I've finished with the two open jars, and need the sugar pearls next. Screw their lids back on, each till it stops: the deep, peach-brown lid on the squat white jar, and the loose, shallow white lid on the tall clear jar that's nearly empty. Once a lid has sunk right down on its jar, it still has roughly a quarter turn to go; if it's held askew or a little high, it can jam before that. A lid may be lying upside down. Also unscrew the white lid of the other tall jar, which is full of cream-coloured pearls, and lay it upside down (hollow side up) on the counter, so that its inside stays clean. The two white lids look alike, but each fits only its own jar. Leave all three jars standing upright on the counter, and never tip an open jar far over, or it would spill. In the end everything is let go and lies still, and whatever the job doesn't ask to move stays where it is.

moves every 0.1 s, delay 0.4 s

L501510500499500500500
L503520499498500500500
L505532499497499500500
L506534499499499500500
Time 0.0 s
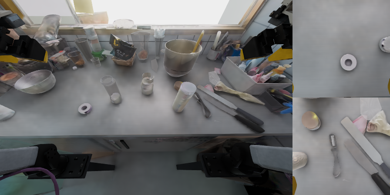C551 R593541320497587549600502503093 L404542318501588547600499500093

L506529501502498501500
L505529503503498501500
L505529505503498502500
L505531505502498501500
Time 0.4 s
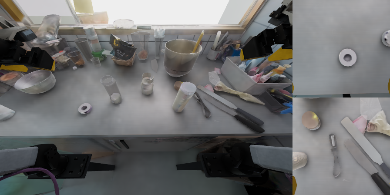C551 R593541320497587549600502503093 L405552317502592540600497500093

L506532505502497502500
L505533505502497502500
L505532505502497502500
L504532506502497502500
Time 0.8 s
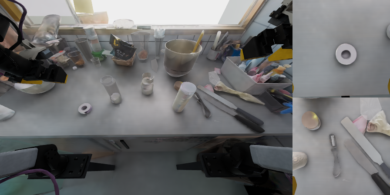C551 R593541320497587549600502503093 L407566315503594535600497500093

L505533506502497502500
L505534506502498502500
L504532506501498502500
L503528507500498501500
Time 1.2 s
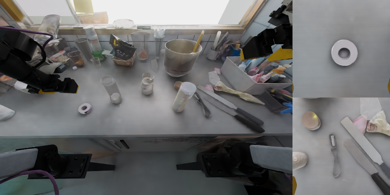C551 R593541320497587549600502503093 L409580314502595530600498501093

L502524508499498501500
L502521507499498501500
L502517505499498501500
L501512503
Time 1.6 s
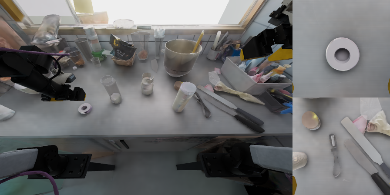C551 R593541320497587549600502503093 L411592314501596528600499502093

L501510502499498501500
L500509501498499501500
L501511500496499501500
L501512499496499501500
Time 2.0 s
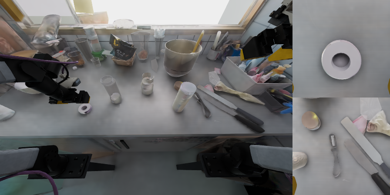C551 R593541320497587549600502503093 L412598315500597525600499502093

L501512499496499501500
L501510499497499501500
L500507499
L500505498
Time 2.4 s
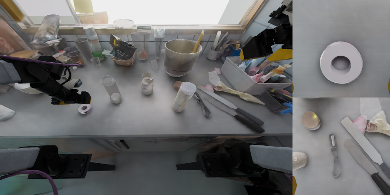C551 R593541320497587549600502503093 L412601315500597523600499503093

L500503498
L500503498
L500503498
L500503498
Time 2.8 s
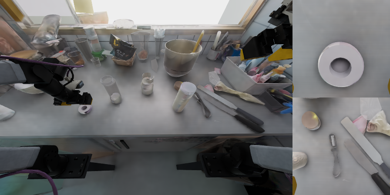C551 R593541320497587549600502503093 L412603315500598521600499503093

L501503498
L501502498
hold
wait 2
L500505500497500500500
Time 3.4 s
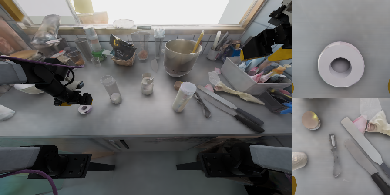C551 R593541320497587549600502503093 L412604315499598521600500503093

L500509500495500500500
L500515500492500500500
L500515501492500499500
L500509503495500499500
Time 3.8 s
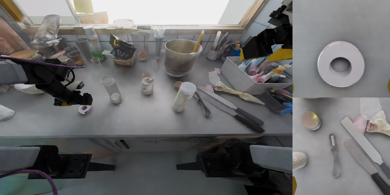C551 R593541320497587549600502503093 L412604315499598520600500504093

L500506506497500499500
L500503508498500500500
L500503509498500500500
L500502509498500499500
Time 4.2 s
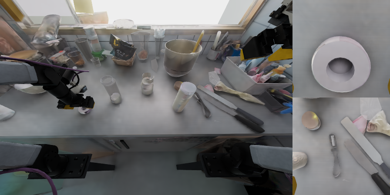C551 R593541320497587549600502503093 L412610313499600509600501504093

L500498509
L500499509500500499500
L500500508499500499500
L500502508498500499500
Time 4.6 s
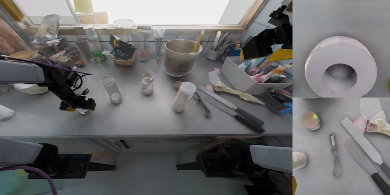C551 R593541320497587549600502503093 L412614312499600504600501504093

L500500508
L500497507
L500495507
L500495506
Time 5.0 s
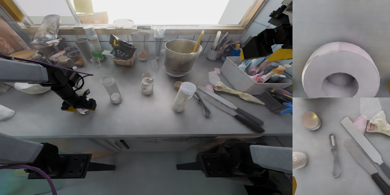C551 R593541320497587549600502503093 L412617313499600500600501504093

L500495506
L500495506
L501496505
L501497501
L501499498
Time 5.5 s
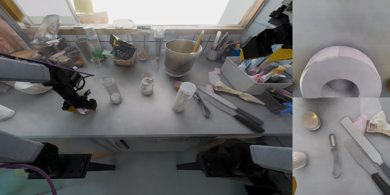C551 R593541320497587549600502503093 L412617313499600500600501504093

L500500497
L500500497
L500500497
L501500497
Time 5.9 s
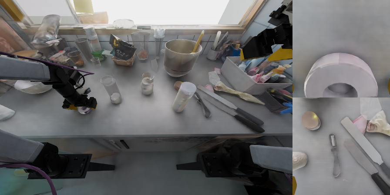C551 R593541320497587549600502503093 L412616315499600502600501504093

L501500498
hold
hold
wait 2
L500500500500501500491
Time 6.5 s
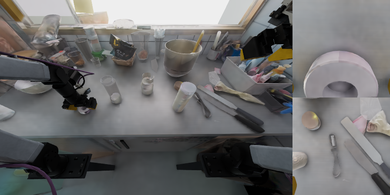C551 R593541320497587549600502503093 L412616315499600501600501504093

L500500500500501500491
L500500501500501500482
L500500500500501500482
L500500500500501500482
L500500500500500500482
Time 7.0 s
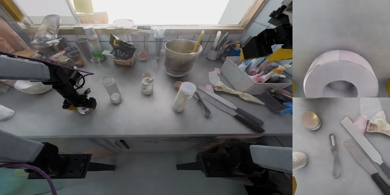C551 R593541320497587549600502503093 L412616315499600501600501504087

L500500500500500500482
L500500500500500500482
L500500500500500500491
L500500500500500500491
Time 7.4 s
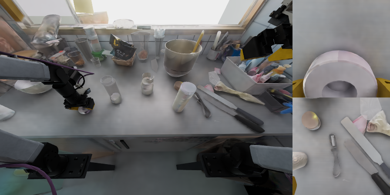C551 R593541320497587549600502503093 L412616315499600501600501504065

R489503498498496500500 L501491500500500500491
R477506496496492500500 L501481499
R465510493493488500500 L505471496500502500490
R458514490491486500500 L509463492501504500490
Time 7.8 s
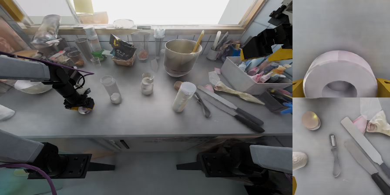C551 R593541320497587549600502503093 L412616315499600501600501504064

R461517488489488500500 L513460488502506500490
R462519486487488499500 L520461482501509500490
R462519486487488497500 L524464477500512500490
R463519486487488497500 L526468474499513500490
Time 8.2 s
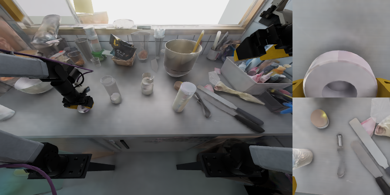C551 R585542320492587548599502514093 L412612315499600499600501503064

R463518485488488496500 L527468473500514500490
R464517485488489495500 L527467473500515500490
R464516485489489494500 L526468474501515500490
R464515486489489493500 L526468474501516500490
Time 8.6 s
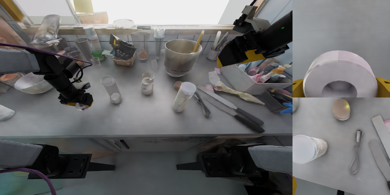C551 R571546318484591538595504531093 L419601311499600501600501493064

R465512487491489493500 L525469474500516500490
R466510488492489493500 L524470474500516500490
R466509487492490493500 L525476478500516500490
R465509487493490492500 L526482481500516500490
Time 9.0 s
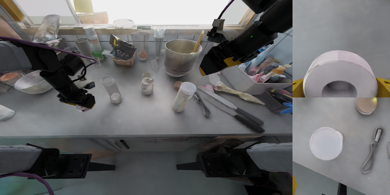C551 R557551315482595526589504546093 L428592304499600501597501476064

R467510487493491491500 L526487484501515500490
R473509488494493491500 L530497492501514500490
R480507490494495492500 L534507499501514500490
R486505491495496493500 L534513504501512500490
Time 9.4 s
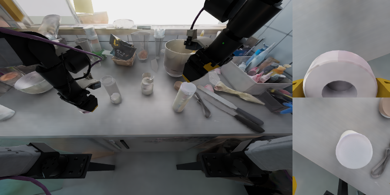C551 R543555313483597517581504558093 L437585298499600500591501458064

R494503492496498494500 L537516510502510499490
R501501492497500494500 L541516515504510497490
R506500493497501495500 L544516517505509496490
R506499493498501495500 L546517517505509495490
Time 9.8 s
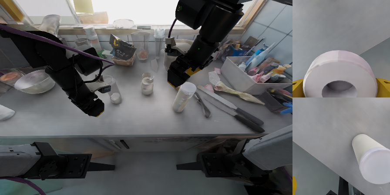C551 R531558311486598512575503566093 L447584294498600498581501442064

R506500493498501495500 L547517517505508495490
R505500494498501495500 L547517517505508495490
R504501495498500496500 L547518516505507495490
R503501496498500497500 L547519515505507495490
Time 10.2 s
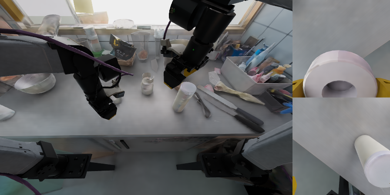C551 R529558311487599510574502567093 L458591296496600497574501433064

R503501497 L545519515504506495490
R502500497 L539522514504505495490
R502500497 L532524512504504496490
R502501497 L526523509504503496490
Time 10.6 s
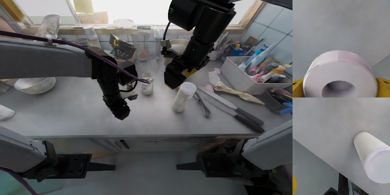C551 R530558310490599510574501567093 L470597299496600498567501426064

R502501497 L522517508504502496490
R502501498 L517515507504501496490
R503501498 L513514507504501496490
R502501498 L510515505503501497490
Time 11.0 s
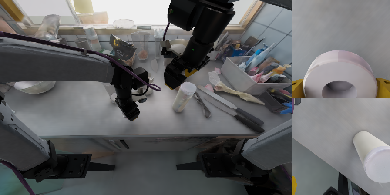C551 R530558310491599509574500567093 L479605301497600498563501423064

R502501497 L507516503502501498490
R502501497 L505517501
R503500498 L503516499
R502501498 L502516499
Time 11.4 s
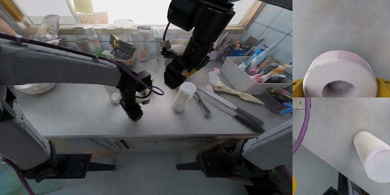C551 R530558310491599509574500567093 L483609303499600500562501422064

R502501497 L502516498
R502500497 L502515498
R502500497 L501513498
R502500498 L502510498
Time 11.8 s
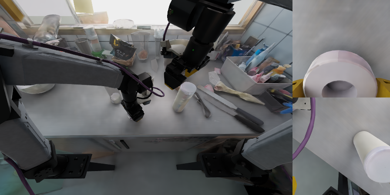C551 R530558310491599509574500567093 L484611304500600500562501422064

R502500497 L501508498
R502500497 L501508498
R503500497 L501508498
R503500497 L501507498
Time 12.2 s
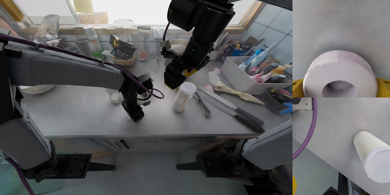C551 R530558310491599509574500567093 L484613304500600500562501422064

R502500497 L501504499
R503500497 L501502500
R503500497
R503500497
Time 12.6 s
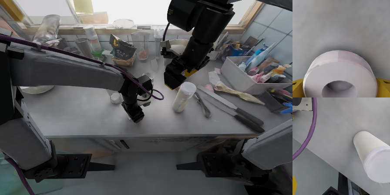C551 R530558310491599509574500567093 L484615303500600501562501421064

R502500497
R502500497
R503500497
R503500497 L499500500500499500530
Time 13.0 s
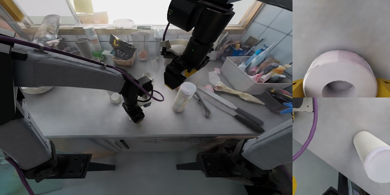C551 R530558310491599509574500567093 L484615303500600501562501421064

R502500497 L499500500500499500530
R502500497 L499500500500499500520
R502500497
R503500498
R503500498
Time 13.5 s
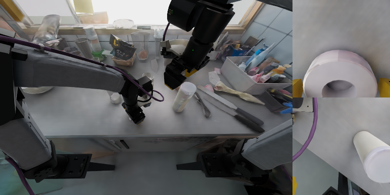C551 R530558310491599509574500567093 L484616303500600501562501421082

R502500497
R503500498
R503500498 L500496500
R503500497 L500492501
R503500497 L500480501
R503500498 L500468500
R503500498 L500460501501496496500
R503500497 L501454501501492492500
R503500497 L495456500502486488500
R502500498 L492460499501482485500
R493508496499498500500 L481462497500478483500
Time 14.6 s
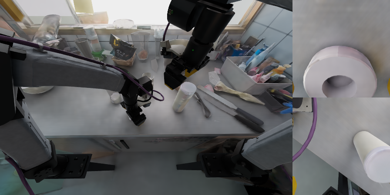C551 R530558310491599509574500567093 L484614303499600500562501421092

R483516495500495500500 L475462498500476482500
R472526494500493500500 L476461499501477483500
R462531497501491501500 L481461500502479483500
R456531505504492504500 L484465500501481485500
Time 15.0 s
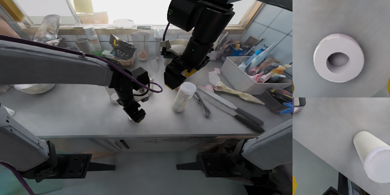C551 R530558310491599509574500567093 L482604302508600502569496428092

R448534513506493507500 L483469499500482486500
R442535517508494510500 L482469499500482486500
R436535521510494512500 L481470497500483487500
R432535522510494514500 L480469496500483487500
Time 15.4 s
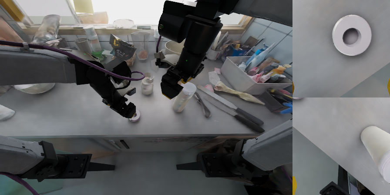C551 R527564303496600503568500573093 L473595301520598506582487445092

R431535522510495514500 L479470494500483488500
R431535521510495515500 L478472493499483488500
R431535519510495515500 L478472492499483488500
R429535518510494515500 L478473493499483488500
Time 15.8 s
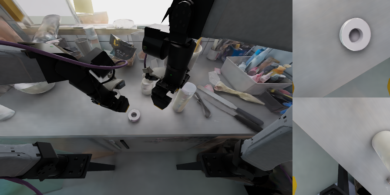C551 R520573300501600499562501579093 L467587301530595512588477459092

R430534517510494515500 L479474492499484489500
R430535518509495515500 L479474492499484489500
R430531519510495516500 L480475492499484489500
R433526520510496517500 L481477492499485490500
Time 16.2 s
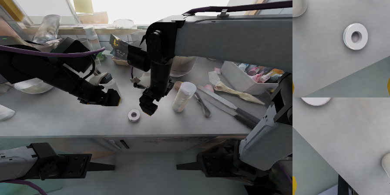C551 R509582300501600499556501583093 L461580300537591519591468474092

R440520519510496517500 L486481493499489491500
R447518518509497516500 L488482493500490491500
R451517518508498515500 L489482494501490491500
R453518518507498514500 L489481495502490491500
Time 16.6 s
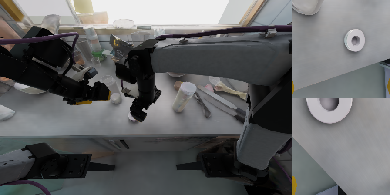C551 R500593299503600498551501586093 L454573300541587526591460489092

R455518517507498514500 L490483495501491492500
R457516516507498514500 L492485496501492493500
R458512515508498515500 L495487496501494494500
R459510516508498515500 L495486496502493492500
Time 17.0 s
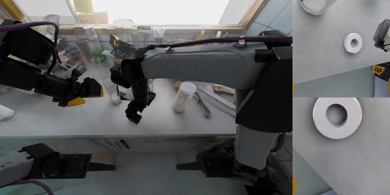C551 R495598299503600498549501587093 L449568299544584532589453501092

R459508516508498515500 L495485497503491490500
R460508516508499515500 L494484497504489488500
R461508516508499515500 L496486498503491489500
R462507516508499515500 L499488500504492489500
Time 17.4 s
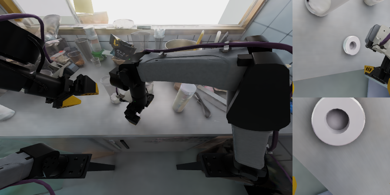C551 R494600299504600497549501587093 L447567298545583534587451506092

R464506515508499514500 L502489502505493489500
R467504515507499513500 L503490503505495490500
R471501514507499512500 L503486505506497492500
R475499513506500511500 L502485507507498494500
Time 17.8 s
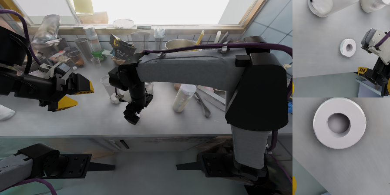C551 R493601300502600498548501588093 L445565297547580539582445515092

R479497512505500510500 L502486506507499495500
R483497509504500508500 L502487506507499496500
R487497507503500506500 L502487505506499496500
R491497505502500504500 L502489504506499496500
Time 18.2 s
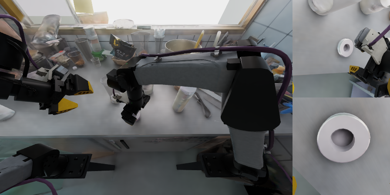C551 R489603301498600500547501588093 L445566296549578540578441519092

R495498503 L501492503504500497500
L501495502
hold
R502501500
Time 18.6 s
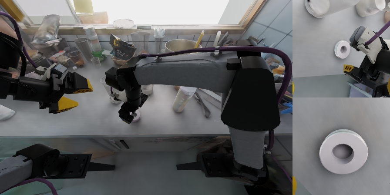C551 R485603303492600504547501588093 L446564297551575543577438518092

R502501499
R502501499
R502501500
R502501499
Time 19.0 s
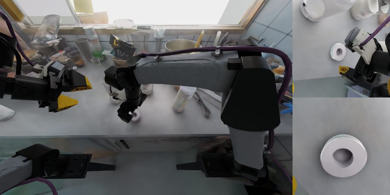C551 R484602303491599504547501588093 L446563298552573545575436516092

R502501499
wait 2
R501506500
R501510500499500498500
R501518500498500496500
R501523500498500495500
R501518501498500496500
R499512502
R497508503500500499500
R497508503
R498510503
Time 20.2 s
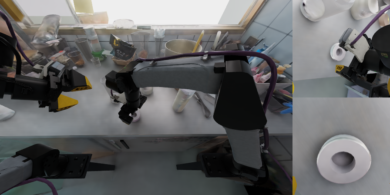C551 R485608303495600502547500588093 L446563298552573545575436516092

R499507502500500499500
R499506502
R499508502499500498500
R499509502
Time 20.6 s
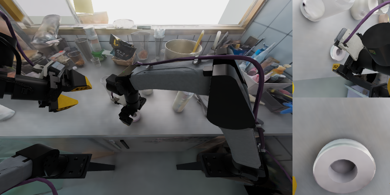C551 R484611303497600501547500588093 L446563298552573545575436516092

R499507502
R501503501
hold
hold
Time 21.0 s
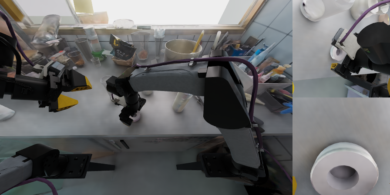C551 R484614303498600501547500588093 L446563298552573545575436516092

hold
hold
hold
hold
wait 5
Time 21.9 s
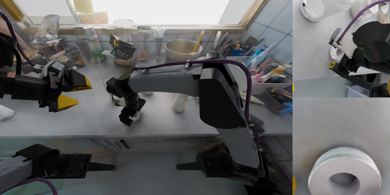C551 R484615303498600500547500588093 L446563298552573545575436516092

R501500500500500499491
R501500500500500499491
R501500500500500499482
R502500499499500499482
R502500499499500499482
R503500499499500499482
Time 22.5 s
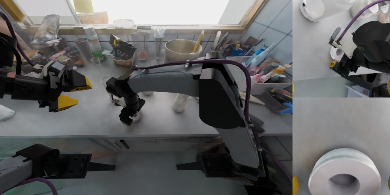C551 R483615304498600500547500588087 L446563298552573545575436516092

R502500499500500499482
R502500499500500499482
R502500499500500499491
R502500499500500499491
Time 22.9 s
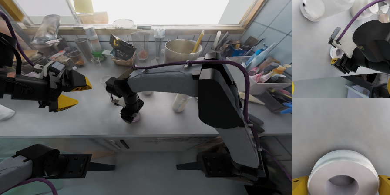C551 R483615304498600501547500588066 L446563298552573545575436516092

R502491499499501500491
R502481499
R501467501499502504490
R499456502500503509490
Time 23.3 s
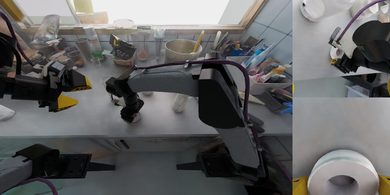C551 R483615304498600500547500588065 L446563298552573545575436516092

R500453504499506517490
R498446506499508524490
R495445508500509530490 L500500501500498498500
R488449510501509534490 L502499502500497496500
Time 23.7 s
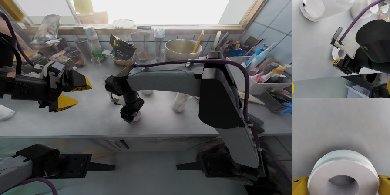C551 R484612303500600499547501588065 L446563298552573545575436516092

R484453510501508536490 L505498504501494489500
R481454510501508537490 L508496506502492483500
R480450512502506538490 L510494508503491477500
R479446513503505539490 L512489512504490473500
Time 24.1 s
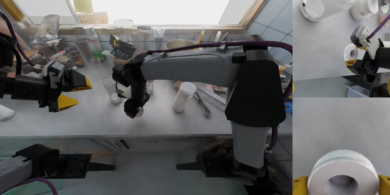C551 R488601305486599497552510585065 L446563298552573545575436516092

R480443513504504540490 L517485516505492471500
R480440513505502541490 L521481518505494469500
R481438512507501541490 L525476521505498468500
R481436513508499541490 L528471522505501467500
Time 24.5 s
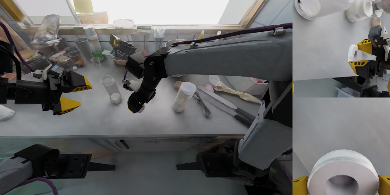C551 R489594306462592497555525580065 L447564298557566549566427521092

R483433512510497541490 L530468523505505468500
R484431512511496541490 L532467523505507468500
R487428511513494540490 L533468523504510469500
R488426509514492540490 L534468521503513470500
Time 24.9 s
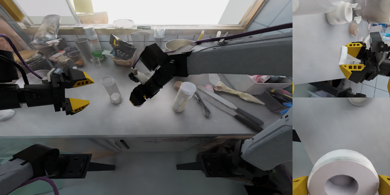C551 R489585309438578500550539578065 L452562301569548554543413523092

R490423508516490540490 L535464519503516471500
R492425505517489537490 L533464516504517473500
R494434501516490531490 L524468508505514479500
R496438498516490527490 L521471502506513484500
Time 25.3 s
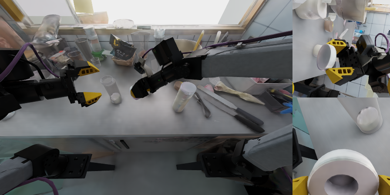C551 R488575313419558503538548579065 L460557309581528551519405523092

R498443496516490524490 L520474499505512487500
R500446496515491522490 L520480500503512489500
R501451496514492520490 L517481501503510491500
R502457495513493518490 L514479501504508492500
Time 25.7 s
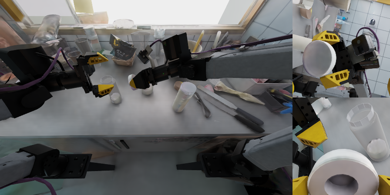C551 R486564317407537502521549584065 L468553316591511540501403525092

R502462494513492517490 L513477500505507493500
R502465494513492517490 L513480499505507494500
R502467495514491517490 L512483499504506495500
R502471495514491517490 L512485500503506496500
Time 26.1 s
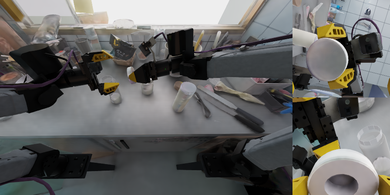C551 R485557318403524499510545589065 L473552317595504532495404527092

R502477495512492514490 L509486500503504497500
R502482494511492513490 L507487499503503497500
R503483493512492513490 L504489499503502497500
R503484493511493512490 L504490499503502497500
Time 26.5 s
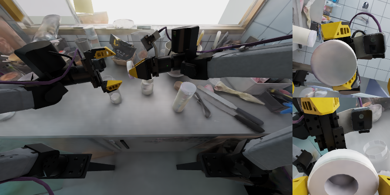C551 R485551319401514495501539592065 L476549318596501527493404526092

R503486494509495509490 L503490499503502498500
R503485494507496508490 L503491499502502498500
R504486494506497507490 L503492499502502498500
R504487495506497506490 L502495500
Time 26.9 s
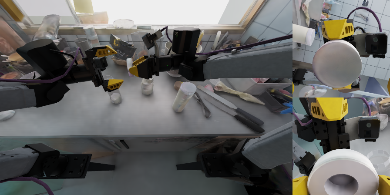C551 R485549319401507490493533594065 L477548318597500525493404526092

R504489495505498505490 L501498500
R503490496505498505490
R502490496505499504490
R501489498505499504490
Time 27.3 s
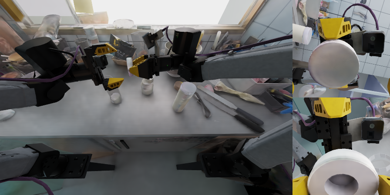C551 R485548318401504488490531595065 L478546318597498524492403525092

R501491499504500503490
R501493499502500502490
R501496500
R501498500
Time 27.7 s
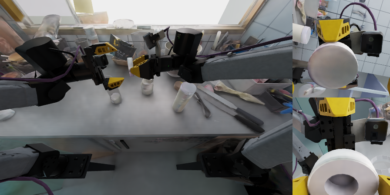C551 R486548318401502487488529595065 L478546318597497523492403524092

hold
hold
hold
L501500499505500501500
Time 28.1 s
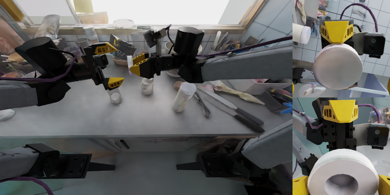C551 R486546317401500486487526596065 L478546318597497523492403524092

L503500498509500502500
L505500497516501504500
L506500496522501505500
L507500497522501505500
L508501498520501505500
L510502500514502504500
L511503502509502503500
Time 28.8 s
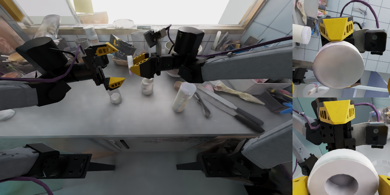C551 R486546318401500486487526596065 L479546317598497522493402517092

L512505503504503502500
L512505503502503502500
L508504502
L507502501
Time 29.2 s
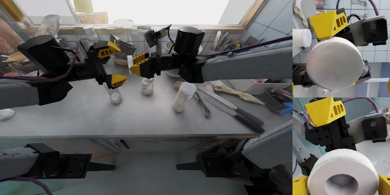C551 R486546317401500486487526596065 L482544315598497518497400500092

L507503501501501501500
L509503502
L508504503501502501500
L508503503
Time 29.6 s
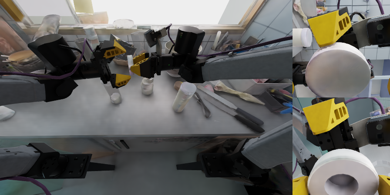C551 R486546317401500486487526596065 L486545316599498515498400499092

L505503503
L503502502
L501502501
L500502502
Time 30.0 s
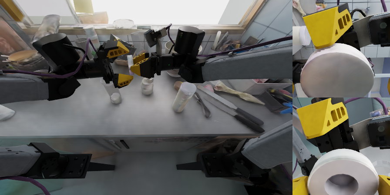C551 R486546317401500486487526596065 L488545316599498513498400499092

L500502502
L500502502
L500502501
L500502501
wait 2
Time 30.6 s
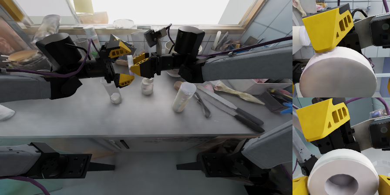C551 R486546317401500486487526596065 L489545316599498512498400499092

hold
hold
hold
L500501500499500500491
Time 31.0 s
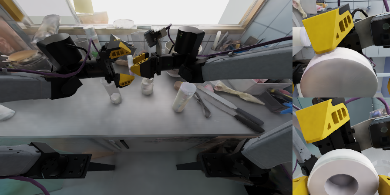C551 R486546317401500486487526596065 L489546316599498512498400498092

L500500500499500500491
L500500500499500500482
L500501500499500500482
L500501500499500500482
L500500500499500500482
L500500500499500500482
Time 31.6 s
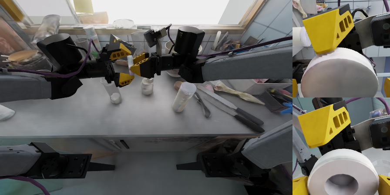C551 R486546317401500486487526596065 L489546316599498512499400498082

L500500500499500500482
L500500500499500500491
L500500500499500500491
R499500500500500500529 L500500500499500500491
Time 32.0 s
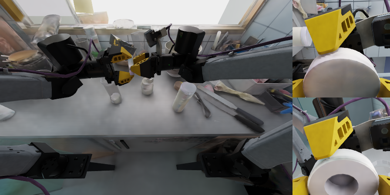C551 R486546317401500487487526596065 L489546316599498512499400498066

R499500500500500500529
R499500500500500500519
hold
hold
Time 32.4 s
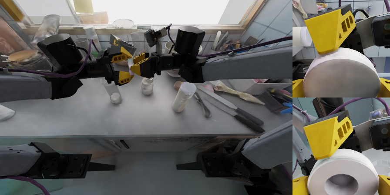C551 R486546317401500487487526596070 L489546316599498512499400498066

hold
R510501502 L494500500
R521501503501501500500 L488500499499499501490
R525506504502506500500 L480502499496496502490
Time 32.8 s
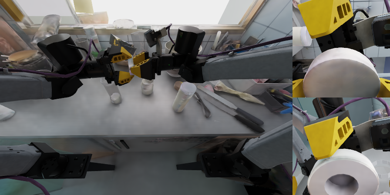C551 R486546317401500487487526596092 L489546316599498512499400499066

R524507502504509500500 L474503498492494504490
R508511499507514500500 L475507498486491506490
R495515501510520500500 L480512499481489508490
R486519504513525499500 L484519502476487510490
R482519506515527499500 L485521507474484512490
R482516510517529499500 L484517509475483513490
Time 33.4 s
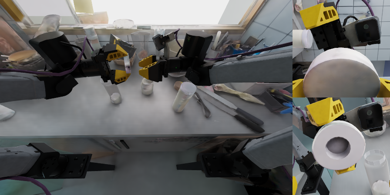C551 R493550319400503493494530595092 L485544317599499517499400500066

R484514514518530498500 L484512509476482514490
R484514515519530497500 L483512507477483515490
R485518516518531496500 L483515505477483516490
R485529517515528496500 L482517503477484517490
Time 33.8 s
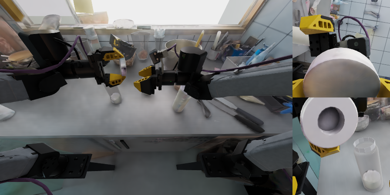C551 R489560316401509513514526596092 L481547317596512526507402520066

R485536517513525496500 L483519501477485518490
R492524516511518498500 L487517498482490514490
R492520513510512501500 L488520498483491514490
R490518511509507504500 L488523498482492515490
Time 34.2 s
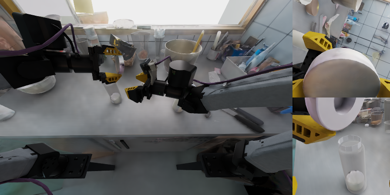C551 R483567316408511537538512592092 L477548322588530537514409540066

R486524507508504504500 L489519499483492515490
R482530505506501503500 L488516499484492515490
R479524505507500505500 L486516497484492516490
R477517506508500507500 L486517496484493516490
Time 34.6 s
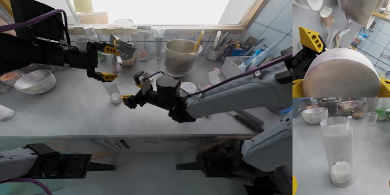C551 R480580320416515552553504585092 L474550323578546541520418555066

R476513508508500507500 L484518496483492518490
R476511508507499506500 L481519496481491521490
R481501507507500506500 L479520496480491524490
R487495504507500506500 L477521495480492525490
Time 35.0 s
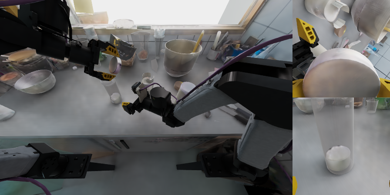C551 R476595321417519553554503584092 L472552325569560540525428565066

R492490501506500505500 L475522492480492527490
R493490500506500505500 L473523490479493528490
R493492500506500504500 L473522489479494529490
R493492500506500504500 L471521488479494530490
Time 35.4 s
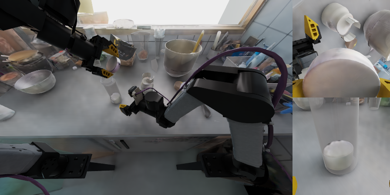C551 R472602323417517553554503584092 L469553328554576536531442575066

R494494499505500503500 L472523485481496527490
R497496500503500502500 L474523483482497524490
R499497501 L476522481484498520490
R499498501 L480517483486498517490
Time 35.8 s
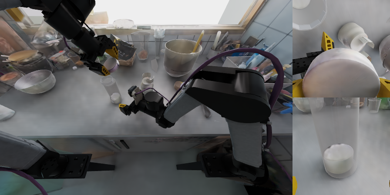C551 R471601324416514553554502584092 L465556331534590528537460584066

L484516484488499513490
R500502500 L486515485489499511490
R501503500 L487515486490499510490
R501503500 L488515487490499509490
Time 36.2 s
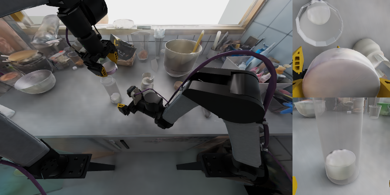C551 R470599323416510553553500585092 L462560331517597519540476588066

R500502500 L490512487491499508490
L490510487492499507490
L490508487492500506490
L490507487493500506490
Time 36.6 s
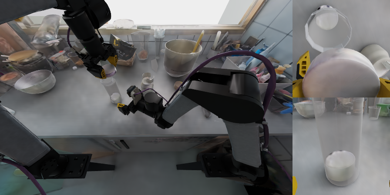C551 R469599324416510553554500584092 L460563330511598515541482590066

L491507487492500506490
L491507487493500506490
L492507488493500506490
L494504490495500504490
L495503493496500503490
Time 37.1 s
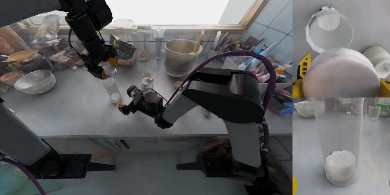C551 R469599324416510553554500584092 L460564330509599514541484590066

L497501496
L499501499
hold
hold
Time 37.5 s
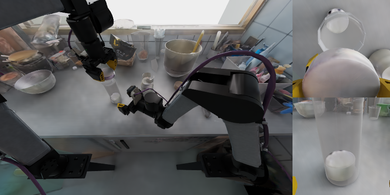C551 R469599324416510553554500584092 L458565328505599509541490591066

hold
hold
hold
hold
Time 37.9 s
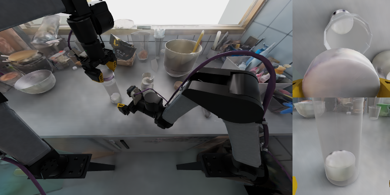C551 R469599324416510553554500584092 L458566327504600506541493591066

hold
hold
hold
hold
hold
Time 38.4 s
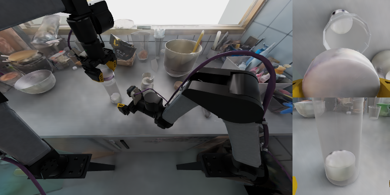C551 R469599324416510553554500584092 L458565327504600507541492591066

R499502501499500499500 L499502503500502500490
R497504501 L498503505500505500490
R496505501499500498500 L498503506500506501490
R496506501498500497500 L498504507500507501490
R496507501498499497500 L497504508500508501490
R496506500498499497500 L496504508500509501490
R497505500 L495503507500507501490
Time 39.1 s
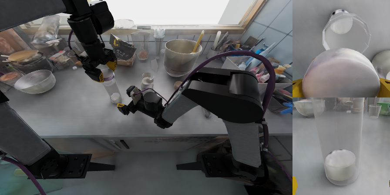C551 R469600324416511553554500584092 L458566327504600506543493590066

R499504499 L495501505501505500490
R499503499 L495500504501503500490
R499502499 L496500503
L496500503
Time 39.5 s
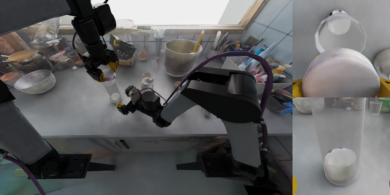C551 R468601325416514553554500584092 L458567329503600506548494587066

L496500503
L496500503
L498500502
hold
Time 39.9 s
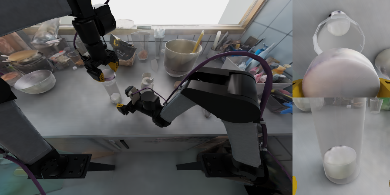C551 R468602325417515553554500584092 L458567329503600505550494586066

hold
hold
hold
hold
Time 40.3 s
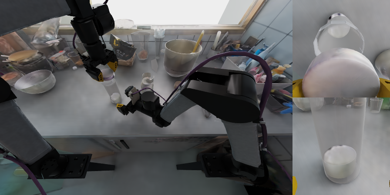C551 R468602325417515553554500584092 L457567330503600505551494586066

hold
hold
hold
hold
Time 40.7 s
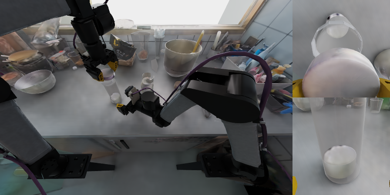C551 R468602325417515553554500584092 L457568330503600506551493586066

hold
R493500502501500501500
R486501506501500502500
R479502510502500503500
R478502512502500504500
R485502509502500503500
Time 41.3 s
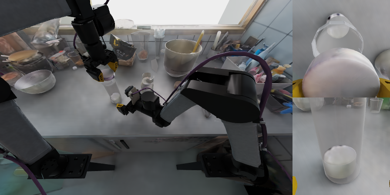C551 R467602325417515553554500584092 L457568330503600506551493586066

R487502508502500503500
R488501507502500503500
R487499508502500503500
R490498506502500503500
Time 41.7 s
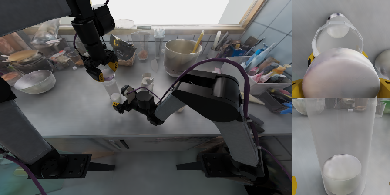C551 R461603328416511553553500585092 L457568330503600506551493586066

R492498505
R493499505
R494500505501500502500
R494501505
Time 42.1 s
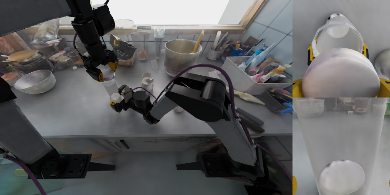C551 R457604331416509553553500585092 L457568330503600506551493586066

R494502505
R496502504
R498501503
R500502501
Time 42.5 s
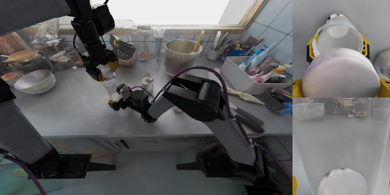C551 R454604332415506553553500585092 L457568330503600506551493586066

R501503501
R501504501
R501503501500501500491
R501503501500501500491
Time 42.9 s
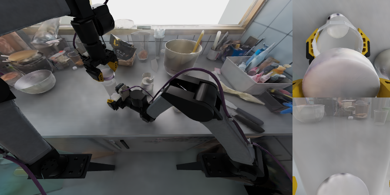C551 R452603333415505553553500585092 L457568330503600506551493586066

R501502501500501500482
R501499501500501501482
R500498501501500501482
R500498501501500501482
R500498501500500501482
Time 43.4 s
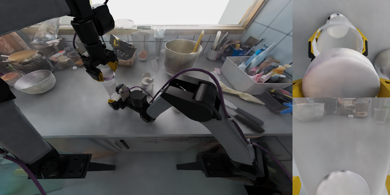C551 R452605333415506553553500585081 L457568330503600506551493586066

R500498501500501501491
R500498501500500501491
R500498501500500501491
R500498501
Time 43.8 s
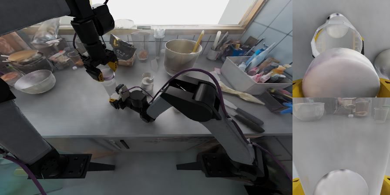C551 R452605333415506553553500585066 L457568330503600506551493586066

R501498501
R501498501
R501498501
R500498501
R501498501
R500498500
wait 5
L496503502498499501490
L494506503497498501490
L492508504496497502490
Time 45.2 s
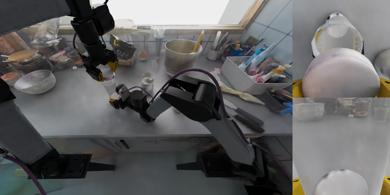C551 R452605333415506553553500585066 L457568330503600506551493586066

L493508504496497502490
L493510504495497502490
L493512504494498502490
L492514504493497503490
L492515504493497503490
L494514503493498503490
L496512503494498502490
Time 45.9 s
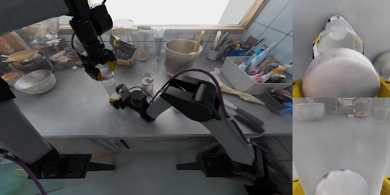C551 R452605333415506553553500585066 L455568331503600506549493587066

L497510502495499502490
L498509501495499502490
L498509501495499502490
L498509501495499502490
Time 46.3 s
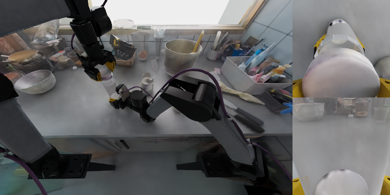C551 R452605333415506553553500585066 L453569332502600504548495588066

L498507501496499501490
L499503501
hold
hold
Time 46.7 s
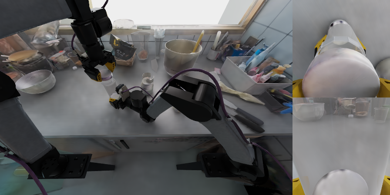C551 R452605333415506553553500585066 L453570332501600502547497588066

L501501498
L500501498
L500501498
L500501498
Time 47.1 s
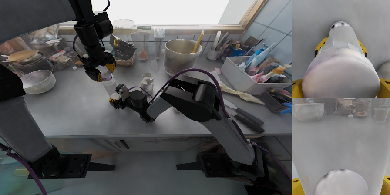C551 R452605333415505553553500585066 L453571333500600501547499589066

L500501498
L500501498
L501501498
L501501498
L500505498
L500509498
L500513499
L502512502
L502511503
R501499502 L502507502
R502500502 L503505503503500499490
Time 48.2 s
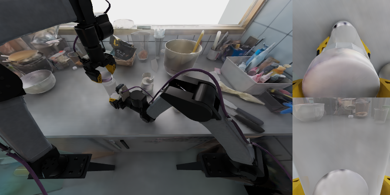C551 R452605333415505553553500585066 L452573332500600498546502589066

R502500502 L503504503504500499490
R501500502 L503505503504500499490
R501500502 L503503503504500498490
R501499502 L503502503503500498490
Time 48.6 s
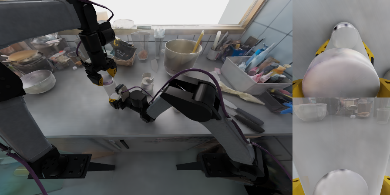C551 R452604333414505551551500586066 L452577331499600496546504589066

R501499502 L503502503503500499490
R501499502 L503502503
R501499502 L503502503
R501499502 L503502503
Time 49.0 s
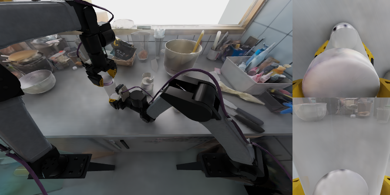C551 R452605333414505551551500586066 L452578332499600497546503589066

L503502503
L502502503
L502502503
L501502503
L501502502
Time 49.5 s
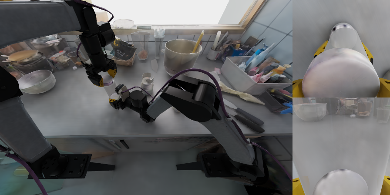C551 R452605333414505551551500586066 L452578332500600498546502589066

L501502502
L501502502
L501502502
L501502502
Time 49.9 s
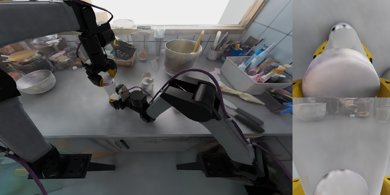C551 R452605333415505552552500585066 L452578332500600499546501589066

L500502502
L500502502
L500501502
L499503502500500500507
L497504502
L497504502500512500500
L499504502500525500500
L499504502500535501500
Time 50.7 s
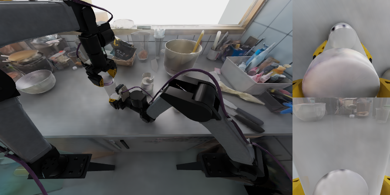C551 R452605333415505552552500585066 L452578332500600499546500589066

L499504502500541501500
L499502502500541501500
L499500502500539501500
L499500502500551501500
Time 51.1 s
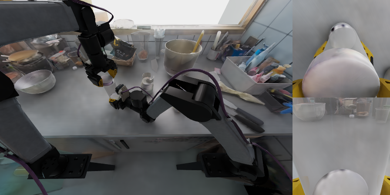C551 R452605333415505552552500585066 L452578332500600500555500584066

L499500502500563501500
L499500502500573501500
L500501503500578501500
L500501503500570501500
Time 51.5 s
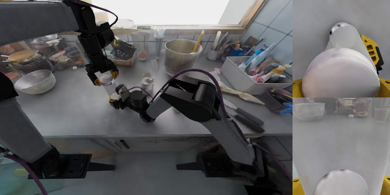C551 R452605333415505553553500585066 L452578332500600500580500559066

R499500498 L501500503500562501500
R499500498 L501500503500555501500
L502500503500552500500
L501500502500548500500
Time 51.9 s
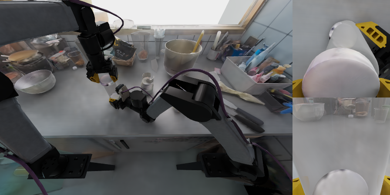C551 R452605333415505553553500585066 L452578331500600500600500501066

L501501502500544500500
R498499497 L501500500499535501500
R495500493500495500490 L499500497498530502500
R494500491500494500490 L497500495497527503500
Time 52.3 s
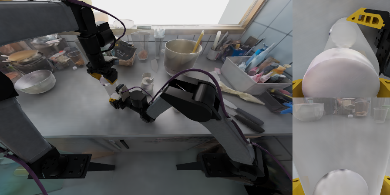C551 R453605334416505555555500584066 L452578332500600501589501454066

R494500491500494500490 L497500495497525503500
R495500492500494500490 L497499495497524503500
R495499492500494500490 L497498495497522503500
R495500493500495500490 L497498496497521503527
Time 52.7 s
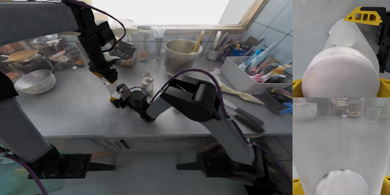C551 R454605335419505558558499581066 L452578333502600503584500446066

R496500494500496500490 L497498496498519502527
L499496499499512501516
R505500508500507500490 L500493501501506500500
R506500510500509500490 L500493501
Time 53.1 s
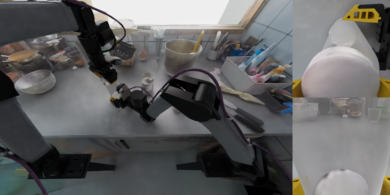C551 R453605335416505555555500584066 L452578333501600502579500439071

R506500511500509500490 L501494503
R506500510501509500490 L501482503504499499500
R506500510501508500490 L501471502505499498500
R506500509500507500490 L501462501508498497500
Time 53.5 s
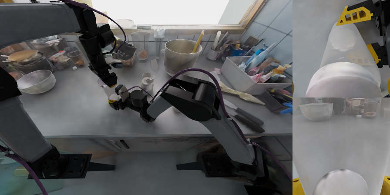C551 R451605331412505546546501589066 L451579331499600498570499428092

R505501508500506499490 L500459498509498496500
R503501505500504499490 L498471496507498497500
R502501503 L498478495505499497500
L498483495504499498500
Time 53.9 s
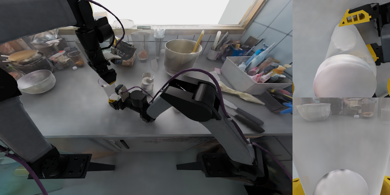C551 R451604332413505549549500587066 L452573333501600503569501428092

L499485497504499498500
L500486498505498498500
L500486498505498498500
L500488498504498498500
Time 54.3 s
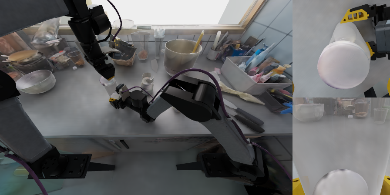C551 R453604334416505553553500585066 L452568333502600505569503428092

L500491499503499498500
L501497500
hold
L501501501
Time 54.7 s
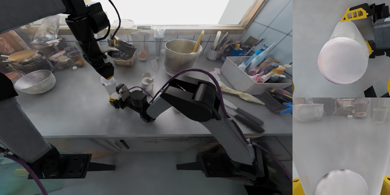C551 R453604334416505553554500584066 L451566333503600507569503428092

L501501501
L501501502
L501501501
L501501501
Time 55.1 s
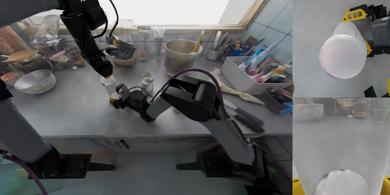C551 R453604334416505553554500584066 L451564332503600509570504428092

L501501501
L501501502
L501501502
hold
R500500500500500500528
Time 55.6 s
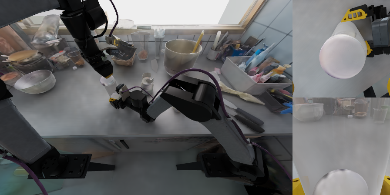C551 R453605334416505553554500584066 L451564332503600509570504429092

R500500500500500500528
R500499500500500500518
hold
hold
hold
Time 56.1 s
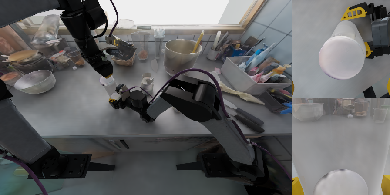C551 R453605334416505553554500584092 L451564332503600509570504429092

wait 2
R504499497
R508498495499500499500
R520496488498500497500
R528493482497500496500
R533487479497500494500
R533482479497500494500
R524487485498500495500
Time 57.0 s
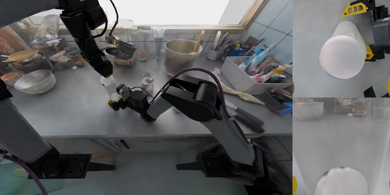C551 R454605333416507553554500584092 L451564332504599509570504429092

R516483490498499492500
R511482493498499489500
R510485493498499487500
R508480495498499487500
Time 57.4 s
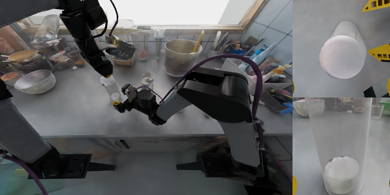C551 R464598326416511553554500584092 L451564332504599509570504429092

R506483496497498485500
R504485497496498483500
R503478500497498483500
R504473501498498483500
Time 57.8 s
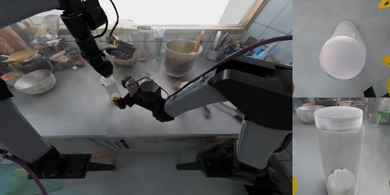C551 R467585324416513553553497585092 L451564332503600509570504429092

R506479501498499484500
R519490505497501481500
R532500510496502478500
R530508510496502480500
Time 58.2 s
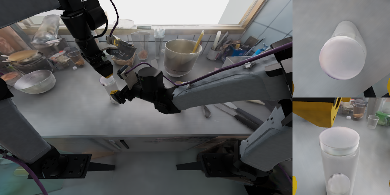C551 R468573324417521552552492585092 L451564332503600509570504429092

R536510514497504481500 L500500500503499500500
R538513514497504481500 L500500500505499499500
R542514515497504481500 L500500500506498498500
R546510518497505481500 L501497498511498497500
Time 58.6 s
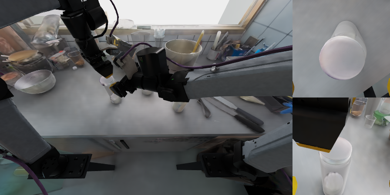C551 R472564324421532552550485585092 L451564332503600509570504429092

R547507517496505482500 L502490499517498496500
R546506515496504482500 L503487500521498495500
R547507514495504482500 L509487503523498494500
R547509514495504482500 L514490507523498493500
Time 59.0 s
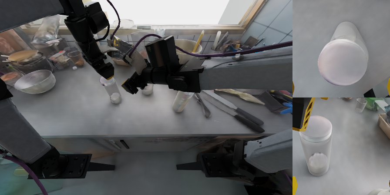C551 R484566329429545555551479583092 L452568333503600509571504429092

R546510513494504483500 L518492508523499493500
R547510513493504483500 L522492510523500491500
R548508512492504483500 L524491510524500490500
R547507511492504484500 L525488511525500489500
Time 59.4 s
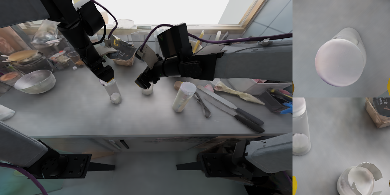C551 R498565334440555558553473581092 L453567331506597523571512431092

R548507510491504484500 L527487511525499488500
R549509509490504484500 L527486511525499487500
R548509509490504485500 L527485511524499486500
R548512509488504485500 L527484511524498485500
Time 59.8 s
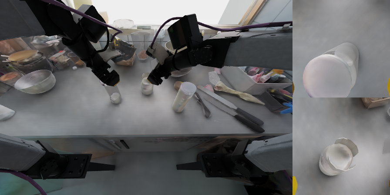C551 R511566340452565558553469579092 L459570331512592538570519432092

R548515509487504485500 L528482512524498483500
R547518509485504485500 L527481511524498483500
R547523509483503485500 L527480511524498481500
R547526508481503485500 L528478511524497480500
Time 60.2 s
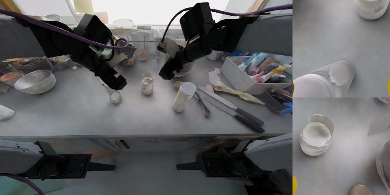C551 R526564344463573558554466577092 L466572331520583551571524433092

R546525506481503486500 L527476510523497480500
R546524505481503487500 L528474510523497478500
R547523504480503488500 L528473509522497477500
R546523504480503489500 L526473508521497477500
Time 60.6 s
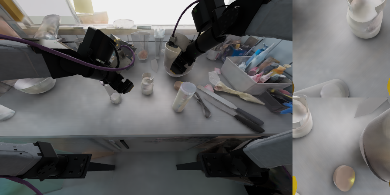C551 R540562350475579555556465576092 L474575331529573563572526436092

R543533502478501489500 L529475508522497475500
R540544499476499489500 L531480508522497473500
R527542495479498492500 L524483507518497478500
R517549491479495493500 L517490507516496479500
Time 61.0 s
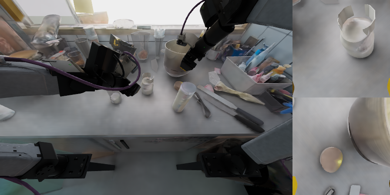C551 R553563355485586548556467576092 L482576332538559572576525440092

R509552490481493493500 L512492507516495478500
R507556491481493494500 L510499505515495478500
R506562490480493494500 L507510503514496479500
R506566489479494494500 L503511502514496478500
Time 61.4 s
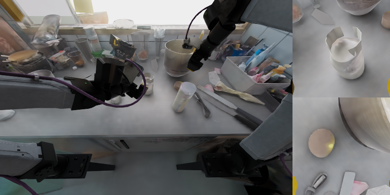C551 R564569358493593537555473579092 L491577333545542578579521443092

R505565490480494495500 L501510502514496478500
R506555491483496496500 L501505503514496479500
R506544491486497496500 L502497504514496480500
R505535491488498497500 L501490504513496481500
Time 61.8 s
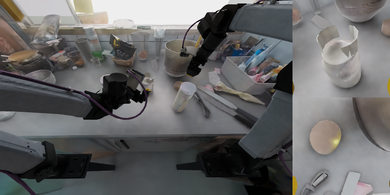C551 R564579358495596527548479585092 L494587334547532582583516446092

R505531491489499497500 L500488503511497484500
R506531491489500497500 L499487502510497486500
R506530491489500498500 L499484501508498488500
R506528490490500498500 L499485502507498489500
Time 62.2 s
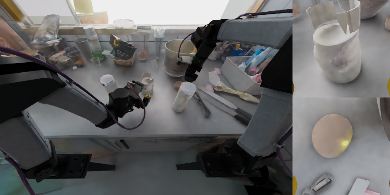C551 R564589357496598518544486589092 L494599335548523585585511449092

R506526490490500498500 L500484502507498490500
R506526489490500498500 L501488504506498492500
R506525489490500498500 L501489505505498493500
R505525489490500498500 L501489505505498492500
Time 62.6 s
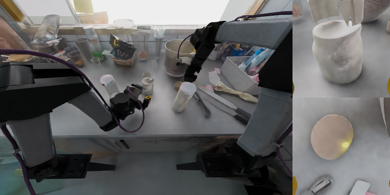C551 R564591358497599517543486589092 L495602336547516586587508451092

R505522490491500498500 L500488505505497493500
R504514492493500498500 L499488504505497493500
R504505494496501499500 L499485503505498493500
R503500495 L498483502505498493500
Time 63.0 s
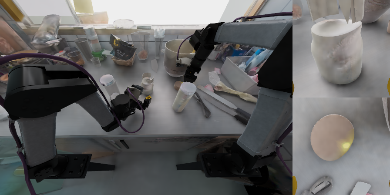C551 R564593357497599515543488589092 L495603337548515587587507451092

R502499496 L498484501505498494500
R501499496 L498485501504498494500
R501498498 L498485501504498494500
L499486501504499494500
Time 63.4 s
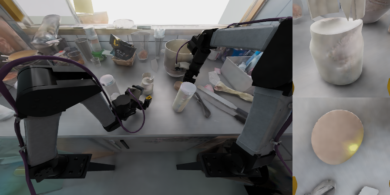C551 R565598356498599510543492590092 L496605337547514587587506452092

L499489500503499496500
R500498502 L499493500502500497500
R500498502 L499497499
R500498502
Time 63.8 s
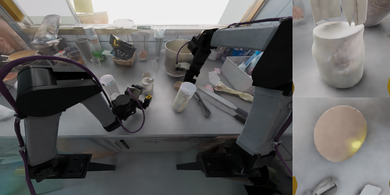C551 R566598355498600508543493590092 L495603338546511588588505453092

R500498502
R499498502 L500503499
R499498502 L500503499
R499498502 L500503499
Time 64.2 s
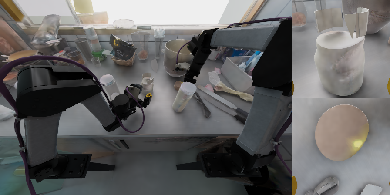C551 R566598355498600508543494590092 L495600338546507588589503454092

R500499502 L500503499
L500503499
L500503499
L500503499
R499504501499501500500 L501504507500499500500
R499508501498502500500 L502505515501498500500
R499515500496504500500 L506506524502497498500
R499522499494505499500 L510503530503497497500
R499526498494506499500 L509501535504496496500
R500525498494507499500 L509501535504496496500
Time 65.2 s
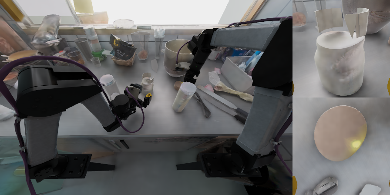C551 R565598355498600508543493590092 L495601338546507588589503454092

R498523499494507499500 L512503528503497496500
R498529498493506499500 L515503521503499497500
R494530497493503499500 L510502514
R491530495492501499500 L505500509
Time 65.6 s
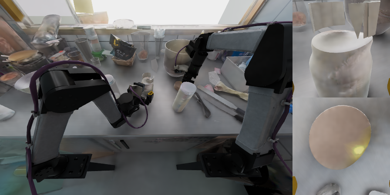C551 R565602356499600504547497588092 L499603345544504590590502456092

R492530494492500499500 L502499506
R490531495492498499500 L502499506
R488531494493497498500 L502499506
R486532494493496498500 L502499506
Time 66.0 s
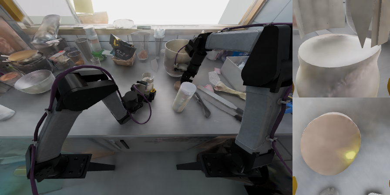C551 R565602358499600506553496585092 L502605351543501590590500457092

R485532494493495499500 L501500505
R482532494493494499500 L499501504
R481532495494494499500 L499501503
R481533494494494499500 L499501502
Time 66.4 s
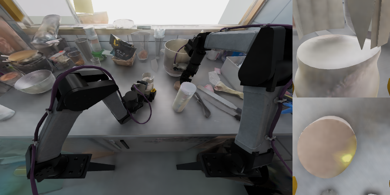C551 R565602360499600506554496584092 L503604351543500590590500457092

R482533493494494499500
R483533493494494499500 L500502500
R483532493494494499500 L500502500
R483533492493494499500
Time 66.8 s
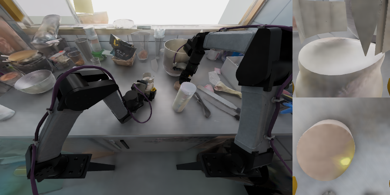C551 R564602361499600506554496584092 L503604352542500591591500458092

R484532491493494499500
R486532490493494499500
R487532490493494499500
R488532489493494499500
R489531489493495499500
R491530488492495499500
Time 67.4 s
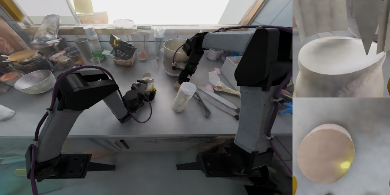C551 R563603361499600507554495584092 L503604352542500591591500458092

R494528487491495499500
R500500500500500500500
R500500500
hold
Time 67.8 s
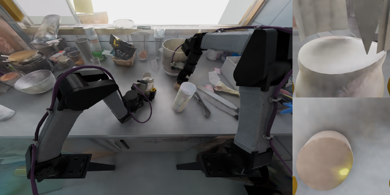C551 R561603363498600510553493584092 L503604352542500591591500458092

hold
R499496494500499500491
R498491488501498499491
R491483484505496497482
R487475480508494495482
R480468486513492493482
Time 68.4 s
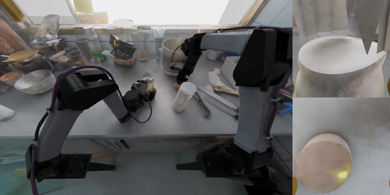C551 R560603364498599511553492584090 L503604352542500591591500458092

R479461498520492493482
R479447516529493494482
R478432529537494497482
R488434530532498500482
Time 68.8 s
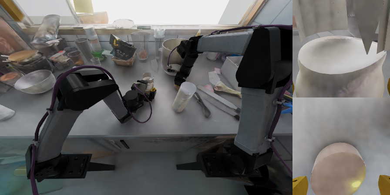C551 R554606359500599512546489588066 L503604352542500591591500458092

R488433535532498499482
R487433539532498498482
R493437534528500499482
R489436539527498498486
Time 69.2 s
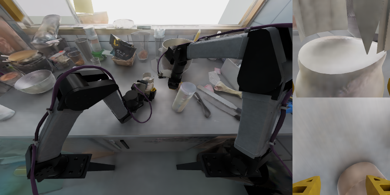C551 R543606356507597524532475592039 L503604352542500591591500458092

R488434546527498496493
R491437543524499498500 L502500499
R492445537521500500500 L503500498
R492449537520500497500 L503499498
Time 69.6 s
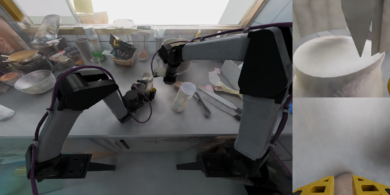C551 R536602360510591539523459588011 L502604353542500591591500458092

R489448544521499494500 L502499498
R489448543521499494500
R490444543522500493500
R492439546523502492500
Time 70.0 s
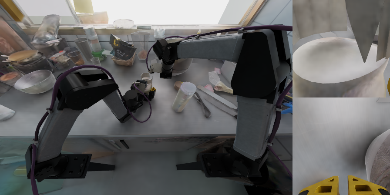C551 R531596368513585552516447583005 L502604353541500591591500459092

R496439543522503494500
R501446541521504495500
R507452540520506495500
R512460545522508500500
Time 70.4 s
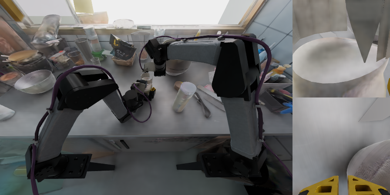C551 R523595377517577561504437578005 L502604353541500591591500459092

R517464544523509505500
R520462536521508507500
R521460535521509509500
R523460535520509510500
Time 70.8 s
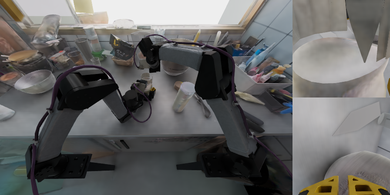C551 R517593388521568570497428570005 L502604353541500591591500459092

R525462535519509510500
R525464532517509509500
R524462529516509508500
R522459525515508507500
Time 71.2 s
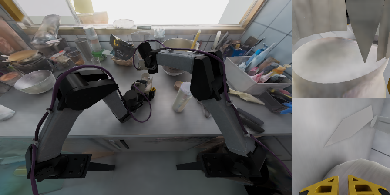C551 R515596393521561576498422563005 L502604353541500591591500459092

R522457524515508507500
R523456524515508508500
R524459525514508508500
R525462525514508507500
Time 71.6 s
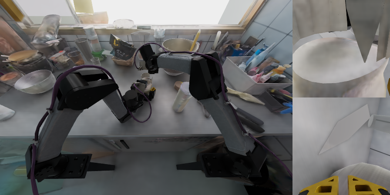C551 R516600397521558579502419559005 L502604353541500591591500459092

R525461523513508507500
R524458520512508507500
R523455519512507506500
R523455518512507506500
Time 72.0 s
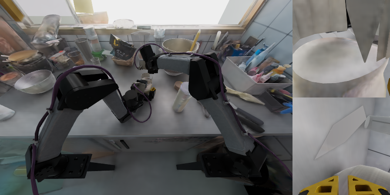C551 R516600399521555581504417556005 L502604353541500591591500459092

R523455518512507506500
R523455517511507506500
R520456515510507505500
R513459510509505505500
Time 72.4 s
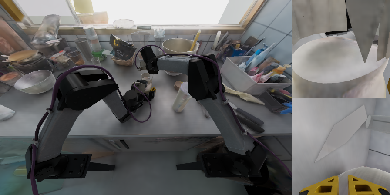C551 R517601400521555581505417555005 L502604353541500591591500459092

R503461506508502505500
R496464503507501505500
R493471501506500504500
R494484500503500503500
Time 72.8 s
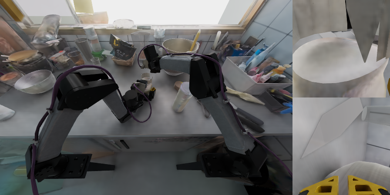C551 R523600404525552582508415552005 L502604353541500591591500459092

R495499498
R496508498
R496510498
R498509498
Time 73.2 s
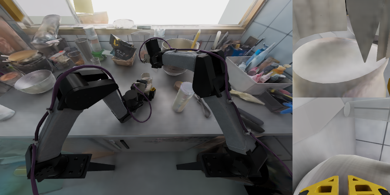C551 R524590406525547585513412545005 L502604353541500591591500459092

R499509499
R500510499497499498500
R501510499497499498500
R501510499497499498500
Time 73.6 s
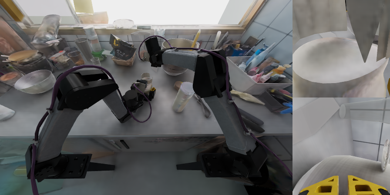C551 R523588405524546586514411544005 L502604353541500591591500459092

R501510499
R500510499
R500509500
R500508500
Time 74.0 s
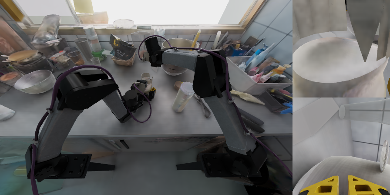C551 R523588405524546586514411544005 L502605353541500591591500459092

R500508500
R500507500
R500507500
R500507500
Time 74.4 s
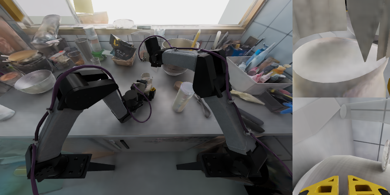C551 R523588405524547585513412545005 L502605353541500591591500459092

R500507500
R501506500
R501503500
hold
hold
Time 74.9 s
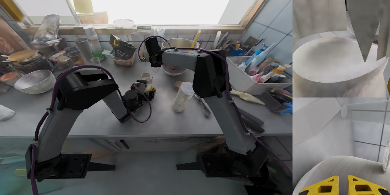C551 R523589405524547585512412545005 L502605353541500591591500459092

hold
R504501502
R506502504
R510502504
R512502504
R514501502
R514493502503501502500
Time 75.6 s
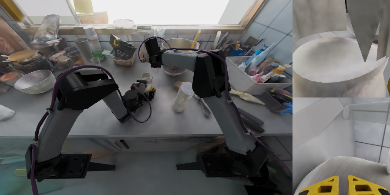C551 R523590405523548585512412546005 L502605353541500591591500459092

R509484502505501503500
R506473503507500504500
R508464504509501505500
R508461504509501505500
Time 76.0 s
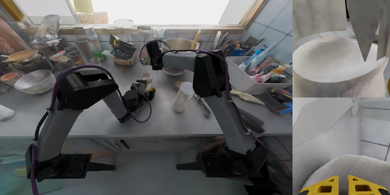C551 R526596404525551582509414550005 L502605353541500591591500459092

R510457504509501505500
R511456505510502505500
R511456506509502505500
R511456507509503505500
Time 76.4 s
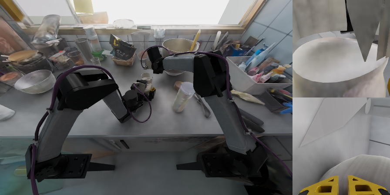C551 R527602403524553581508416553005 L502605353541500591591500459092

R511456508509504504500
R511457507509504504500
R511456508509504504500
R511456508509504504500
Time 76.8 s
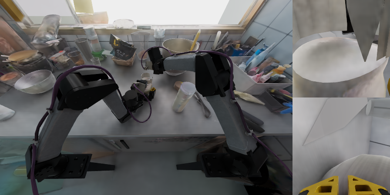C551 R527602402523553581507416553005 L502605353541500591591500459092

R511459507509504504500
R511465506508504503500
R511477505506504502500
R511492504503504500500
R509503502500503499500
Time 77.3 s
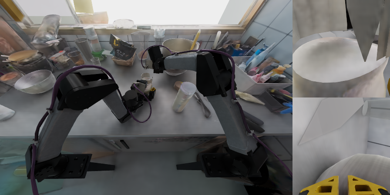C551 R527599402522552582509415552005 L502605353541500591591500459092

R508506501500503499500
R507506501
R506506500
R505506500
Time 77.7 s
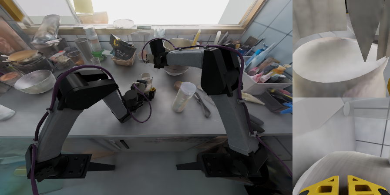C551 R527590403520548586512412546005 L502605353541500591591500459092

R504506500
R503507499
R501507499
R500507499
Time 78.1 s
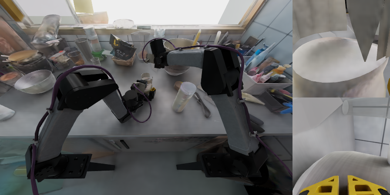C551 R528589404521547586513412545005 L502605353541500591591500459092

R499507499
R499506499
R499506499
R499507499
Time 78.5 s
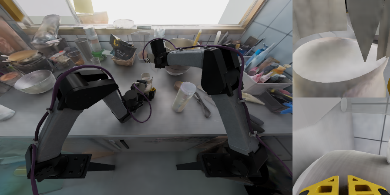C551 R529589404523546586513411544005 L502605353541500591591500459092

R499506499
R499506499
R499506499
R499506499
R499506499
R499506499
R499505499
R499505499
R499505499
R499505499
R499505499
R499505499
R499505499
R499505499
R499504499
R499502499
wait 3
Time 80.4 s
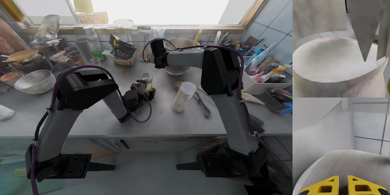C551 R529590404523547585513412545005 L502605353541500591591500459092

R495496494499498499540
R491493488499498498540
R489479479497496495540
R486461471497494493540
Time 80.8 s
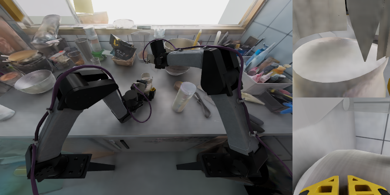C551 R530591404524547585513412545005 L502605353541500591591500459092

R487444464494489489540
R487436473499490492520
R487424474499487492506
R485425470497485490500
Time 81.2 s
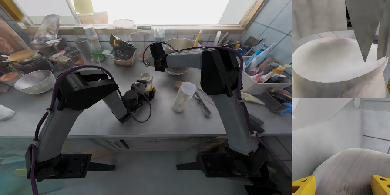C551 R530596400525552581509415552063 L502605353541500591591500459092

R485427463493482487500
R482437470496484491500
R486436473496485495500
R493438473495487498500
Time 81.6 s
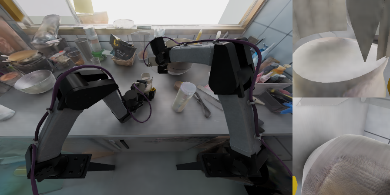C551 R533588393527557577496420560092 L502605353541500591591500459092

R504441475494491504500
R514442478495495509500
R513448483497496511500
R521452486498499511500
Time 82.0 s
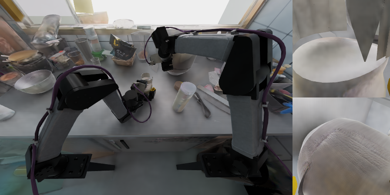C551 R536578386530562572480430568092 L502605353541500591591500459092

R529453489498502511500
R527457491500503510500
R525463491497498505500
R518468490496492501500
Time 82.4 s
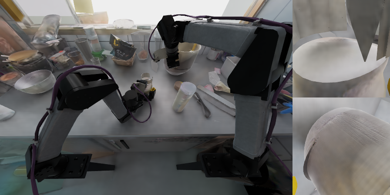C551 R540572381526570567481436574092 L502605353541500591591500459092

R503468490497489501500
R506473493495485497500
R510475496494484494500
R507477498495484494500
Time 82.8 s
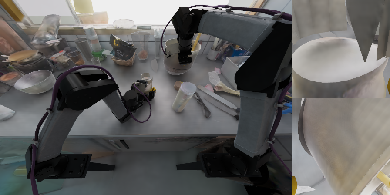C551 R558568382532574559490441580092 L502605353541500591591500459092

R505482499494484494500
R500488499493484494500
R497491500493484495500
R495494501494485496500
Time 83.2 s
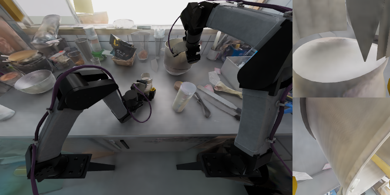C551 R567566381535576554483448584092 L502605353541500591591500459092

R493495501495487498500
R488493501497488500500
R485491501498489501500
R485491501498489501500
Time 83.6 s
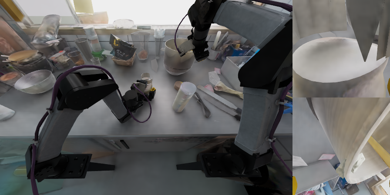C551 R575564381538577551473456586092 L502605353541500591591500459092

R486491502498489501500
R488493502498489501500
R487493501498489501500
R483492501499490502500
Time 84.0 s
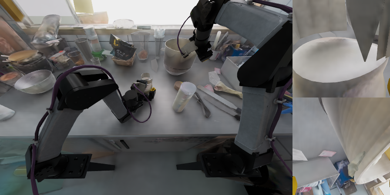C551 R578565381540578548468462587092 L502605353541500591591500459092

R480492501500491503500
R478492502501491503500
R478491501501491504500
R479491502501492504500
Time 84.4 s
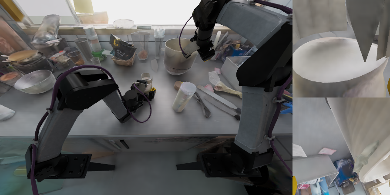C551 R581565381541578547466466587092 L502605353541500591591500459092

R482491502502493504500
R484493501502495503500
R488498499500496501500
R493497499
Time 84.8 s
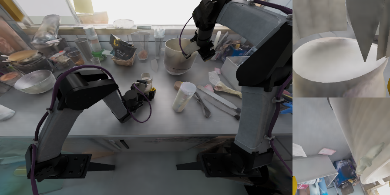C551 R580565381540579547464467587092 L502605353541500591591500459092

R498497500
R502497500
R502497500
R502497500
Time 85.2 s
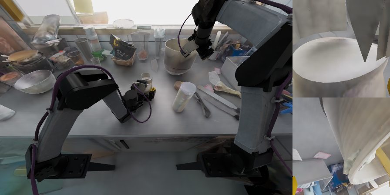C551 R576564382535580549460465585092 L502605353541500591591500459092

R502497500
R502497500
R502497500
R502497500
R502497500
R502497500
R502500498500501499500
R502502496498501499500
R502506493496502498500
R502510490493502497500
R502513488492503496500
R502516488491503495500
R501519490491503495500
R500520492491502496500
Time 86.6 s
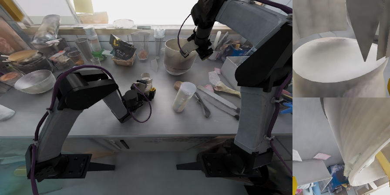C551 R576564381535580548460466585092 L502605353541500591591500459092

R500521492491502496500
R500522492491503496500
R499520493492502496500
R499521493492502496500
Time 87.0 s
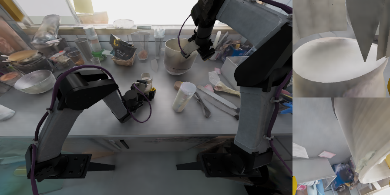C551 R577565379537581544460471587092 L502605353541500591591500459092

R499521492492502495500
R500520493493502496500
R500519494493502496500
R500519495493502497500
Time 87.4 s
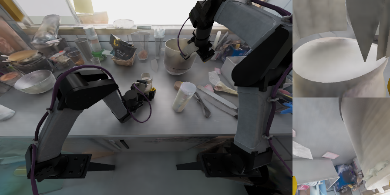C551 R577566377539583541460475588092 L502605353541500591591500459092

R500519496494502497500
R500518497494502497500
R500516497495501497500
R499514497496501497500
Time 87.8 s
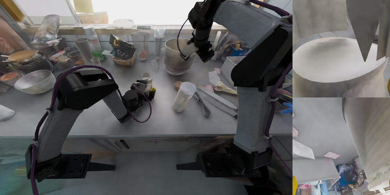C551 R577567376540583540460477589092 L502605353541500591591500459092

R500508498497501498500
R500505497
R501504498
hold
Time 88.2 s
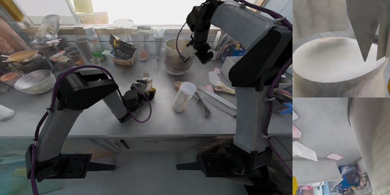C551 R577570376541583537461480590092 L502605353541500591591500459092

R500497500
R500497501
R500497501
R500497501
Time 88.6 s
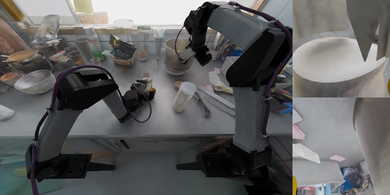C551 R577572375543584534461483591092 L502605353541500591591500459092

R500498501
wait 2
R501498499499497500500
R502498498498495499500
R504498496495492497500
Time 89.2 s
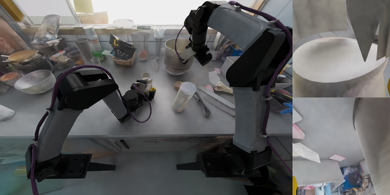C551 R577572375543584534461483591092 L502605353541500591591500459092

R505497495493489496500
R507496493492488496500
R508496490491487496500
R506495487492489497500
R504493483492492498500
R503492480492494499500
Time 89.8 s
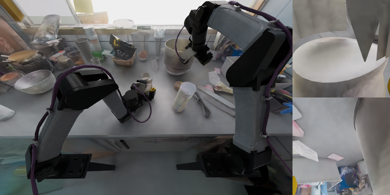C551 R577572376543583534456486589092 L502605353541500591591500459092

R503490477493495499500
R504488474493496499500
R503486472493496499500
R502485474494496500500
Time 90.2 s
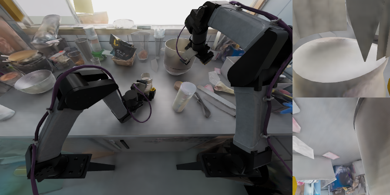C551 R577571376543583536450489586093 L502605353541500591591500459092

R502485474494496500500
R501486475494496500500
R501487477494496500500
R501487479495496500500
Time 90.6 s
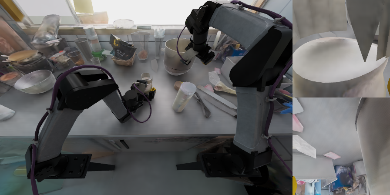C551 R577571375543583535450490586093 L502605353541500591591500459092

R501488479495496500500
R500488479495496500500
R500488480495496500500
R500488483495497500500
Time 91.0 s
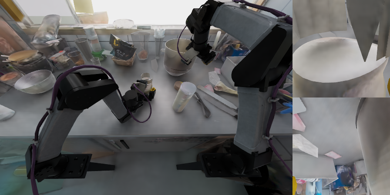C551 R578570374544583535450490586093 L502605353541500591591500459092

R500492487496498500500
R500496491497499500500
R500497495
R501497496
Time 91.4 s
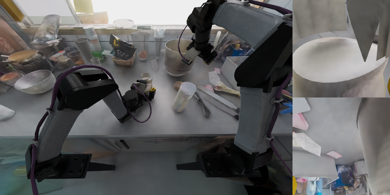C551 R578568371543584534448492585093 L502605353541500591591500459092

R501497498
R501498499
R500498500
R500498501
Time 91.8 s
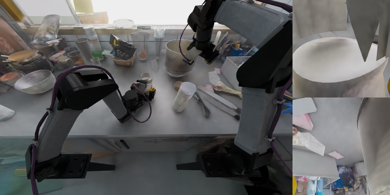C551 R578568369543585532447495585093 L502605353541500591591500459092

R500498501
R500498501
R500498501
R500498501
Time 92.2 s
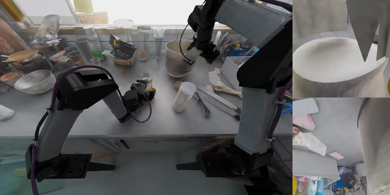C551 R578568368543585531447495585093 L502605353541500591591500459092

R500498501
R500498501
R500498502
R500499502
R500499502
R500500503
R500503504
R500504504
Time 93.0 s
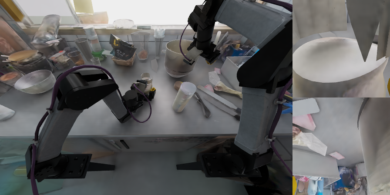C551 R578567368543585531447496585093 L502605353541500591591500459092

R500505504
R500505504
R499501506502500500500
R498498507
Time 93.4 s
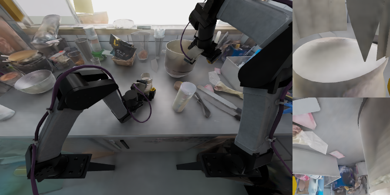C551 R578566367542585532447495585093 L502605353541500591591500459092

R498489508506500500500
R498482509509500501500
R499481502509501502500
R499476497511502504500
R500479485510505509500
R500487477508508513500
R498499477507511518500
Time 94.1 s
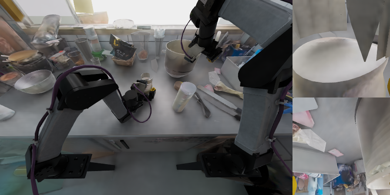C551 R578563368542584534447493584093 L502605353541500591591500459092

R497507481507513521500
R496515491509516524500
R497519500510518525500
R496520506512519526500
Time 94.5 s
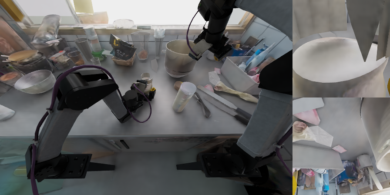C551 R579556359539585537450486586093 L502605353541500591591500459092

R495520508513519527500
R493519508513519527500
R493516510514519527500
R491516513514519528500
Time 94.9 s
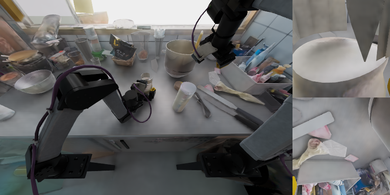C551 R580560351529589534466476591093 L502605353541500591591500459092

R490517515514518528500
R489518517514518528500
R488518519514517529500
R487517520514517529500
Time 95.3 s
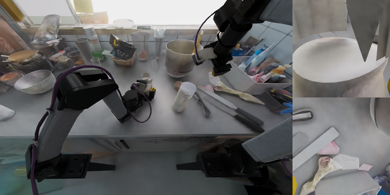C551 R580567348517592535489466593093 L502605353541500591591500459092

R487516521514517530500
R487515522514516530500
R487514522514516530500
R487513522514515530500
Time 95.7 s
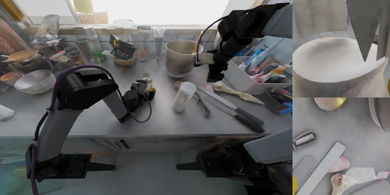C551 R579575346504592539514461591093 L502604353541500591591500459092

R486512522514515531500
R486511522514514531500
R486510522514513532500
R482512522513511533500
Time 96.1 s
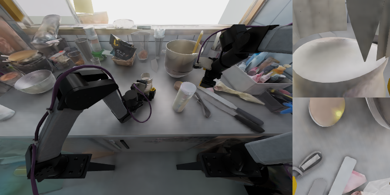C551 R578584346491589544538462584093 L502605353541500591591500459092

R479512522512509532500
R481504522511505525500
R482504522510503523500
R484508520508502520500
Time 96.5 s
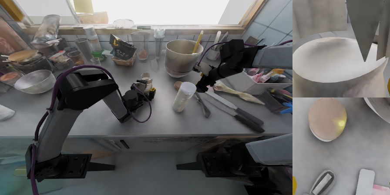C551 R575593347477583550559471575093 L502605353541500591591500459092

R485514515506502519500
R487513513505501517500
R488509513505501515500
R491503513506500512500
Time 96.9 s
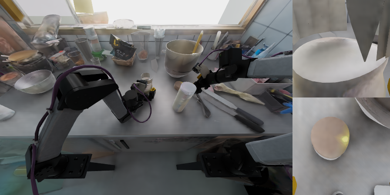C551 R570596349463573557570481569093 L502604353541500591591500459092

R492504511505500511500
R492506509505500511500
R491509508504500511500
R491511507503499511500
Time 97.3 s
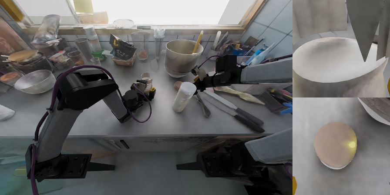C551 R568600350458570558573488567093 L502604353541500591591500459092

R492507508504499510500
R494503508504499508500
R495501506504499507500
R496501506504498506500
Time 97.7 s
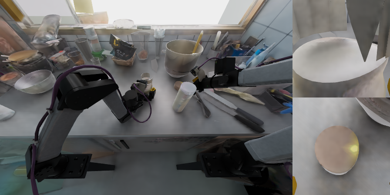C551 R567602351455567560575492566093 L502604353541500591591500459092

R496502505504498505500
R496503505503498505500
R498502505503499504500
R499499505503499503500
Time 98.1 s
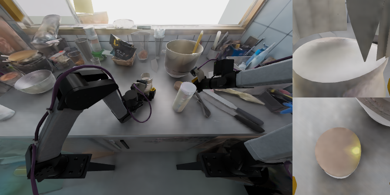C551 R566602351453565560575494565093 L502604353541500591591500459092

R500496505504500501500
R500496504
hold
hold
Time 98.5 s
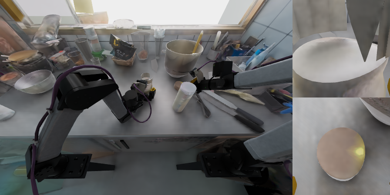C551 R565604352450563560575497566093 L502604353541500591591500459092

hold
hold
R500502499
hold
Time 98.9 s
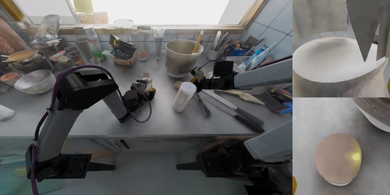C551 R565603353449560562575495566093 L502604353541500591591500459092

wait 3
R498505501498500500500
R496510503497499500500
R494515506496498500500
R490516509496498500500
R487509515498497500500
R485503518500496500500
R489497516502497500500
R490496514502498500500
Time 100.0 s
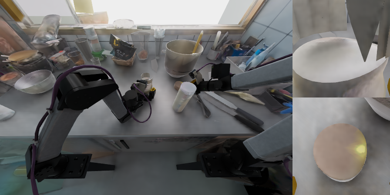C551 R565608352449563558575499566093 L502604353541500591591500459092

R490495512502498500500
R489495514502497500500
R490495514503497499500
R490495513503497499500
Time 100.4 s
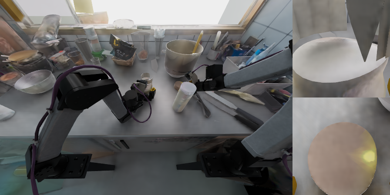C551 R562612355447565555573501568093 L502604353541500591591500459092

R490496512502497499500
R490496512502498500500
R493495511
R494495508
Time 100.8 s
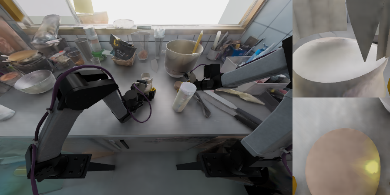C551 R560613357446565554572501570093 L502604353541500591591500459092

R495493508
R495493508
R495493508503499499500
R495493508503499499500
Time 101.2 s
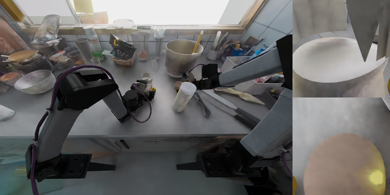C551 R558614358446565553571502571093 L502604353541500591591500459092

R497494507
R499497504
R501500502
hold
hold
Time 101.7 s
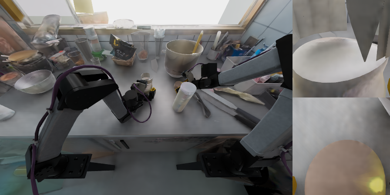C551 R557613359445564553570501571093 L502604353541500591591500459092

hold
hold
hold
R500499500500499500495
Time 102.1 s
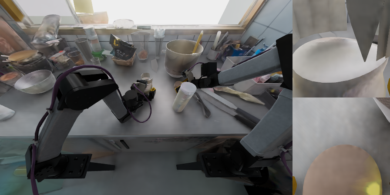C551 R557612360446564554570500571093 L502604353541500591591500459092

R500500500500499500495
R500500500500499500495
R500501499499499500495
R500501498499500500495
R500500498499500500495
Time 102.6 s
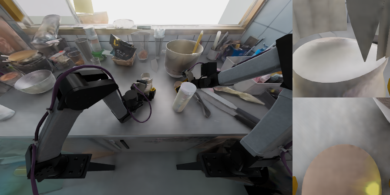C551 R557612360446564554570499571089 L502604353541500591591500459092

R500501498499500500495
R500501498499500500495
R500501498499500500495
R500501498499500500495
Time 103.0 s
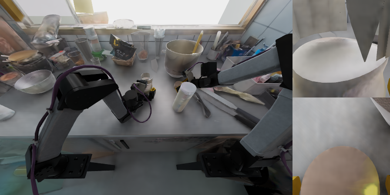C551 R557612360446564554570499571083 L502604353541500591591500459092

R500501498499500500495
R500501498499500500495
R491501496497494498509
R482501494495489495500
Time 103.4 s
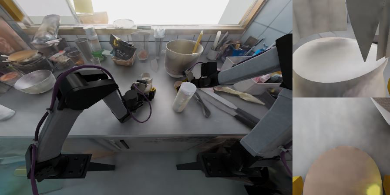C551 R557612360446564554570499571079 L502604353541500591591500459092

R475502491492485492500
R473504489491485491500
R477507487490487489500
R483510485489490488500
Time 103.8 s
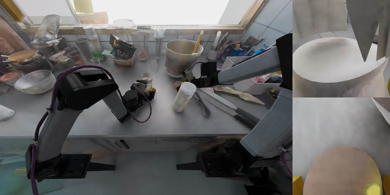C551 R556612360446565553569499572079 L502604353541500591591500459092

R487511486489493486500
R489510486489495485500
R492510487489498485500
R495510487489501484500
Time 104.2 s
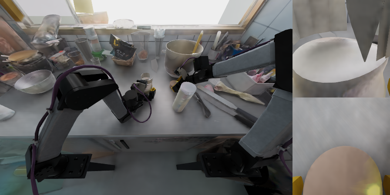C551 R547610359444572540557499582079 L502604353541500591591500459092

R497511486488504484500
R499512485487506483500
R500513483485509483500
R502514481483512483500
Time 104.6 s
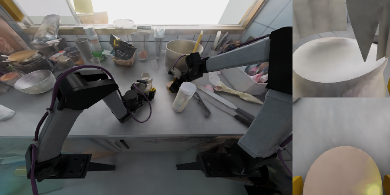C551 R542610357451581531551498586079 L502604353541500591591500459092

R505515479482515484500
R507516476480518483500
R511517474478521483500
R514518471476523482500
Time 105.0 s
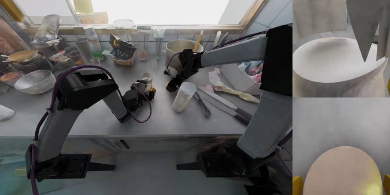C551 R540609357465589528554495584079 L502604353541500591591500459092

R518518469476523484500
R522519466476522484500
R524520465477521485500
R523520466479515487500
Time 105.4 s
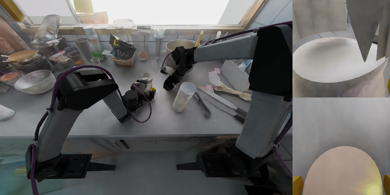C551 R538608357479595523565496576079 L502604353541500591591500459092

R522520467482511488500
R522519468484507489514
R520519470485505489514
R517517476488504491508
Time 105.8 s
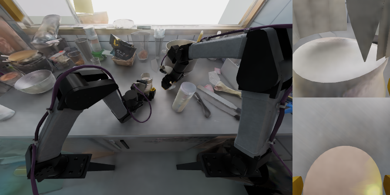C551 R538608356487598516576500564079 L502604353541500591591500459092

R512512485492503493500
R509508490495503495500
R505505494498502497500
R502501498500494499500
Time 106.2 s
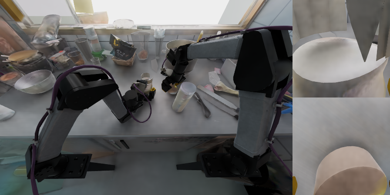C551 R541611351493600507580502560092 L502604353541500591591500459092

R500497501501486500500
R498493503501479500500
R497492504502474500500
R497492505502479501500
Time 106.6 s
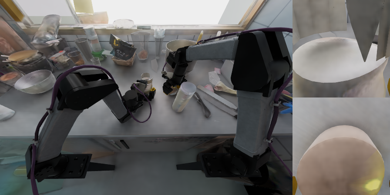C551 R544613347498600501581501558092 L502604353541500591591500459092

R496492507503486501500
R495492507503491502500
R495492508503494502500
R495492508503495502500
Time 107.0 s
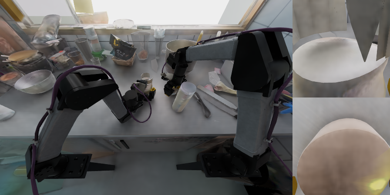C551 R544614346499600499572501570092 L502604353541500591591500459092

R495492508503496502500
R495493507503497502500
R496496504502498501500
R498498502
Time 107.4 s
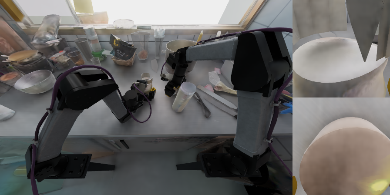C551 R544613346500600499567501574092 L502604353541500591591500459092

R498498501
R498498501
R499498501
R499498501
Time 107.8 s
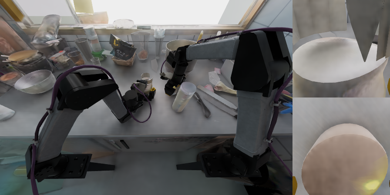C551 R544612348499600501565500576092 L502604353541500591591500459092

R499498502
R500498502
R500499501
R500499501
hold
R498499503500497500500
R495499505499494499500
R494499506499489499500
R494504503497486498500
R499509496495489497500
R502511493494493497500
R503509492495496498500
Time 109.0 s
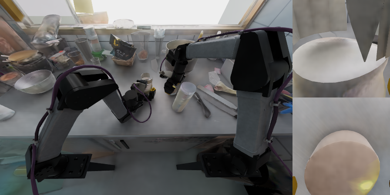C551 R542610350498600504562499578092 L502604353541500591591500459092

R503508494496497498500
R503508495496498498491 L500500500500500500491
R503508495496499498491 L500500500500500500491
R502507495496499498482 L500500500500500500482
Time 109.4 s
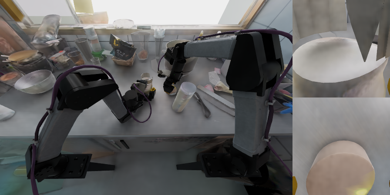C551 R540609351498600504555498584092 L502604353541500591591500459092

R502505496497500499482 L501500500500500500482
R501502498499500500482 L500500500500500500482
R501502499499500500482 L500500500500500500491
R501502499499500500491 L501500500500500500491
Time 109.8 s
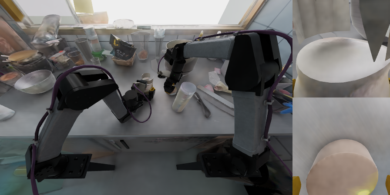C551 R541610351499600501553500585081 L502604353541500591591500459084

R501502499500500500491 L501500500500500500491
R501493498500500500491
R502485497
R501471495500503501490
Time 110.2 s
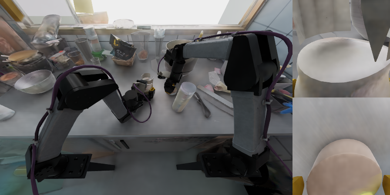C551 R541611350499600500553500585078 L502604353541500591591500459083

R500457494502506502490
R499456497503507502490
R496448495505513505490
R493440493507518507490
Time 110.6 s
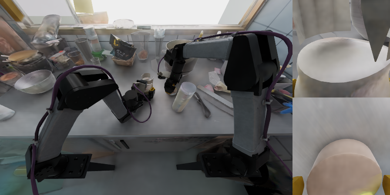C551 R541610349500600499553501585078 L502604353541500591591500459083

R492445494508517507490
R489441493508520509490 L501499500501500502490
R487441492508522511490 L502499499502500504490
R489451492506519510490 L502499499502500504490
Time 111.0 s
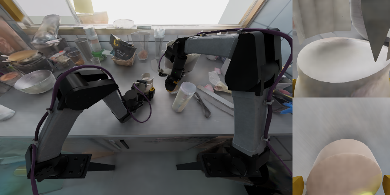C551 R542604348500600498558502582078 L502604353541500591591500459083

R485448489506520512490 L503497499505500508490
R481445488506521513490 L505496498507500511490
R482451489506518512490 L504496498507499511490
R475452485506516513490 L504496498507499511490
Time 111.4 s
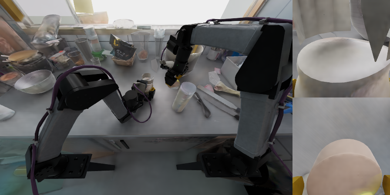C551 R540592347497600503570500571078 L502604353542500591591501458083

R472455482505515513490 L503496498507499511490
R470457482504514514490 L502496499507499511490
R476462486504511512490 L500497500506498509490
R479467489505511512490 L499497501505498507490
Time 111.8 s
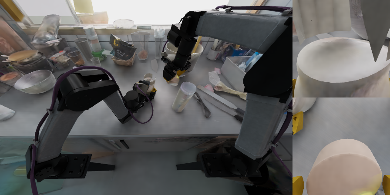C551 R536582344492599507581503559078 L504604352543499590590510458083

R481471490505510511490 L498497501504498506490
R480472490505509511490 L498497501504498505490
R480474492505507511490 L497498502503498504490
R483477494505506510490 L497498502503498503490
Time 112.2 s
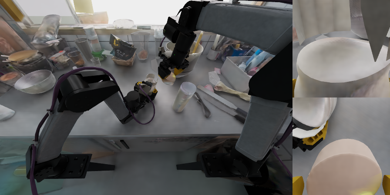C551 R529577339487599508585507551078 L506603351543499590588520458083

R485478496505506510490 L497498502503498503490
R486481497505505509490 L497498502502498502490
R487483498505505509490 L496498502502498502490
R487486500506504509490 L496498502
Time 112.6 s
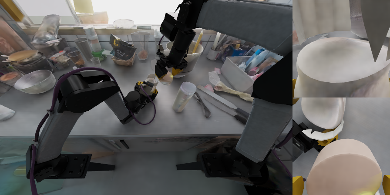C551 R525574336484598509588510546078 L506603350544498590587524458083

R488486501506503509490 L496499502
R489483502507503509490 L496499502
R489480503507503509490 L497499502
R490480503507502509490 L498499502
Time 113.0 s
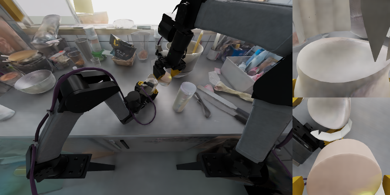C551 R523575335484598508589511544078 L506602350544498590587527458083

R491480503507502509490
R492480503507502509490
R492480502506502509490
R493481503506501507490
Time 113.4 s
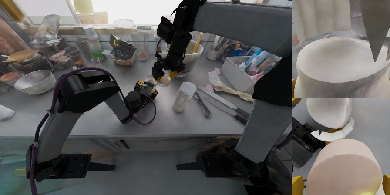C551 R522576334483598508590512543078 L506602350543498590587529460083

R494487503504501505490
R496496502502500503490
R497500502
hold
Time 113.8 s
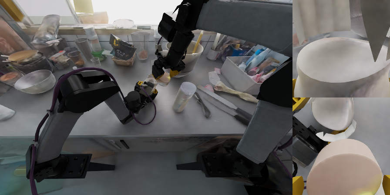C551 R521573335479597511590514542078 L506602350543498590587529460083

hold
hold
hold
hold
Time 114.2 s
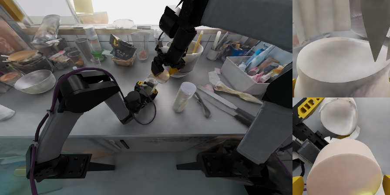C551 R519570335475596515589517542078 L506602350543498590587529460083

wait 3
R498503503
R495505506499501500490
R489508512
R485511517
R485515518498502500490
R488518514497502499490
R490516512497502499490
R491513511
R492513510
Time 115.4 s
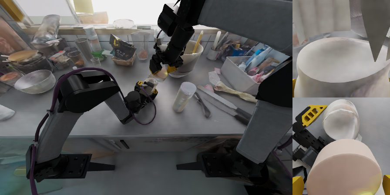C551 R516571339474595516589517542078 L506602350543498590587529460083

R493513508
R493514508
R493514509
R494514508
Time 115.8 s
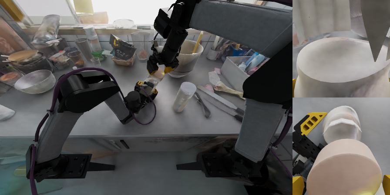C551 R515573342474595516590517541078 L506602350543498590587528460083

R495512506
R496511504
R496509503
R496509503
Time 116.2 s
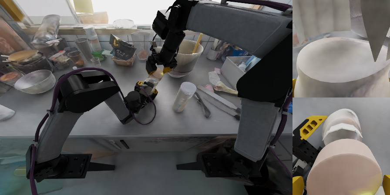C551 R513574343475595516590517541078 L506602350543498590587528460083

R496510503
R497509502
R499506501
hold
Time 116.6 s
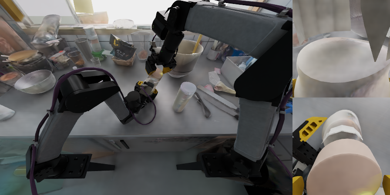C551 R513575344475595515590517541078 L506602350543498590587528460083

hold
hold
hold
hold
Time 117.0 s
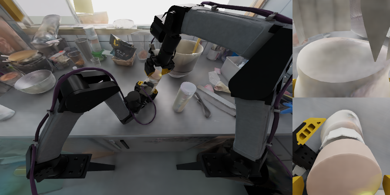C551 R512577345475596514590517540078 L506602350543498590587528460083

R500504499
R499507500
R498512501
R497517502
R496521502
R495521503
R495518501
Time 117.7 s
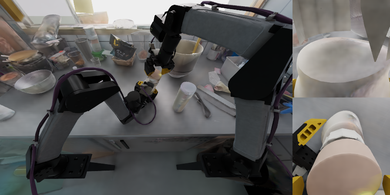C551 R512577345475596514590517540078 L506602350543498590587528460083

R496516500
R496516500
R495518501
R496516500
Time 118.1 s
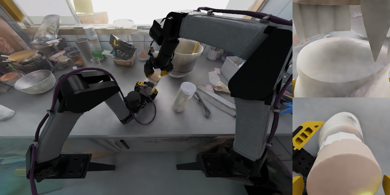C551 R511581346475596515590517540078 L506602350542498591587528460083

R496516501
R496516501
R496516500
R496514500
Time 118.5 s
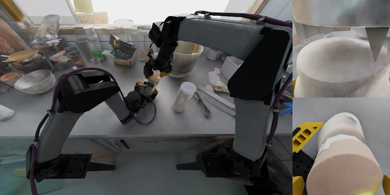C551 R511583346475596515590517540078 L506602350542498591587528460083

R497512500
R498510500
R498509499
R498509499
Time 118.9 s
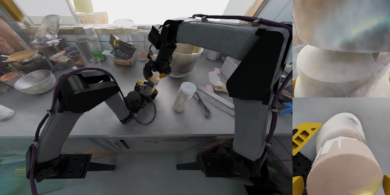C551 R510585347475596514590517540078 L506602350542498591587528460083

R498509499
R498507499
R499505499
R499505499
R499505499
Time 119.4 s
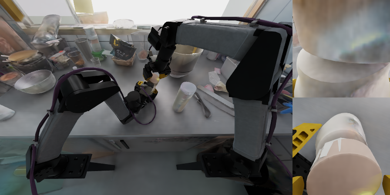C551 R510586347475596514590517540078 L506602350542498591587528460083

R499504499
R500504499
R500504499
R500504499
R500504499
R500504499
R500504499
R500505499499500500507
R500505499
R500505499496511502500
R500505499493523503500
R499505499490532505500
R499505499489537506500
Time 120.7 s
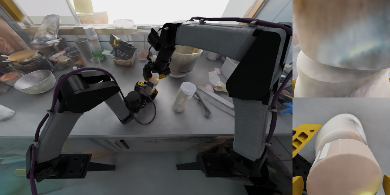C551 R510587347475596515590517540078 L506602351542498591587528460083

R500504499489536506500
R500502499489534506500
R500502499487542507500
R500502499485552509500
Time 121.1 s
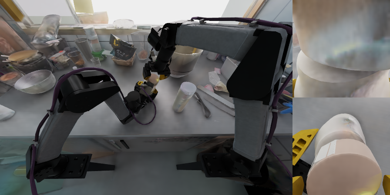C551 R510587347475596515595522521078 L506602351542498591587528460083

R500502500483559510500
R500502499482563511500
R500502499484555510500
R500502499486547508500
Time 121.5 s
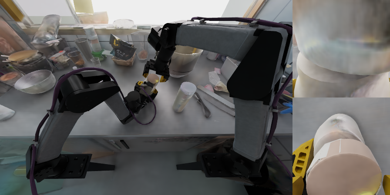C551 R510587347475596516595527483078 L506602351542498591587528460083

R499502500488541508500
R499502500489538507500
R499502500490532506500
R499502500492528505500
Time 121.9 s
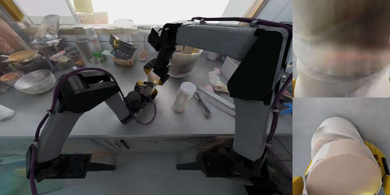C551 R510587347476596516570529434078 L506602351542498591587529460083

R499501500494520504500
R499501500494518504500
R500501500495514503500 L498499499
R500501500496511502500 L498499500
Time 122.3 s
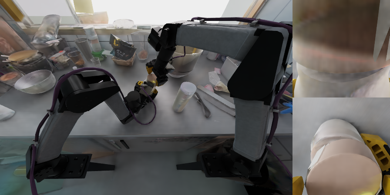C551 R510587347476596516547526415078 L506602351543498590587529460083

R501500500496509502500 L498499500
R502499500497508502500 L498499500
R502499500497508502514 L498499500
R502499500497507501510 L498499500
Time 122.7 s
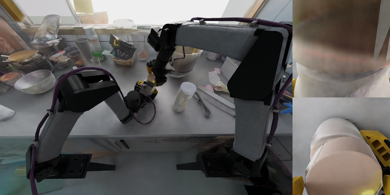C551 R510587347475596516538525411077 L506602351543498590587528459083

R503498500498504500505
R504496501
R504492501 L502499498
R504492501 L502499498
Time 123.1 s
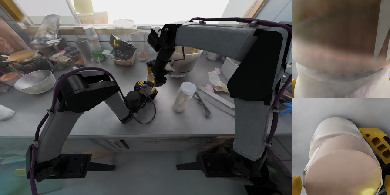C551 R509588347474596515533523408085 L506602351542498591587528460083

R506480500502499499505 L502499498
R508467499502499499505 L502499498
R509457498
R511456495
R512473493498499497500
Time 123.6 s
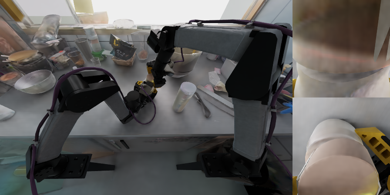C551 R509588347474596514530522407088 L505602351541498591588528461083

R512492492496499495500
R511507492495499495500
R509508495496499495500
R508504497498499497500
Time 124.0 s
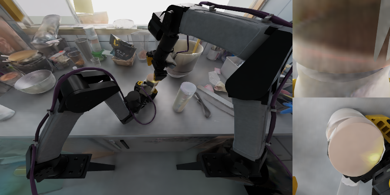C551 R508574348471594519529528408092 L505602351542498591588528461083

R507503498499499497500
R506502500
R505502500
R504502500
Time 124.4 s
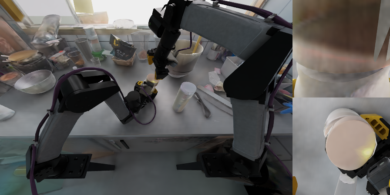C551 R509573346473595516529524408092 L505602351542498591588528461083

R503501500
R502501500
hold
hold
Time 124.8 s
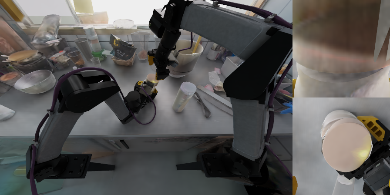C551 R510573346474595515530523408092 L505602351542498591588528461083

hold
hold
hold
hold
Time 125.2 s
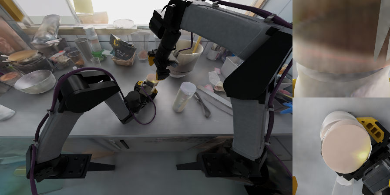C551 R510574346474595515531523408092 L505602351542498591588528461083

R502497500501497499500 L498500501499500497490
R503496500502495499500 L498501502497500495490
R507492499503488497500 L495502503495500491490
R511488499505483495500 L494504504492501487490
R514483498507478494500 L493505505490501484490
R514480498508476494500 L492506506489501483490
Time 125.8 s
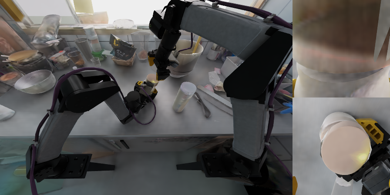C551 R511574345475596515532523408092 L505602351542498591588528461083

R515478497509474493500 L492506507490500485490
R515475496509473493500 L493505507492500487490
R518474493509472493500 L495504506494500492490
R521473489509472493500 L496503505496499495490
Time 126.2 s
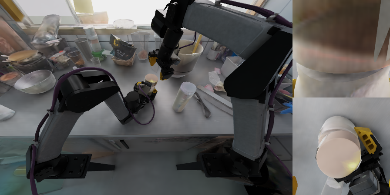C551 R514574345478597513547523415092 L505603351542498591590516458083

R528474479508472493500 L497502505497499497490
R533473471507473493500 L497502505498499498490
R527475474506479496500 L497502505498499498490
R525477476506480496500 L498501504498499499514
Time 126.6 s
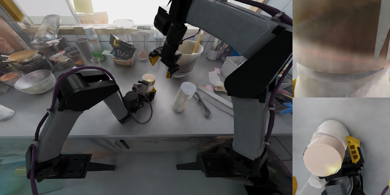C551 R518571344482597513569522431092 L503604351543500590590504457083

R526482474505480496500 L498501503499499499511
R526486475504481495500 L500501502499499500508
R528483473504481496500 L500504502
R529482472505480496500 L501506502498500503500
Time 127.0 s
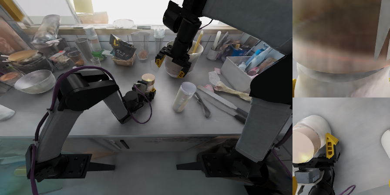C551 R527567337486598512584519450092 L503604352543500590590501457084

R528484472504481496500 L501507502498500503500
R528489471502481495500 L498507496497500504500
R527495472500482494500 L496507491496501505500
R521502478498486494500 L490505477494502507500
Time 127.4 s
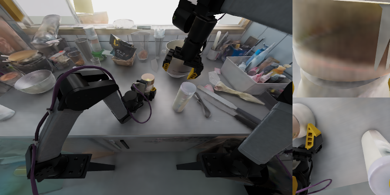C551 R537565327489599510594513468092 L503603352542497591591499458092

R514505485498490495500 L485502465493503508500
R507501493500493498500 L491498457494507508500
R504498496501496499500 L501498452494511507500
R502493498502498501500 L507503461495511507500
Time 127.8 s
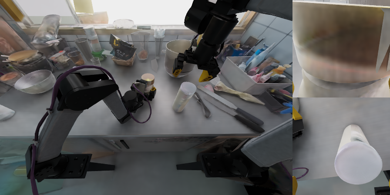C551 R544564320493599508598508482092 L502603351542498591591499458092

R501492498 L518505463495514506500
R501492498 L526507465496517506500
R501492498 L528510464495518506500
R501493498 L533511461495520507500
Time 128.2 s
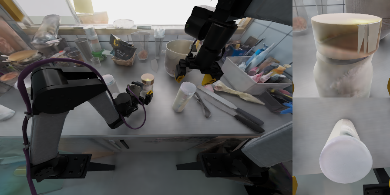C551 R547567317496600504599504489092 L498599341547502588588501453092

R501494498 L534512460495521508500
R500496499 L534514461494520508500
L535516460494521509500
L537518461494521510500
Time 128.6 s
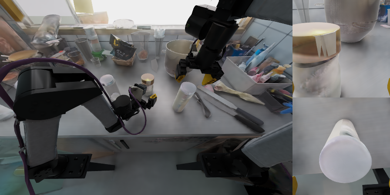C551 R547566317496600505599504489092 L505595333559501581581500441092

L537517463494520510500
L528516472495515509500
L525519476495513510500
L522522480495512510500
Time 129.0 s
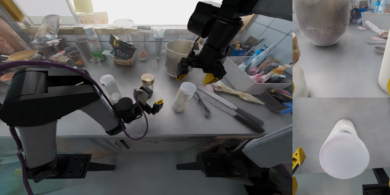C551 R547565317495600506599505489092 L514593323572500569569500428092

L523523480494511510500
L521526480494511511500
L518530481494509512500
L514532484494508512500
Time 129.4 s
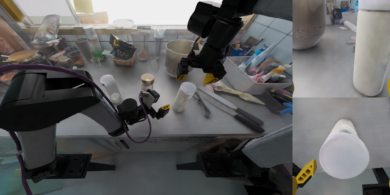C551 R547565317495600506599505489092 L522592316581500558558500419092

L512535487494506512500
L512537489494505512500
L512541490493504513500
L512545490493504514500
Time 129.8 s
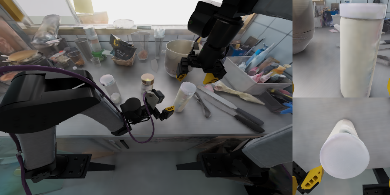C551 R547565317495600506599505489092 L527590313585498552552500415092

L510548490493504515500
L508546490493504514500
L506544490493504514500
L505542490493503514500
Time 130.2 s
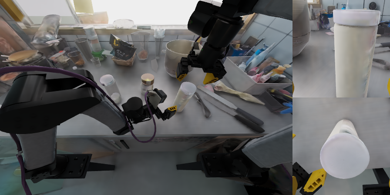C551 R547565317495600506599505489092 L530589313587497550550500413092

L505540491493503513500
L504540491493503513500
L504540491494503513500
L503537492494503512500
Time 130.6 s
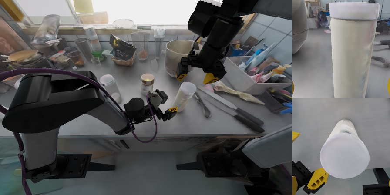C551 R547565317495600506599505489092 L531591313587498549549500413092

L502530494495502510500
L500519497497501507500
L500511500498500505500
L500506500499500503500
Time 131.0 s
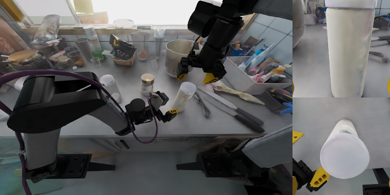C551 R547565317495600506599505489092 L532595311588502548548500412092

L500502500
hold
L500497501
L500497500
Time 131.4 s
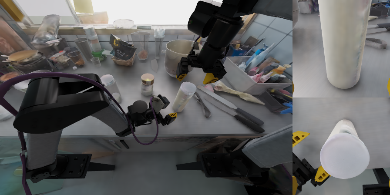C551 R547565317495600506599505489092 L532600310588510546547500412092

L500496500
L500496501
L500497501
L500497500
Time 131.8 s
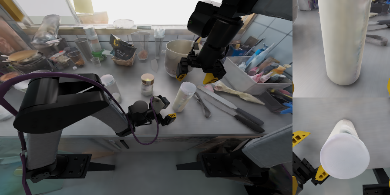C551 R547565317495600506599505489092 L532602310588512546547500411092

L500497501
L500497501
R500503500 L505497501501500498500
R500507500 L511498502
R500512500498500499500 L518500505502500496500
R500518501 L522507506502500497500
R500521502498500498500 L522512508502500497500
R499522503498500499500 L521510509502500497500
R498517504 L514505507502500497500
R498515504500500500500 L512503506501500497500
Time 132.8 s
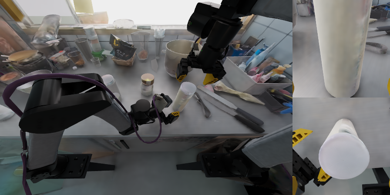C551 R547566316496600505599505489092 L536599312589508546546500411092

R498514504 L510504504
R499515504500500499500 L511506504501500498500
R499514503 L509508503
R499512503 L506509502
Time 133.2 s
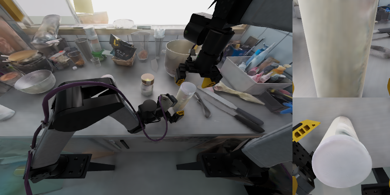C551 R548570316498600502599503489092 L543602314589505545546500411092

R499511503500500500500 L505508502500500500500
R499511503 L505508503500499500500
R500512503499500499500 L506510505500499500500
R499512502 L505511505
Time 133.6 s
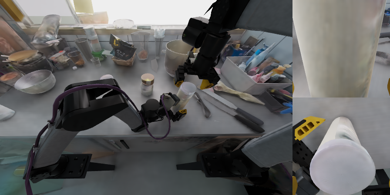C551 R547573316498600501599502489092 L546601316589501546546500411092

R499511502 L503511504
R500508502 L500510502
R500507501 L499511501
R500507501 L498511501
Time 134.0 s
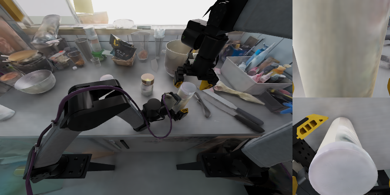C551 R547574317499600500599501489092 L549601317589499546546500411092

R500507501 L498512501
R500505501 L498511501
R500502502 L498510501
L499507501
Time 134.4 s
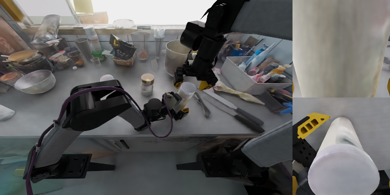C551 R547575317499600500599501489092 L549600318589499546546500411092

L499504501
L499502501
hold
hold
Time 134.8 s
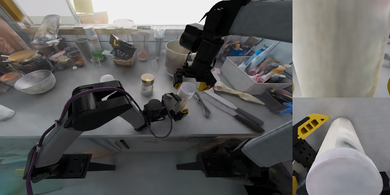C551 R547576317499600500599501489092 L549603317589500546546500411092

hold
R501500499500500500491 L500500501500500500491
R501500499500500500491 L500500501500500500491
R501500500500500500482 L500500501500500499482
R500499500501500500482 L500500501500500500482
R500499500501500500482 L500500501500500499482
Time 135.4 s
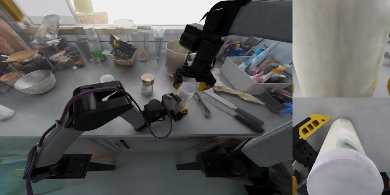C551 R547576317499600500599501489090 L549603317589501546546500411091

R500499500501500500482 L500499500500500499482
R500499500501500500482 L500499500500500499482
R500499501501500500482 L500499500500500499482
R500499501501500500491 L500499500500500499491
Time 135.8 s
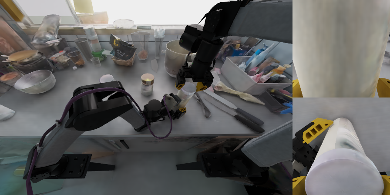C551 R547577317499600500599501489068 L549604318589501546546500411067

R501499501501500500491 L500499500501500499491
R500499501501477500491 L500499500501500499491
R500499500501453500490
R500499500501432500490
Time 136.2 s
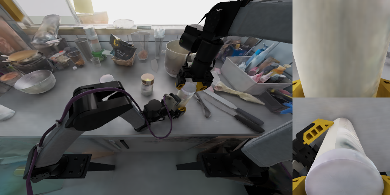C551 R547577317499600500599501489067 L549604318589501546546500411064

R500499501501420499490
R500499500501414499490
R500499500500413499490
R500499500500413499490
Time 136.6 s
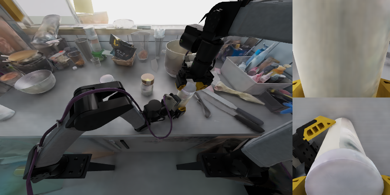C551 R547577317499600500600501508067 L549603318589500546546500411064

R499499500500413499490
R499497500500433500490
R499495499499452500490
R499491499499463500490
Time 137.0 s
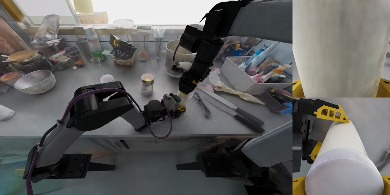C551 R548577317500600500556500583067 L549603318589500546546500411064

R499487499499467500490
R499482498499472500490
R499480498499478500490
R499482498499483500490
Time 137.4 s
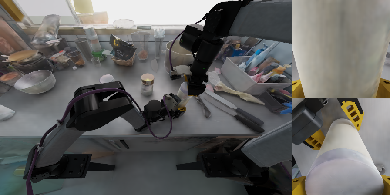C551 R548577317500600500508500600067 L549603318589500546546500411064

R499486498499487500490
R500489496498491500490
R501490494497494499490
R500488494497496500490
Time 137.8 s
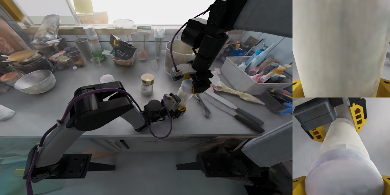C551 R548572318499600502483498599067 L549603318589500546546500411064

R500487494497497500490
R500489494496497500490
R501493493496498499490
R501496493495498499490
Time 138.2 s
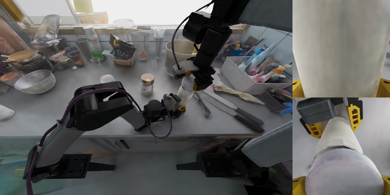C551 R548569319499600505476495597067 L549603318589500546546500411064

R500498493495498499490
R500498494495498499490
R500499495496498499490
R499499495496498499490
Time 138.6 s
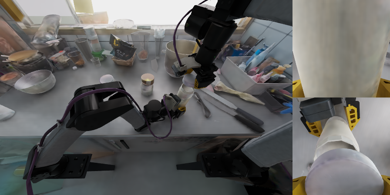C551 R548567319498600506475494597066 L549603318589500546546500411064

R499500495496499500490
R499500496497499500490
R499500497
R498500498
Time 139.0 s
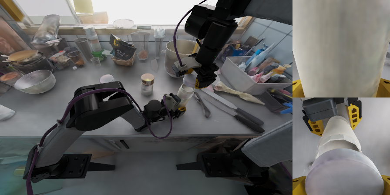C551 R548566318499600505474495597066 L549603318589500546546500411064

R498500498
R498500498
R498500499
hold
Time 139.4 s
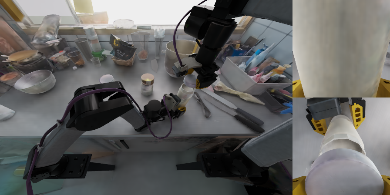C551 R548566318500600503474498596066 L549603318589500546546500411064

hold
hold
hold
R498499499501501503490 L500500499500500500530
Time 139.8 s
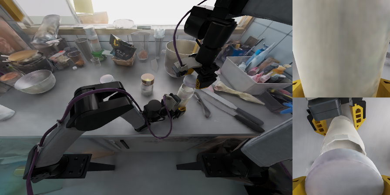C551 R548566317500600502473498596066 L549603318589500546546500411064

R497499499502503505490 L500500500500500500530
R493497499506505511490 L500500501500500501520
R491496499509508516490
R488491501513511522490 L493499498499499502500
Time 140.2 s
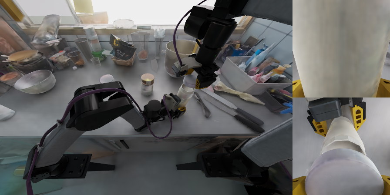C551 R548566317499600502473498596066 L549603318589500546546500411069

R484486505516512526490 L486499494498499503500
R482486509517512528490 L475493488497499505500
R480487511517512528490 L469478486498499503500
R483489513514509523490 L477470491
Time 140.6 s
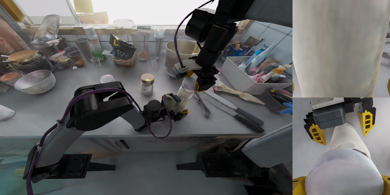C551 R546567315492600501475497597066 L549604317589500545545500411092

R482486514514508524490 L478467492498500498500
R481485514515508526490 L474469492495502498500
R485486512513507521490 L478474492495502498500
R483482512515506524490 L483465499490505493500
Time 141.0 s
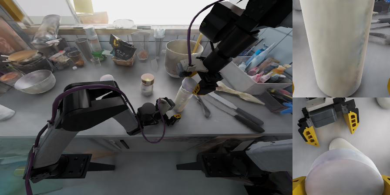C551 R544566312472595512486483598066 L540607312589509545545500411092

R481479514516506527490 L484463505485506491500
R480481511517505530490 L480460506479509490500
R478476511518503531490 L480456505477511489500
R477472513520501533490 L482457501475513489500
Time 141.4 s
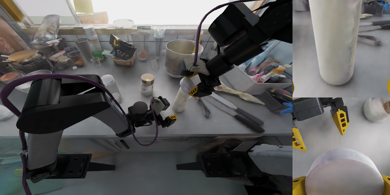C551 R540565312457588520495475597066 L533600308590510542543497410092

R477470513520500533490 L482461499473515491500
R477469512521498533490 L482464497471516493500
R476466510522496533490 L481464497471517494500
R477463509522493533490 L480464497470517496500
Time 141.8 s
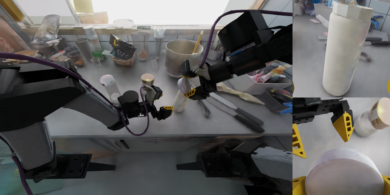C551 R537565310440575529505468595066 L526587311594505535535479409092

R478461508523492532490 L480463497470517497500
R480459507523490531490 L482461498471517498500
R482460504523489528490 L485460498474516498500
R486460503522490524490 L489465497478514499500
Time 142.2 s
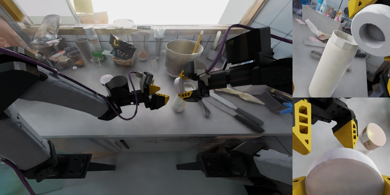C551 R531565310423555533512461591066 L520575313598501522520456412092

R489464502520491520490 L491471496481513500500
R491469501518492517490 L494474496483512501500
R494474500516493515490 L495475498485510501500
R495477499514494513490 L495475499488508500500
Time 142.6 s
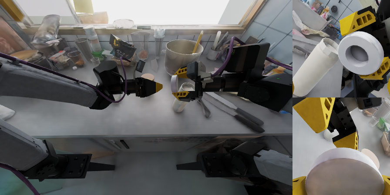C551 R525562311410531531514454588066 L514564313600500508506436423092

R498479499513495511490 L496477499490506500500
R499481499512497510490 L499479499492505500500
R500483499510497509490 L503479500494504500500
R500485499509498508490 L505479500495504500500
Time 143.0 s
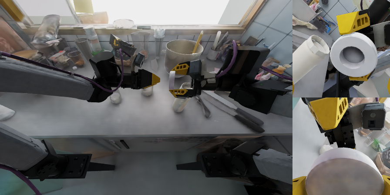C551 R522558311405517525513447584066 L512560313600500496498426433092

R500486499509498507490 L506481500495504500500
R501487499508499506490 L505486500495503501500
R502489500507500505490 L503491501496502501500
R503490500506501505490 L502494502496501502500
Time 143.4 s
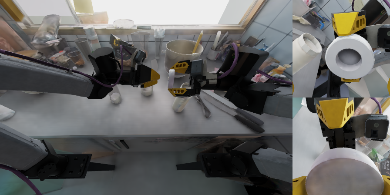C551 R520556310403510521512444582066 L512557312600499491494422438092

R503491500506501505490 L502495503496500502500
R503492500506501504490 L502494503496500502500
R503492500505501504490 L502494503497500501500
R502491501505501503490 L502495503
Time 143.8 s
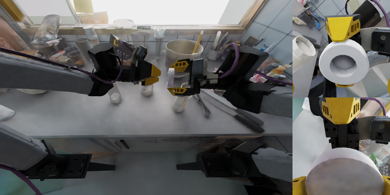C551 R520554310402508519511442581066 L513554312599498488491422438092

R502492501505501502490 L501497501
R501494500504501501490
R501496500
R501498500
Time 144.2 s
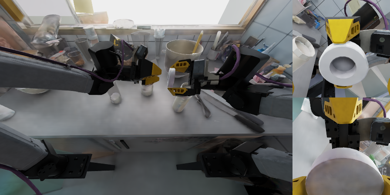C551 R520554310402505519513441580066 L514553312599499488492421440092

R500498500
L500498500
hold
hold
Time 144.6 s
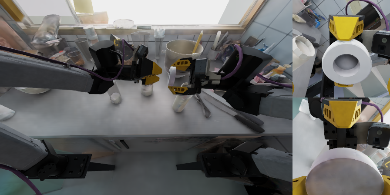C551 R520553310402503520514439578066 L514553312599500488493419442092

hold
hold
hold
L503496497
L507494495501502499500
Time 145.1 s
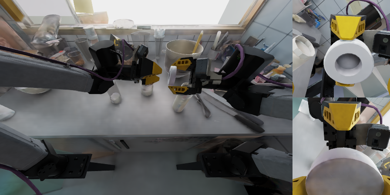C551 R520552310402503520514438577066 L514553313599500488492419442092

L511494494501503499500
L515496493500504499500
L517502493499504500500
L517508495498504501500
L514512498498502502500
L512513499498502502500
L512511499498502502500
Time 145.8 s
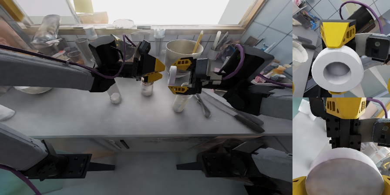C551 R520552310402503520514438577066 L516548311599497485489421439092

L513511499498502502500
L512513499498502502500
L511514498497502502500
L512514499497502502500
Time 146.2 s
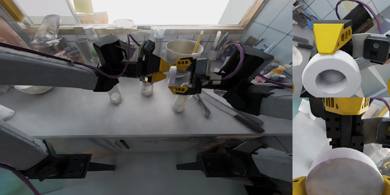C551 R520552310402503520514438577066 L519548310598497483487422439092

L510513499498502502500
L508511499
L506511499
L505512499
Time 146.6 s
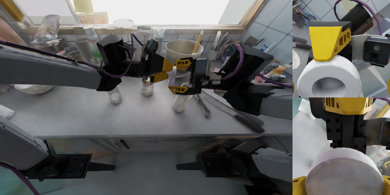C551 R521552310402503520514438578066 L522548310598497481485422439092

L505512499
L505512500
L504510500
L502506500
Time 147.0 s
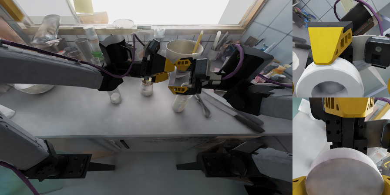C551 R521552310402503520514438578066 L523548310598496480485422440092

hold
hold
hold
L500500500500500500491
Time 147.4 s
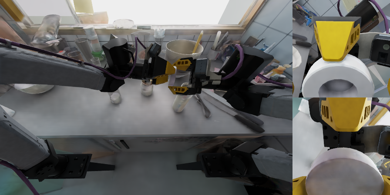C551 R521552310402503520514438578066 L524551310598498479486420441092

L500500500500500500491
L500500500500500500482
L500500500500500500482
L500500500500500500482
L500500500500500500482
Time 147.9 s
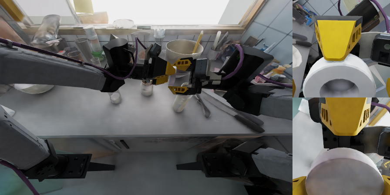C551 R521552310402503520514438578066 L524551309598498479486420441087

L500500499500500500482
L500500499500500500482
L500500499500500500491
L500500499500500500491
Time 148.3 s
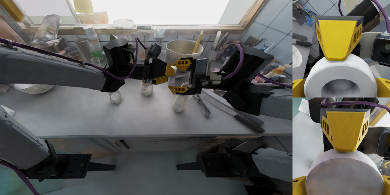C551 R521552310402503520514438578066 L524551310598498480486420441067

R500500500500500500528 L500500499500500500491
R500500500500500500528
R500500500500500500518
hold
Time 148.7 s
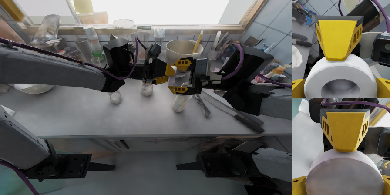C551 R521552310402503520514438578066 L524551310598498480486420441066

hold
hold
R510500498 L489503503500498501490
R520500496 L480505505500497502490
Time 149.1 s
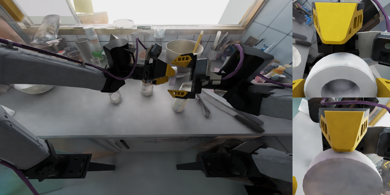C551 R521552310402503520514438578092 L524551309598498479486420441066

R528500493 L472515506499492506490
R529503487499497500500 L467520506500488510490
R519506487498496500500 L468528506500485515490
R507513486495494499500 L473530508501482518490
R500516487494493499500 L475534509502482522490
R499516489494494499500 L475540511502482525490
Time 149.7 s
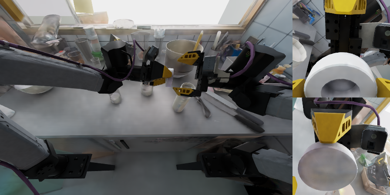C551 R527550312403502525518437575092 L521554309598501482490419442066

R499515490495495499500 L474543510503484528490
R499514492495496499500 L473545509503486529490
R499512494496497499500 L473543507504489530490
R500507496497498499500 L474537506505491530490
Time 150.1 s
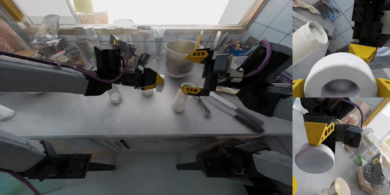C551 R531548311403501524518435574092 L514561310599516495510420442066

R500504498 L475529506507494530490
R500502499 L476525505507497529490
L476526503506501530490
L476531501505503531490
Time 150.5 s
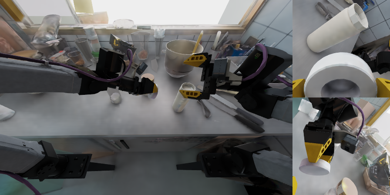C551 R530551309402502521515438577092 L508575312590543507539427444066

L476536500503504532490
L475541498502506533490
L474539497501507533490
L473536498501509532490
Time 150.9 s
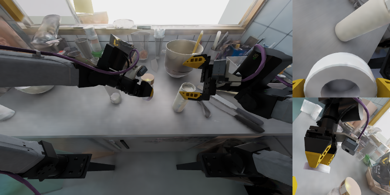C551 R530552308402503520514439578092 L502581314576564513557443441066

L473533498500510532490
L473532497500511531490
L473530496499513531490
L473527494498514531490
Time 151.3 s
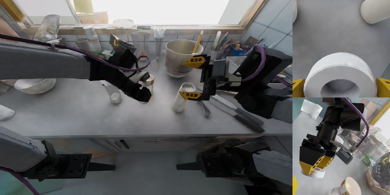C551 R530552308402503520514439578092 L498590315556582511567462436066

L476520494497516530490
L477515493497517530490
L479518492497515527490
L479524490496513525490
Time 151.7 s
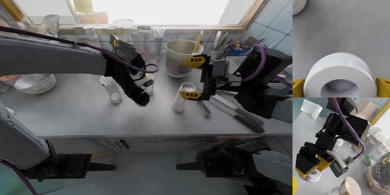C551 R530552308402503520514439578092 L494598316534594507567481429066

L478528490496509520490
L480527492496506515490
L483521494497504510490
L485519494497502508490
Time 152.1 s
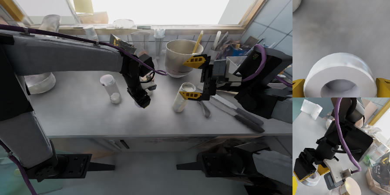C551 R530552308402503520514439578092 L494602317515599504559495419066

L485520493497502508490
L486520493497501508490
L487520494497501507490
L488520495498501506490
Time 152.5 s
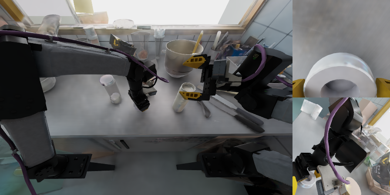C551 R530552308402503520514439578092 L492607316506600502554498416066

L488521494498501506490
L488520494498501506490
L488516495498501506490
L488513495498501506490
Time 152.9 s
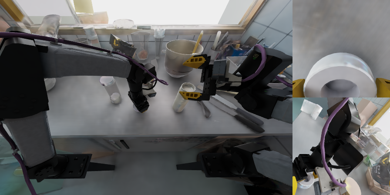C551 R530552308402503520514439578092 L491610316505600502554499416066

L488512495497501506490
L488512494497500507490
L488512494497500507490
L489510495498500506490
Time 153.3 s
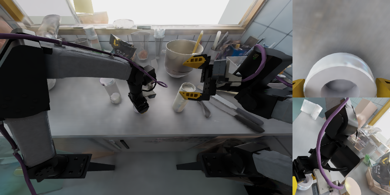C551 R530552308402503520514439578092 L491612316505600502554499416066

L491506495498500504490
L494502496499500503490
L496500497
L497500497
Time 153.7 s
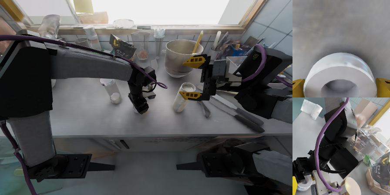C551 R530552308402503520514439578092 L490614316503600501553500415066

L497500497
L498500497
L499500498
hold
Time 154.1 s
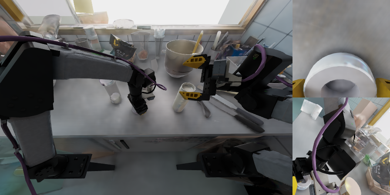C551 R530552308402503520514439578092 L489615315500600501553501415066

hold
hold
hold
hold
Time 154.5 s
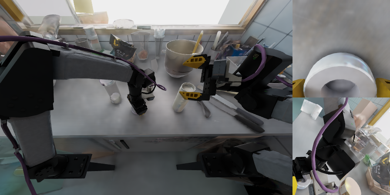C551 R530552308402503520514439578092 L488615315499600500553501415066

L500500500500500499528
L501500500500500499528
L501500500500500499519
L501499501
L501499501
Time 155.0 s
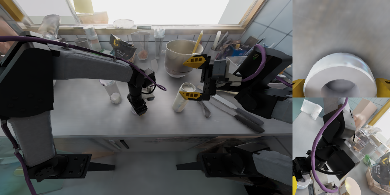C551 R530552308402503520514439578092 L488615315499600500553501415070

L501499501
L501499501
L502498501
L502495502
L502492502
L501479502
L501466502
L502446502
L502430503
L500432501
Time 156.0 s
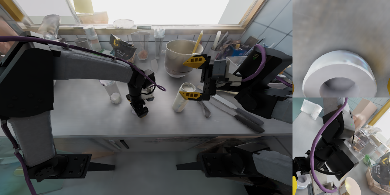C551 R530552308402503520514439578092 L488615314499600500553500415092

L496441497
L493461494
L492476494
L494483496
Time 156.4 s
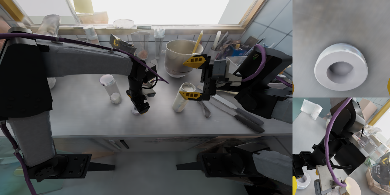C551 R530552308402503520514439578092 L489605316499600500553501415092

L498483499
L499483500
L500483501
L500484501
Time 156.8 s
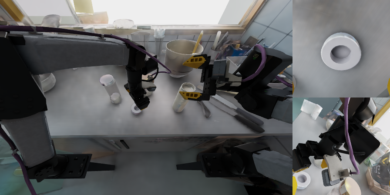C551 R530552308402503520514439578092 L489597315498600499553500415092

L501487501
L500493501
hold
L500502500
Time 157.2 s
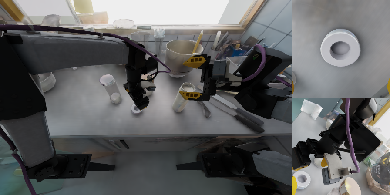C551 R530552308402503520514439578092 L488595314498600499553500415092

L500502500
L500502500
L500502501
L500502500
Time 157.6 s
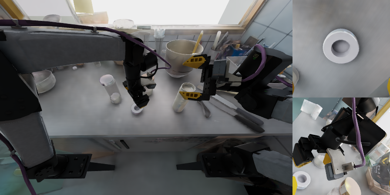C551 R530552308402503520514439578092 L488592315500600501553501415092

L500502500
L500502500
L500502500
L501502500
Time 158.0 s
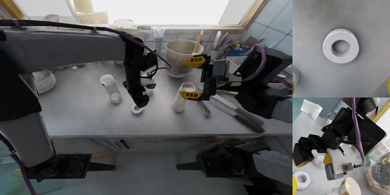C551 R530552308402503520514439578092 L488592315500600501553501415092

L500502500
L500502500
L500502500
hold
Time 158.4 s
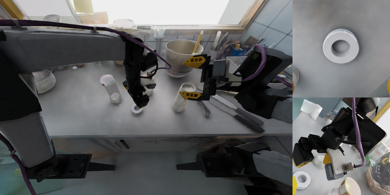C551 R530552308402503520514439578092 L488592315500600501553501415092

hold
hold
hold
hold
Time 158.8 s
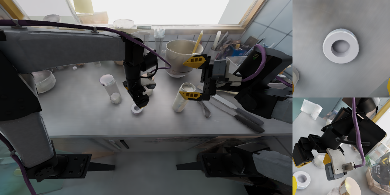C551 R530552308402503520514439578092 L488592315500600501553501415092

done
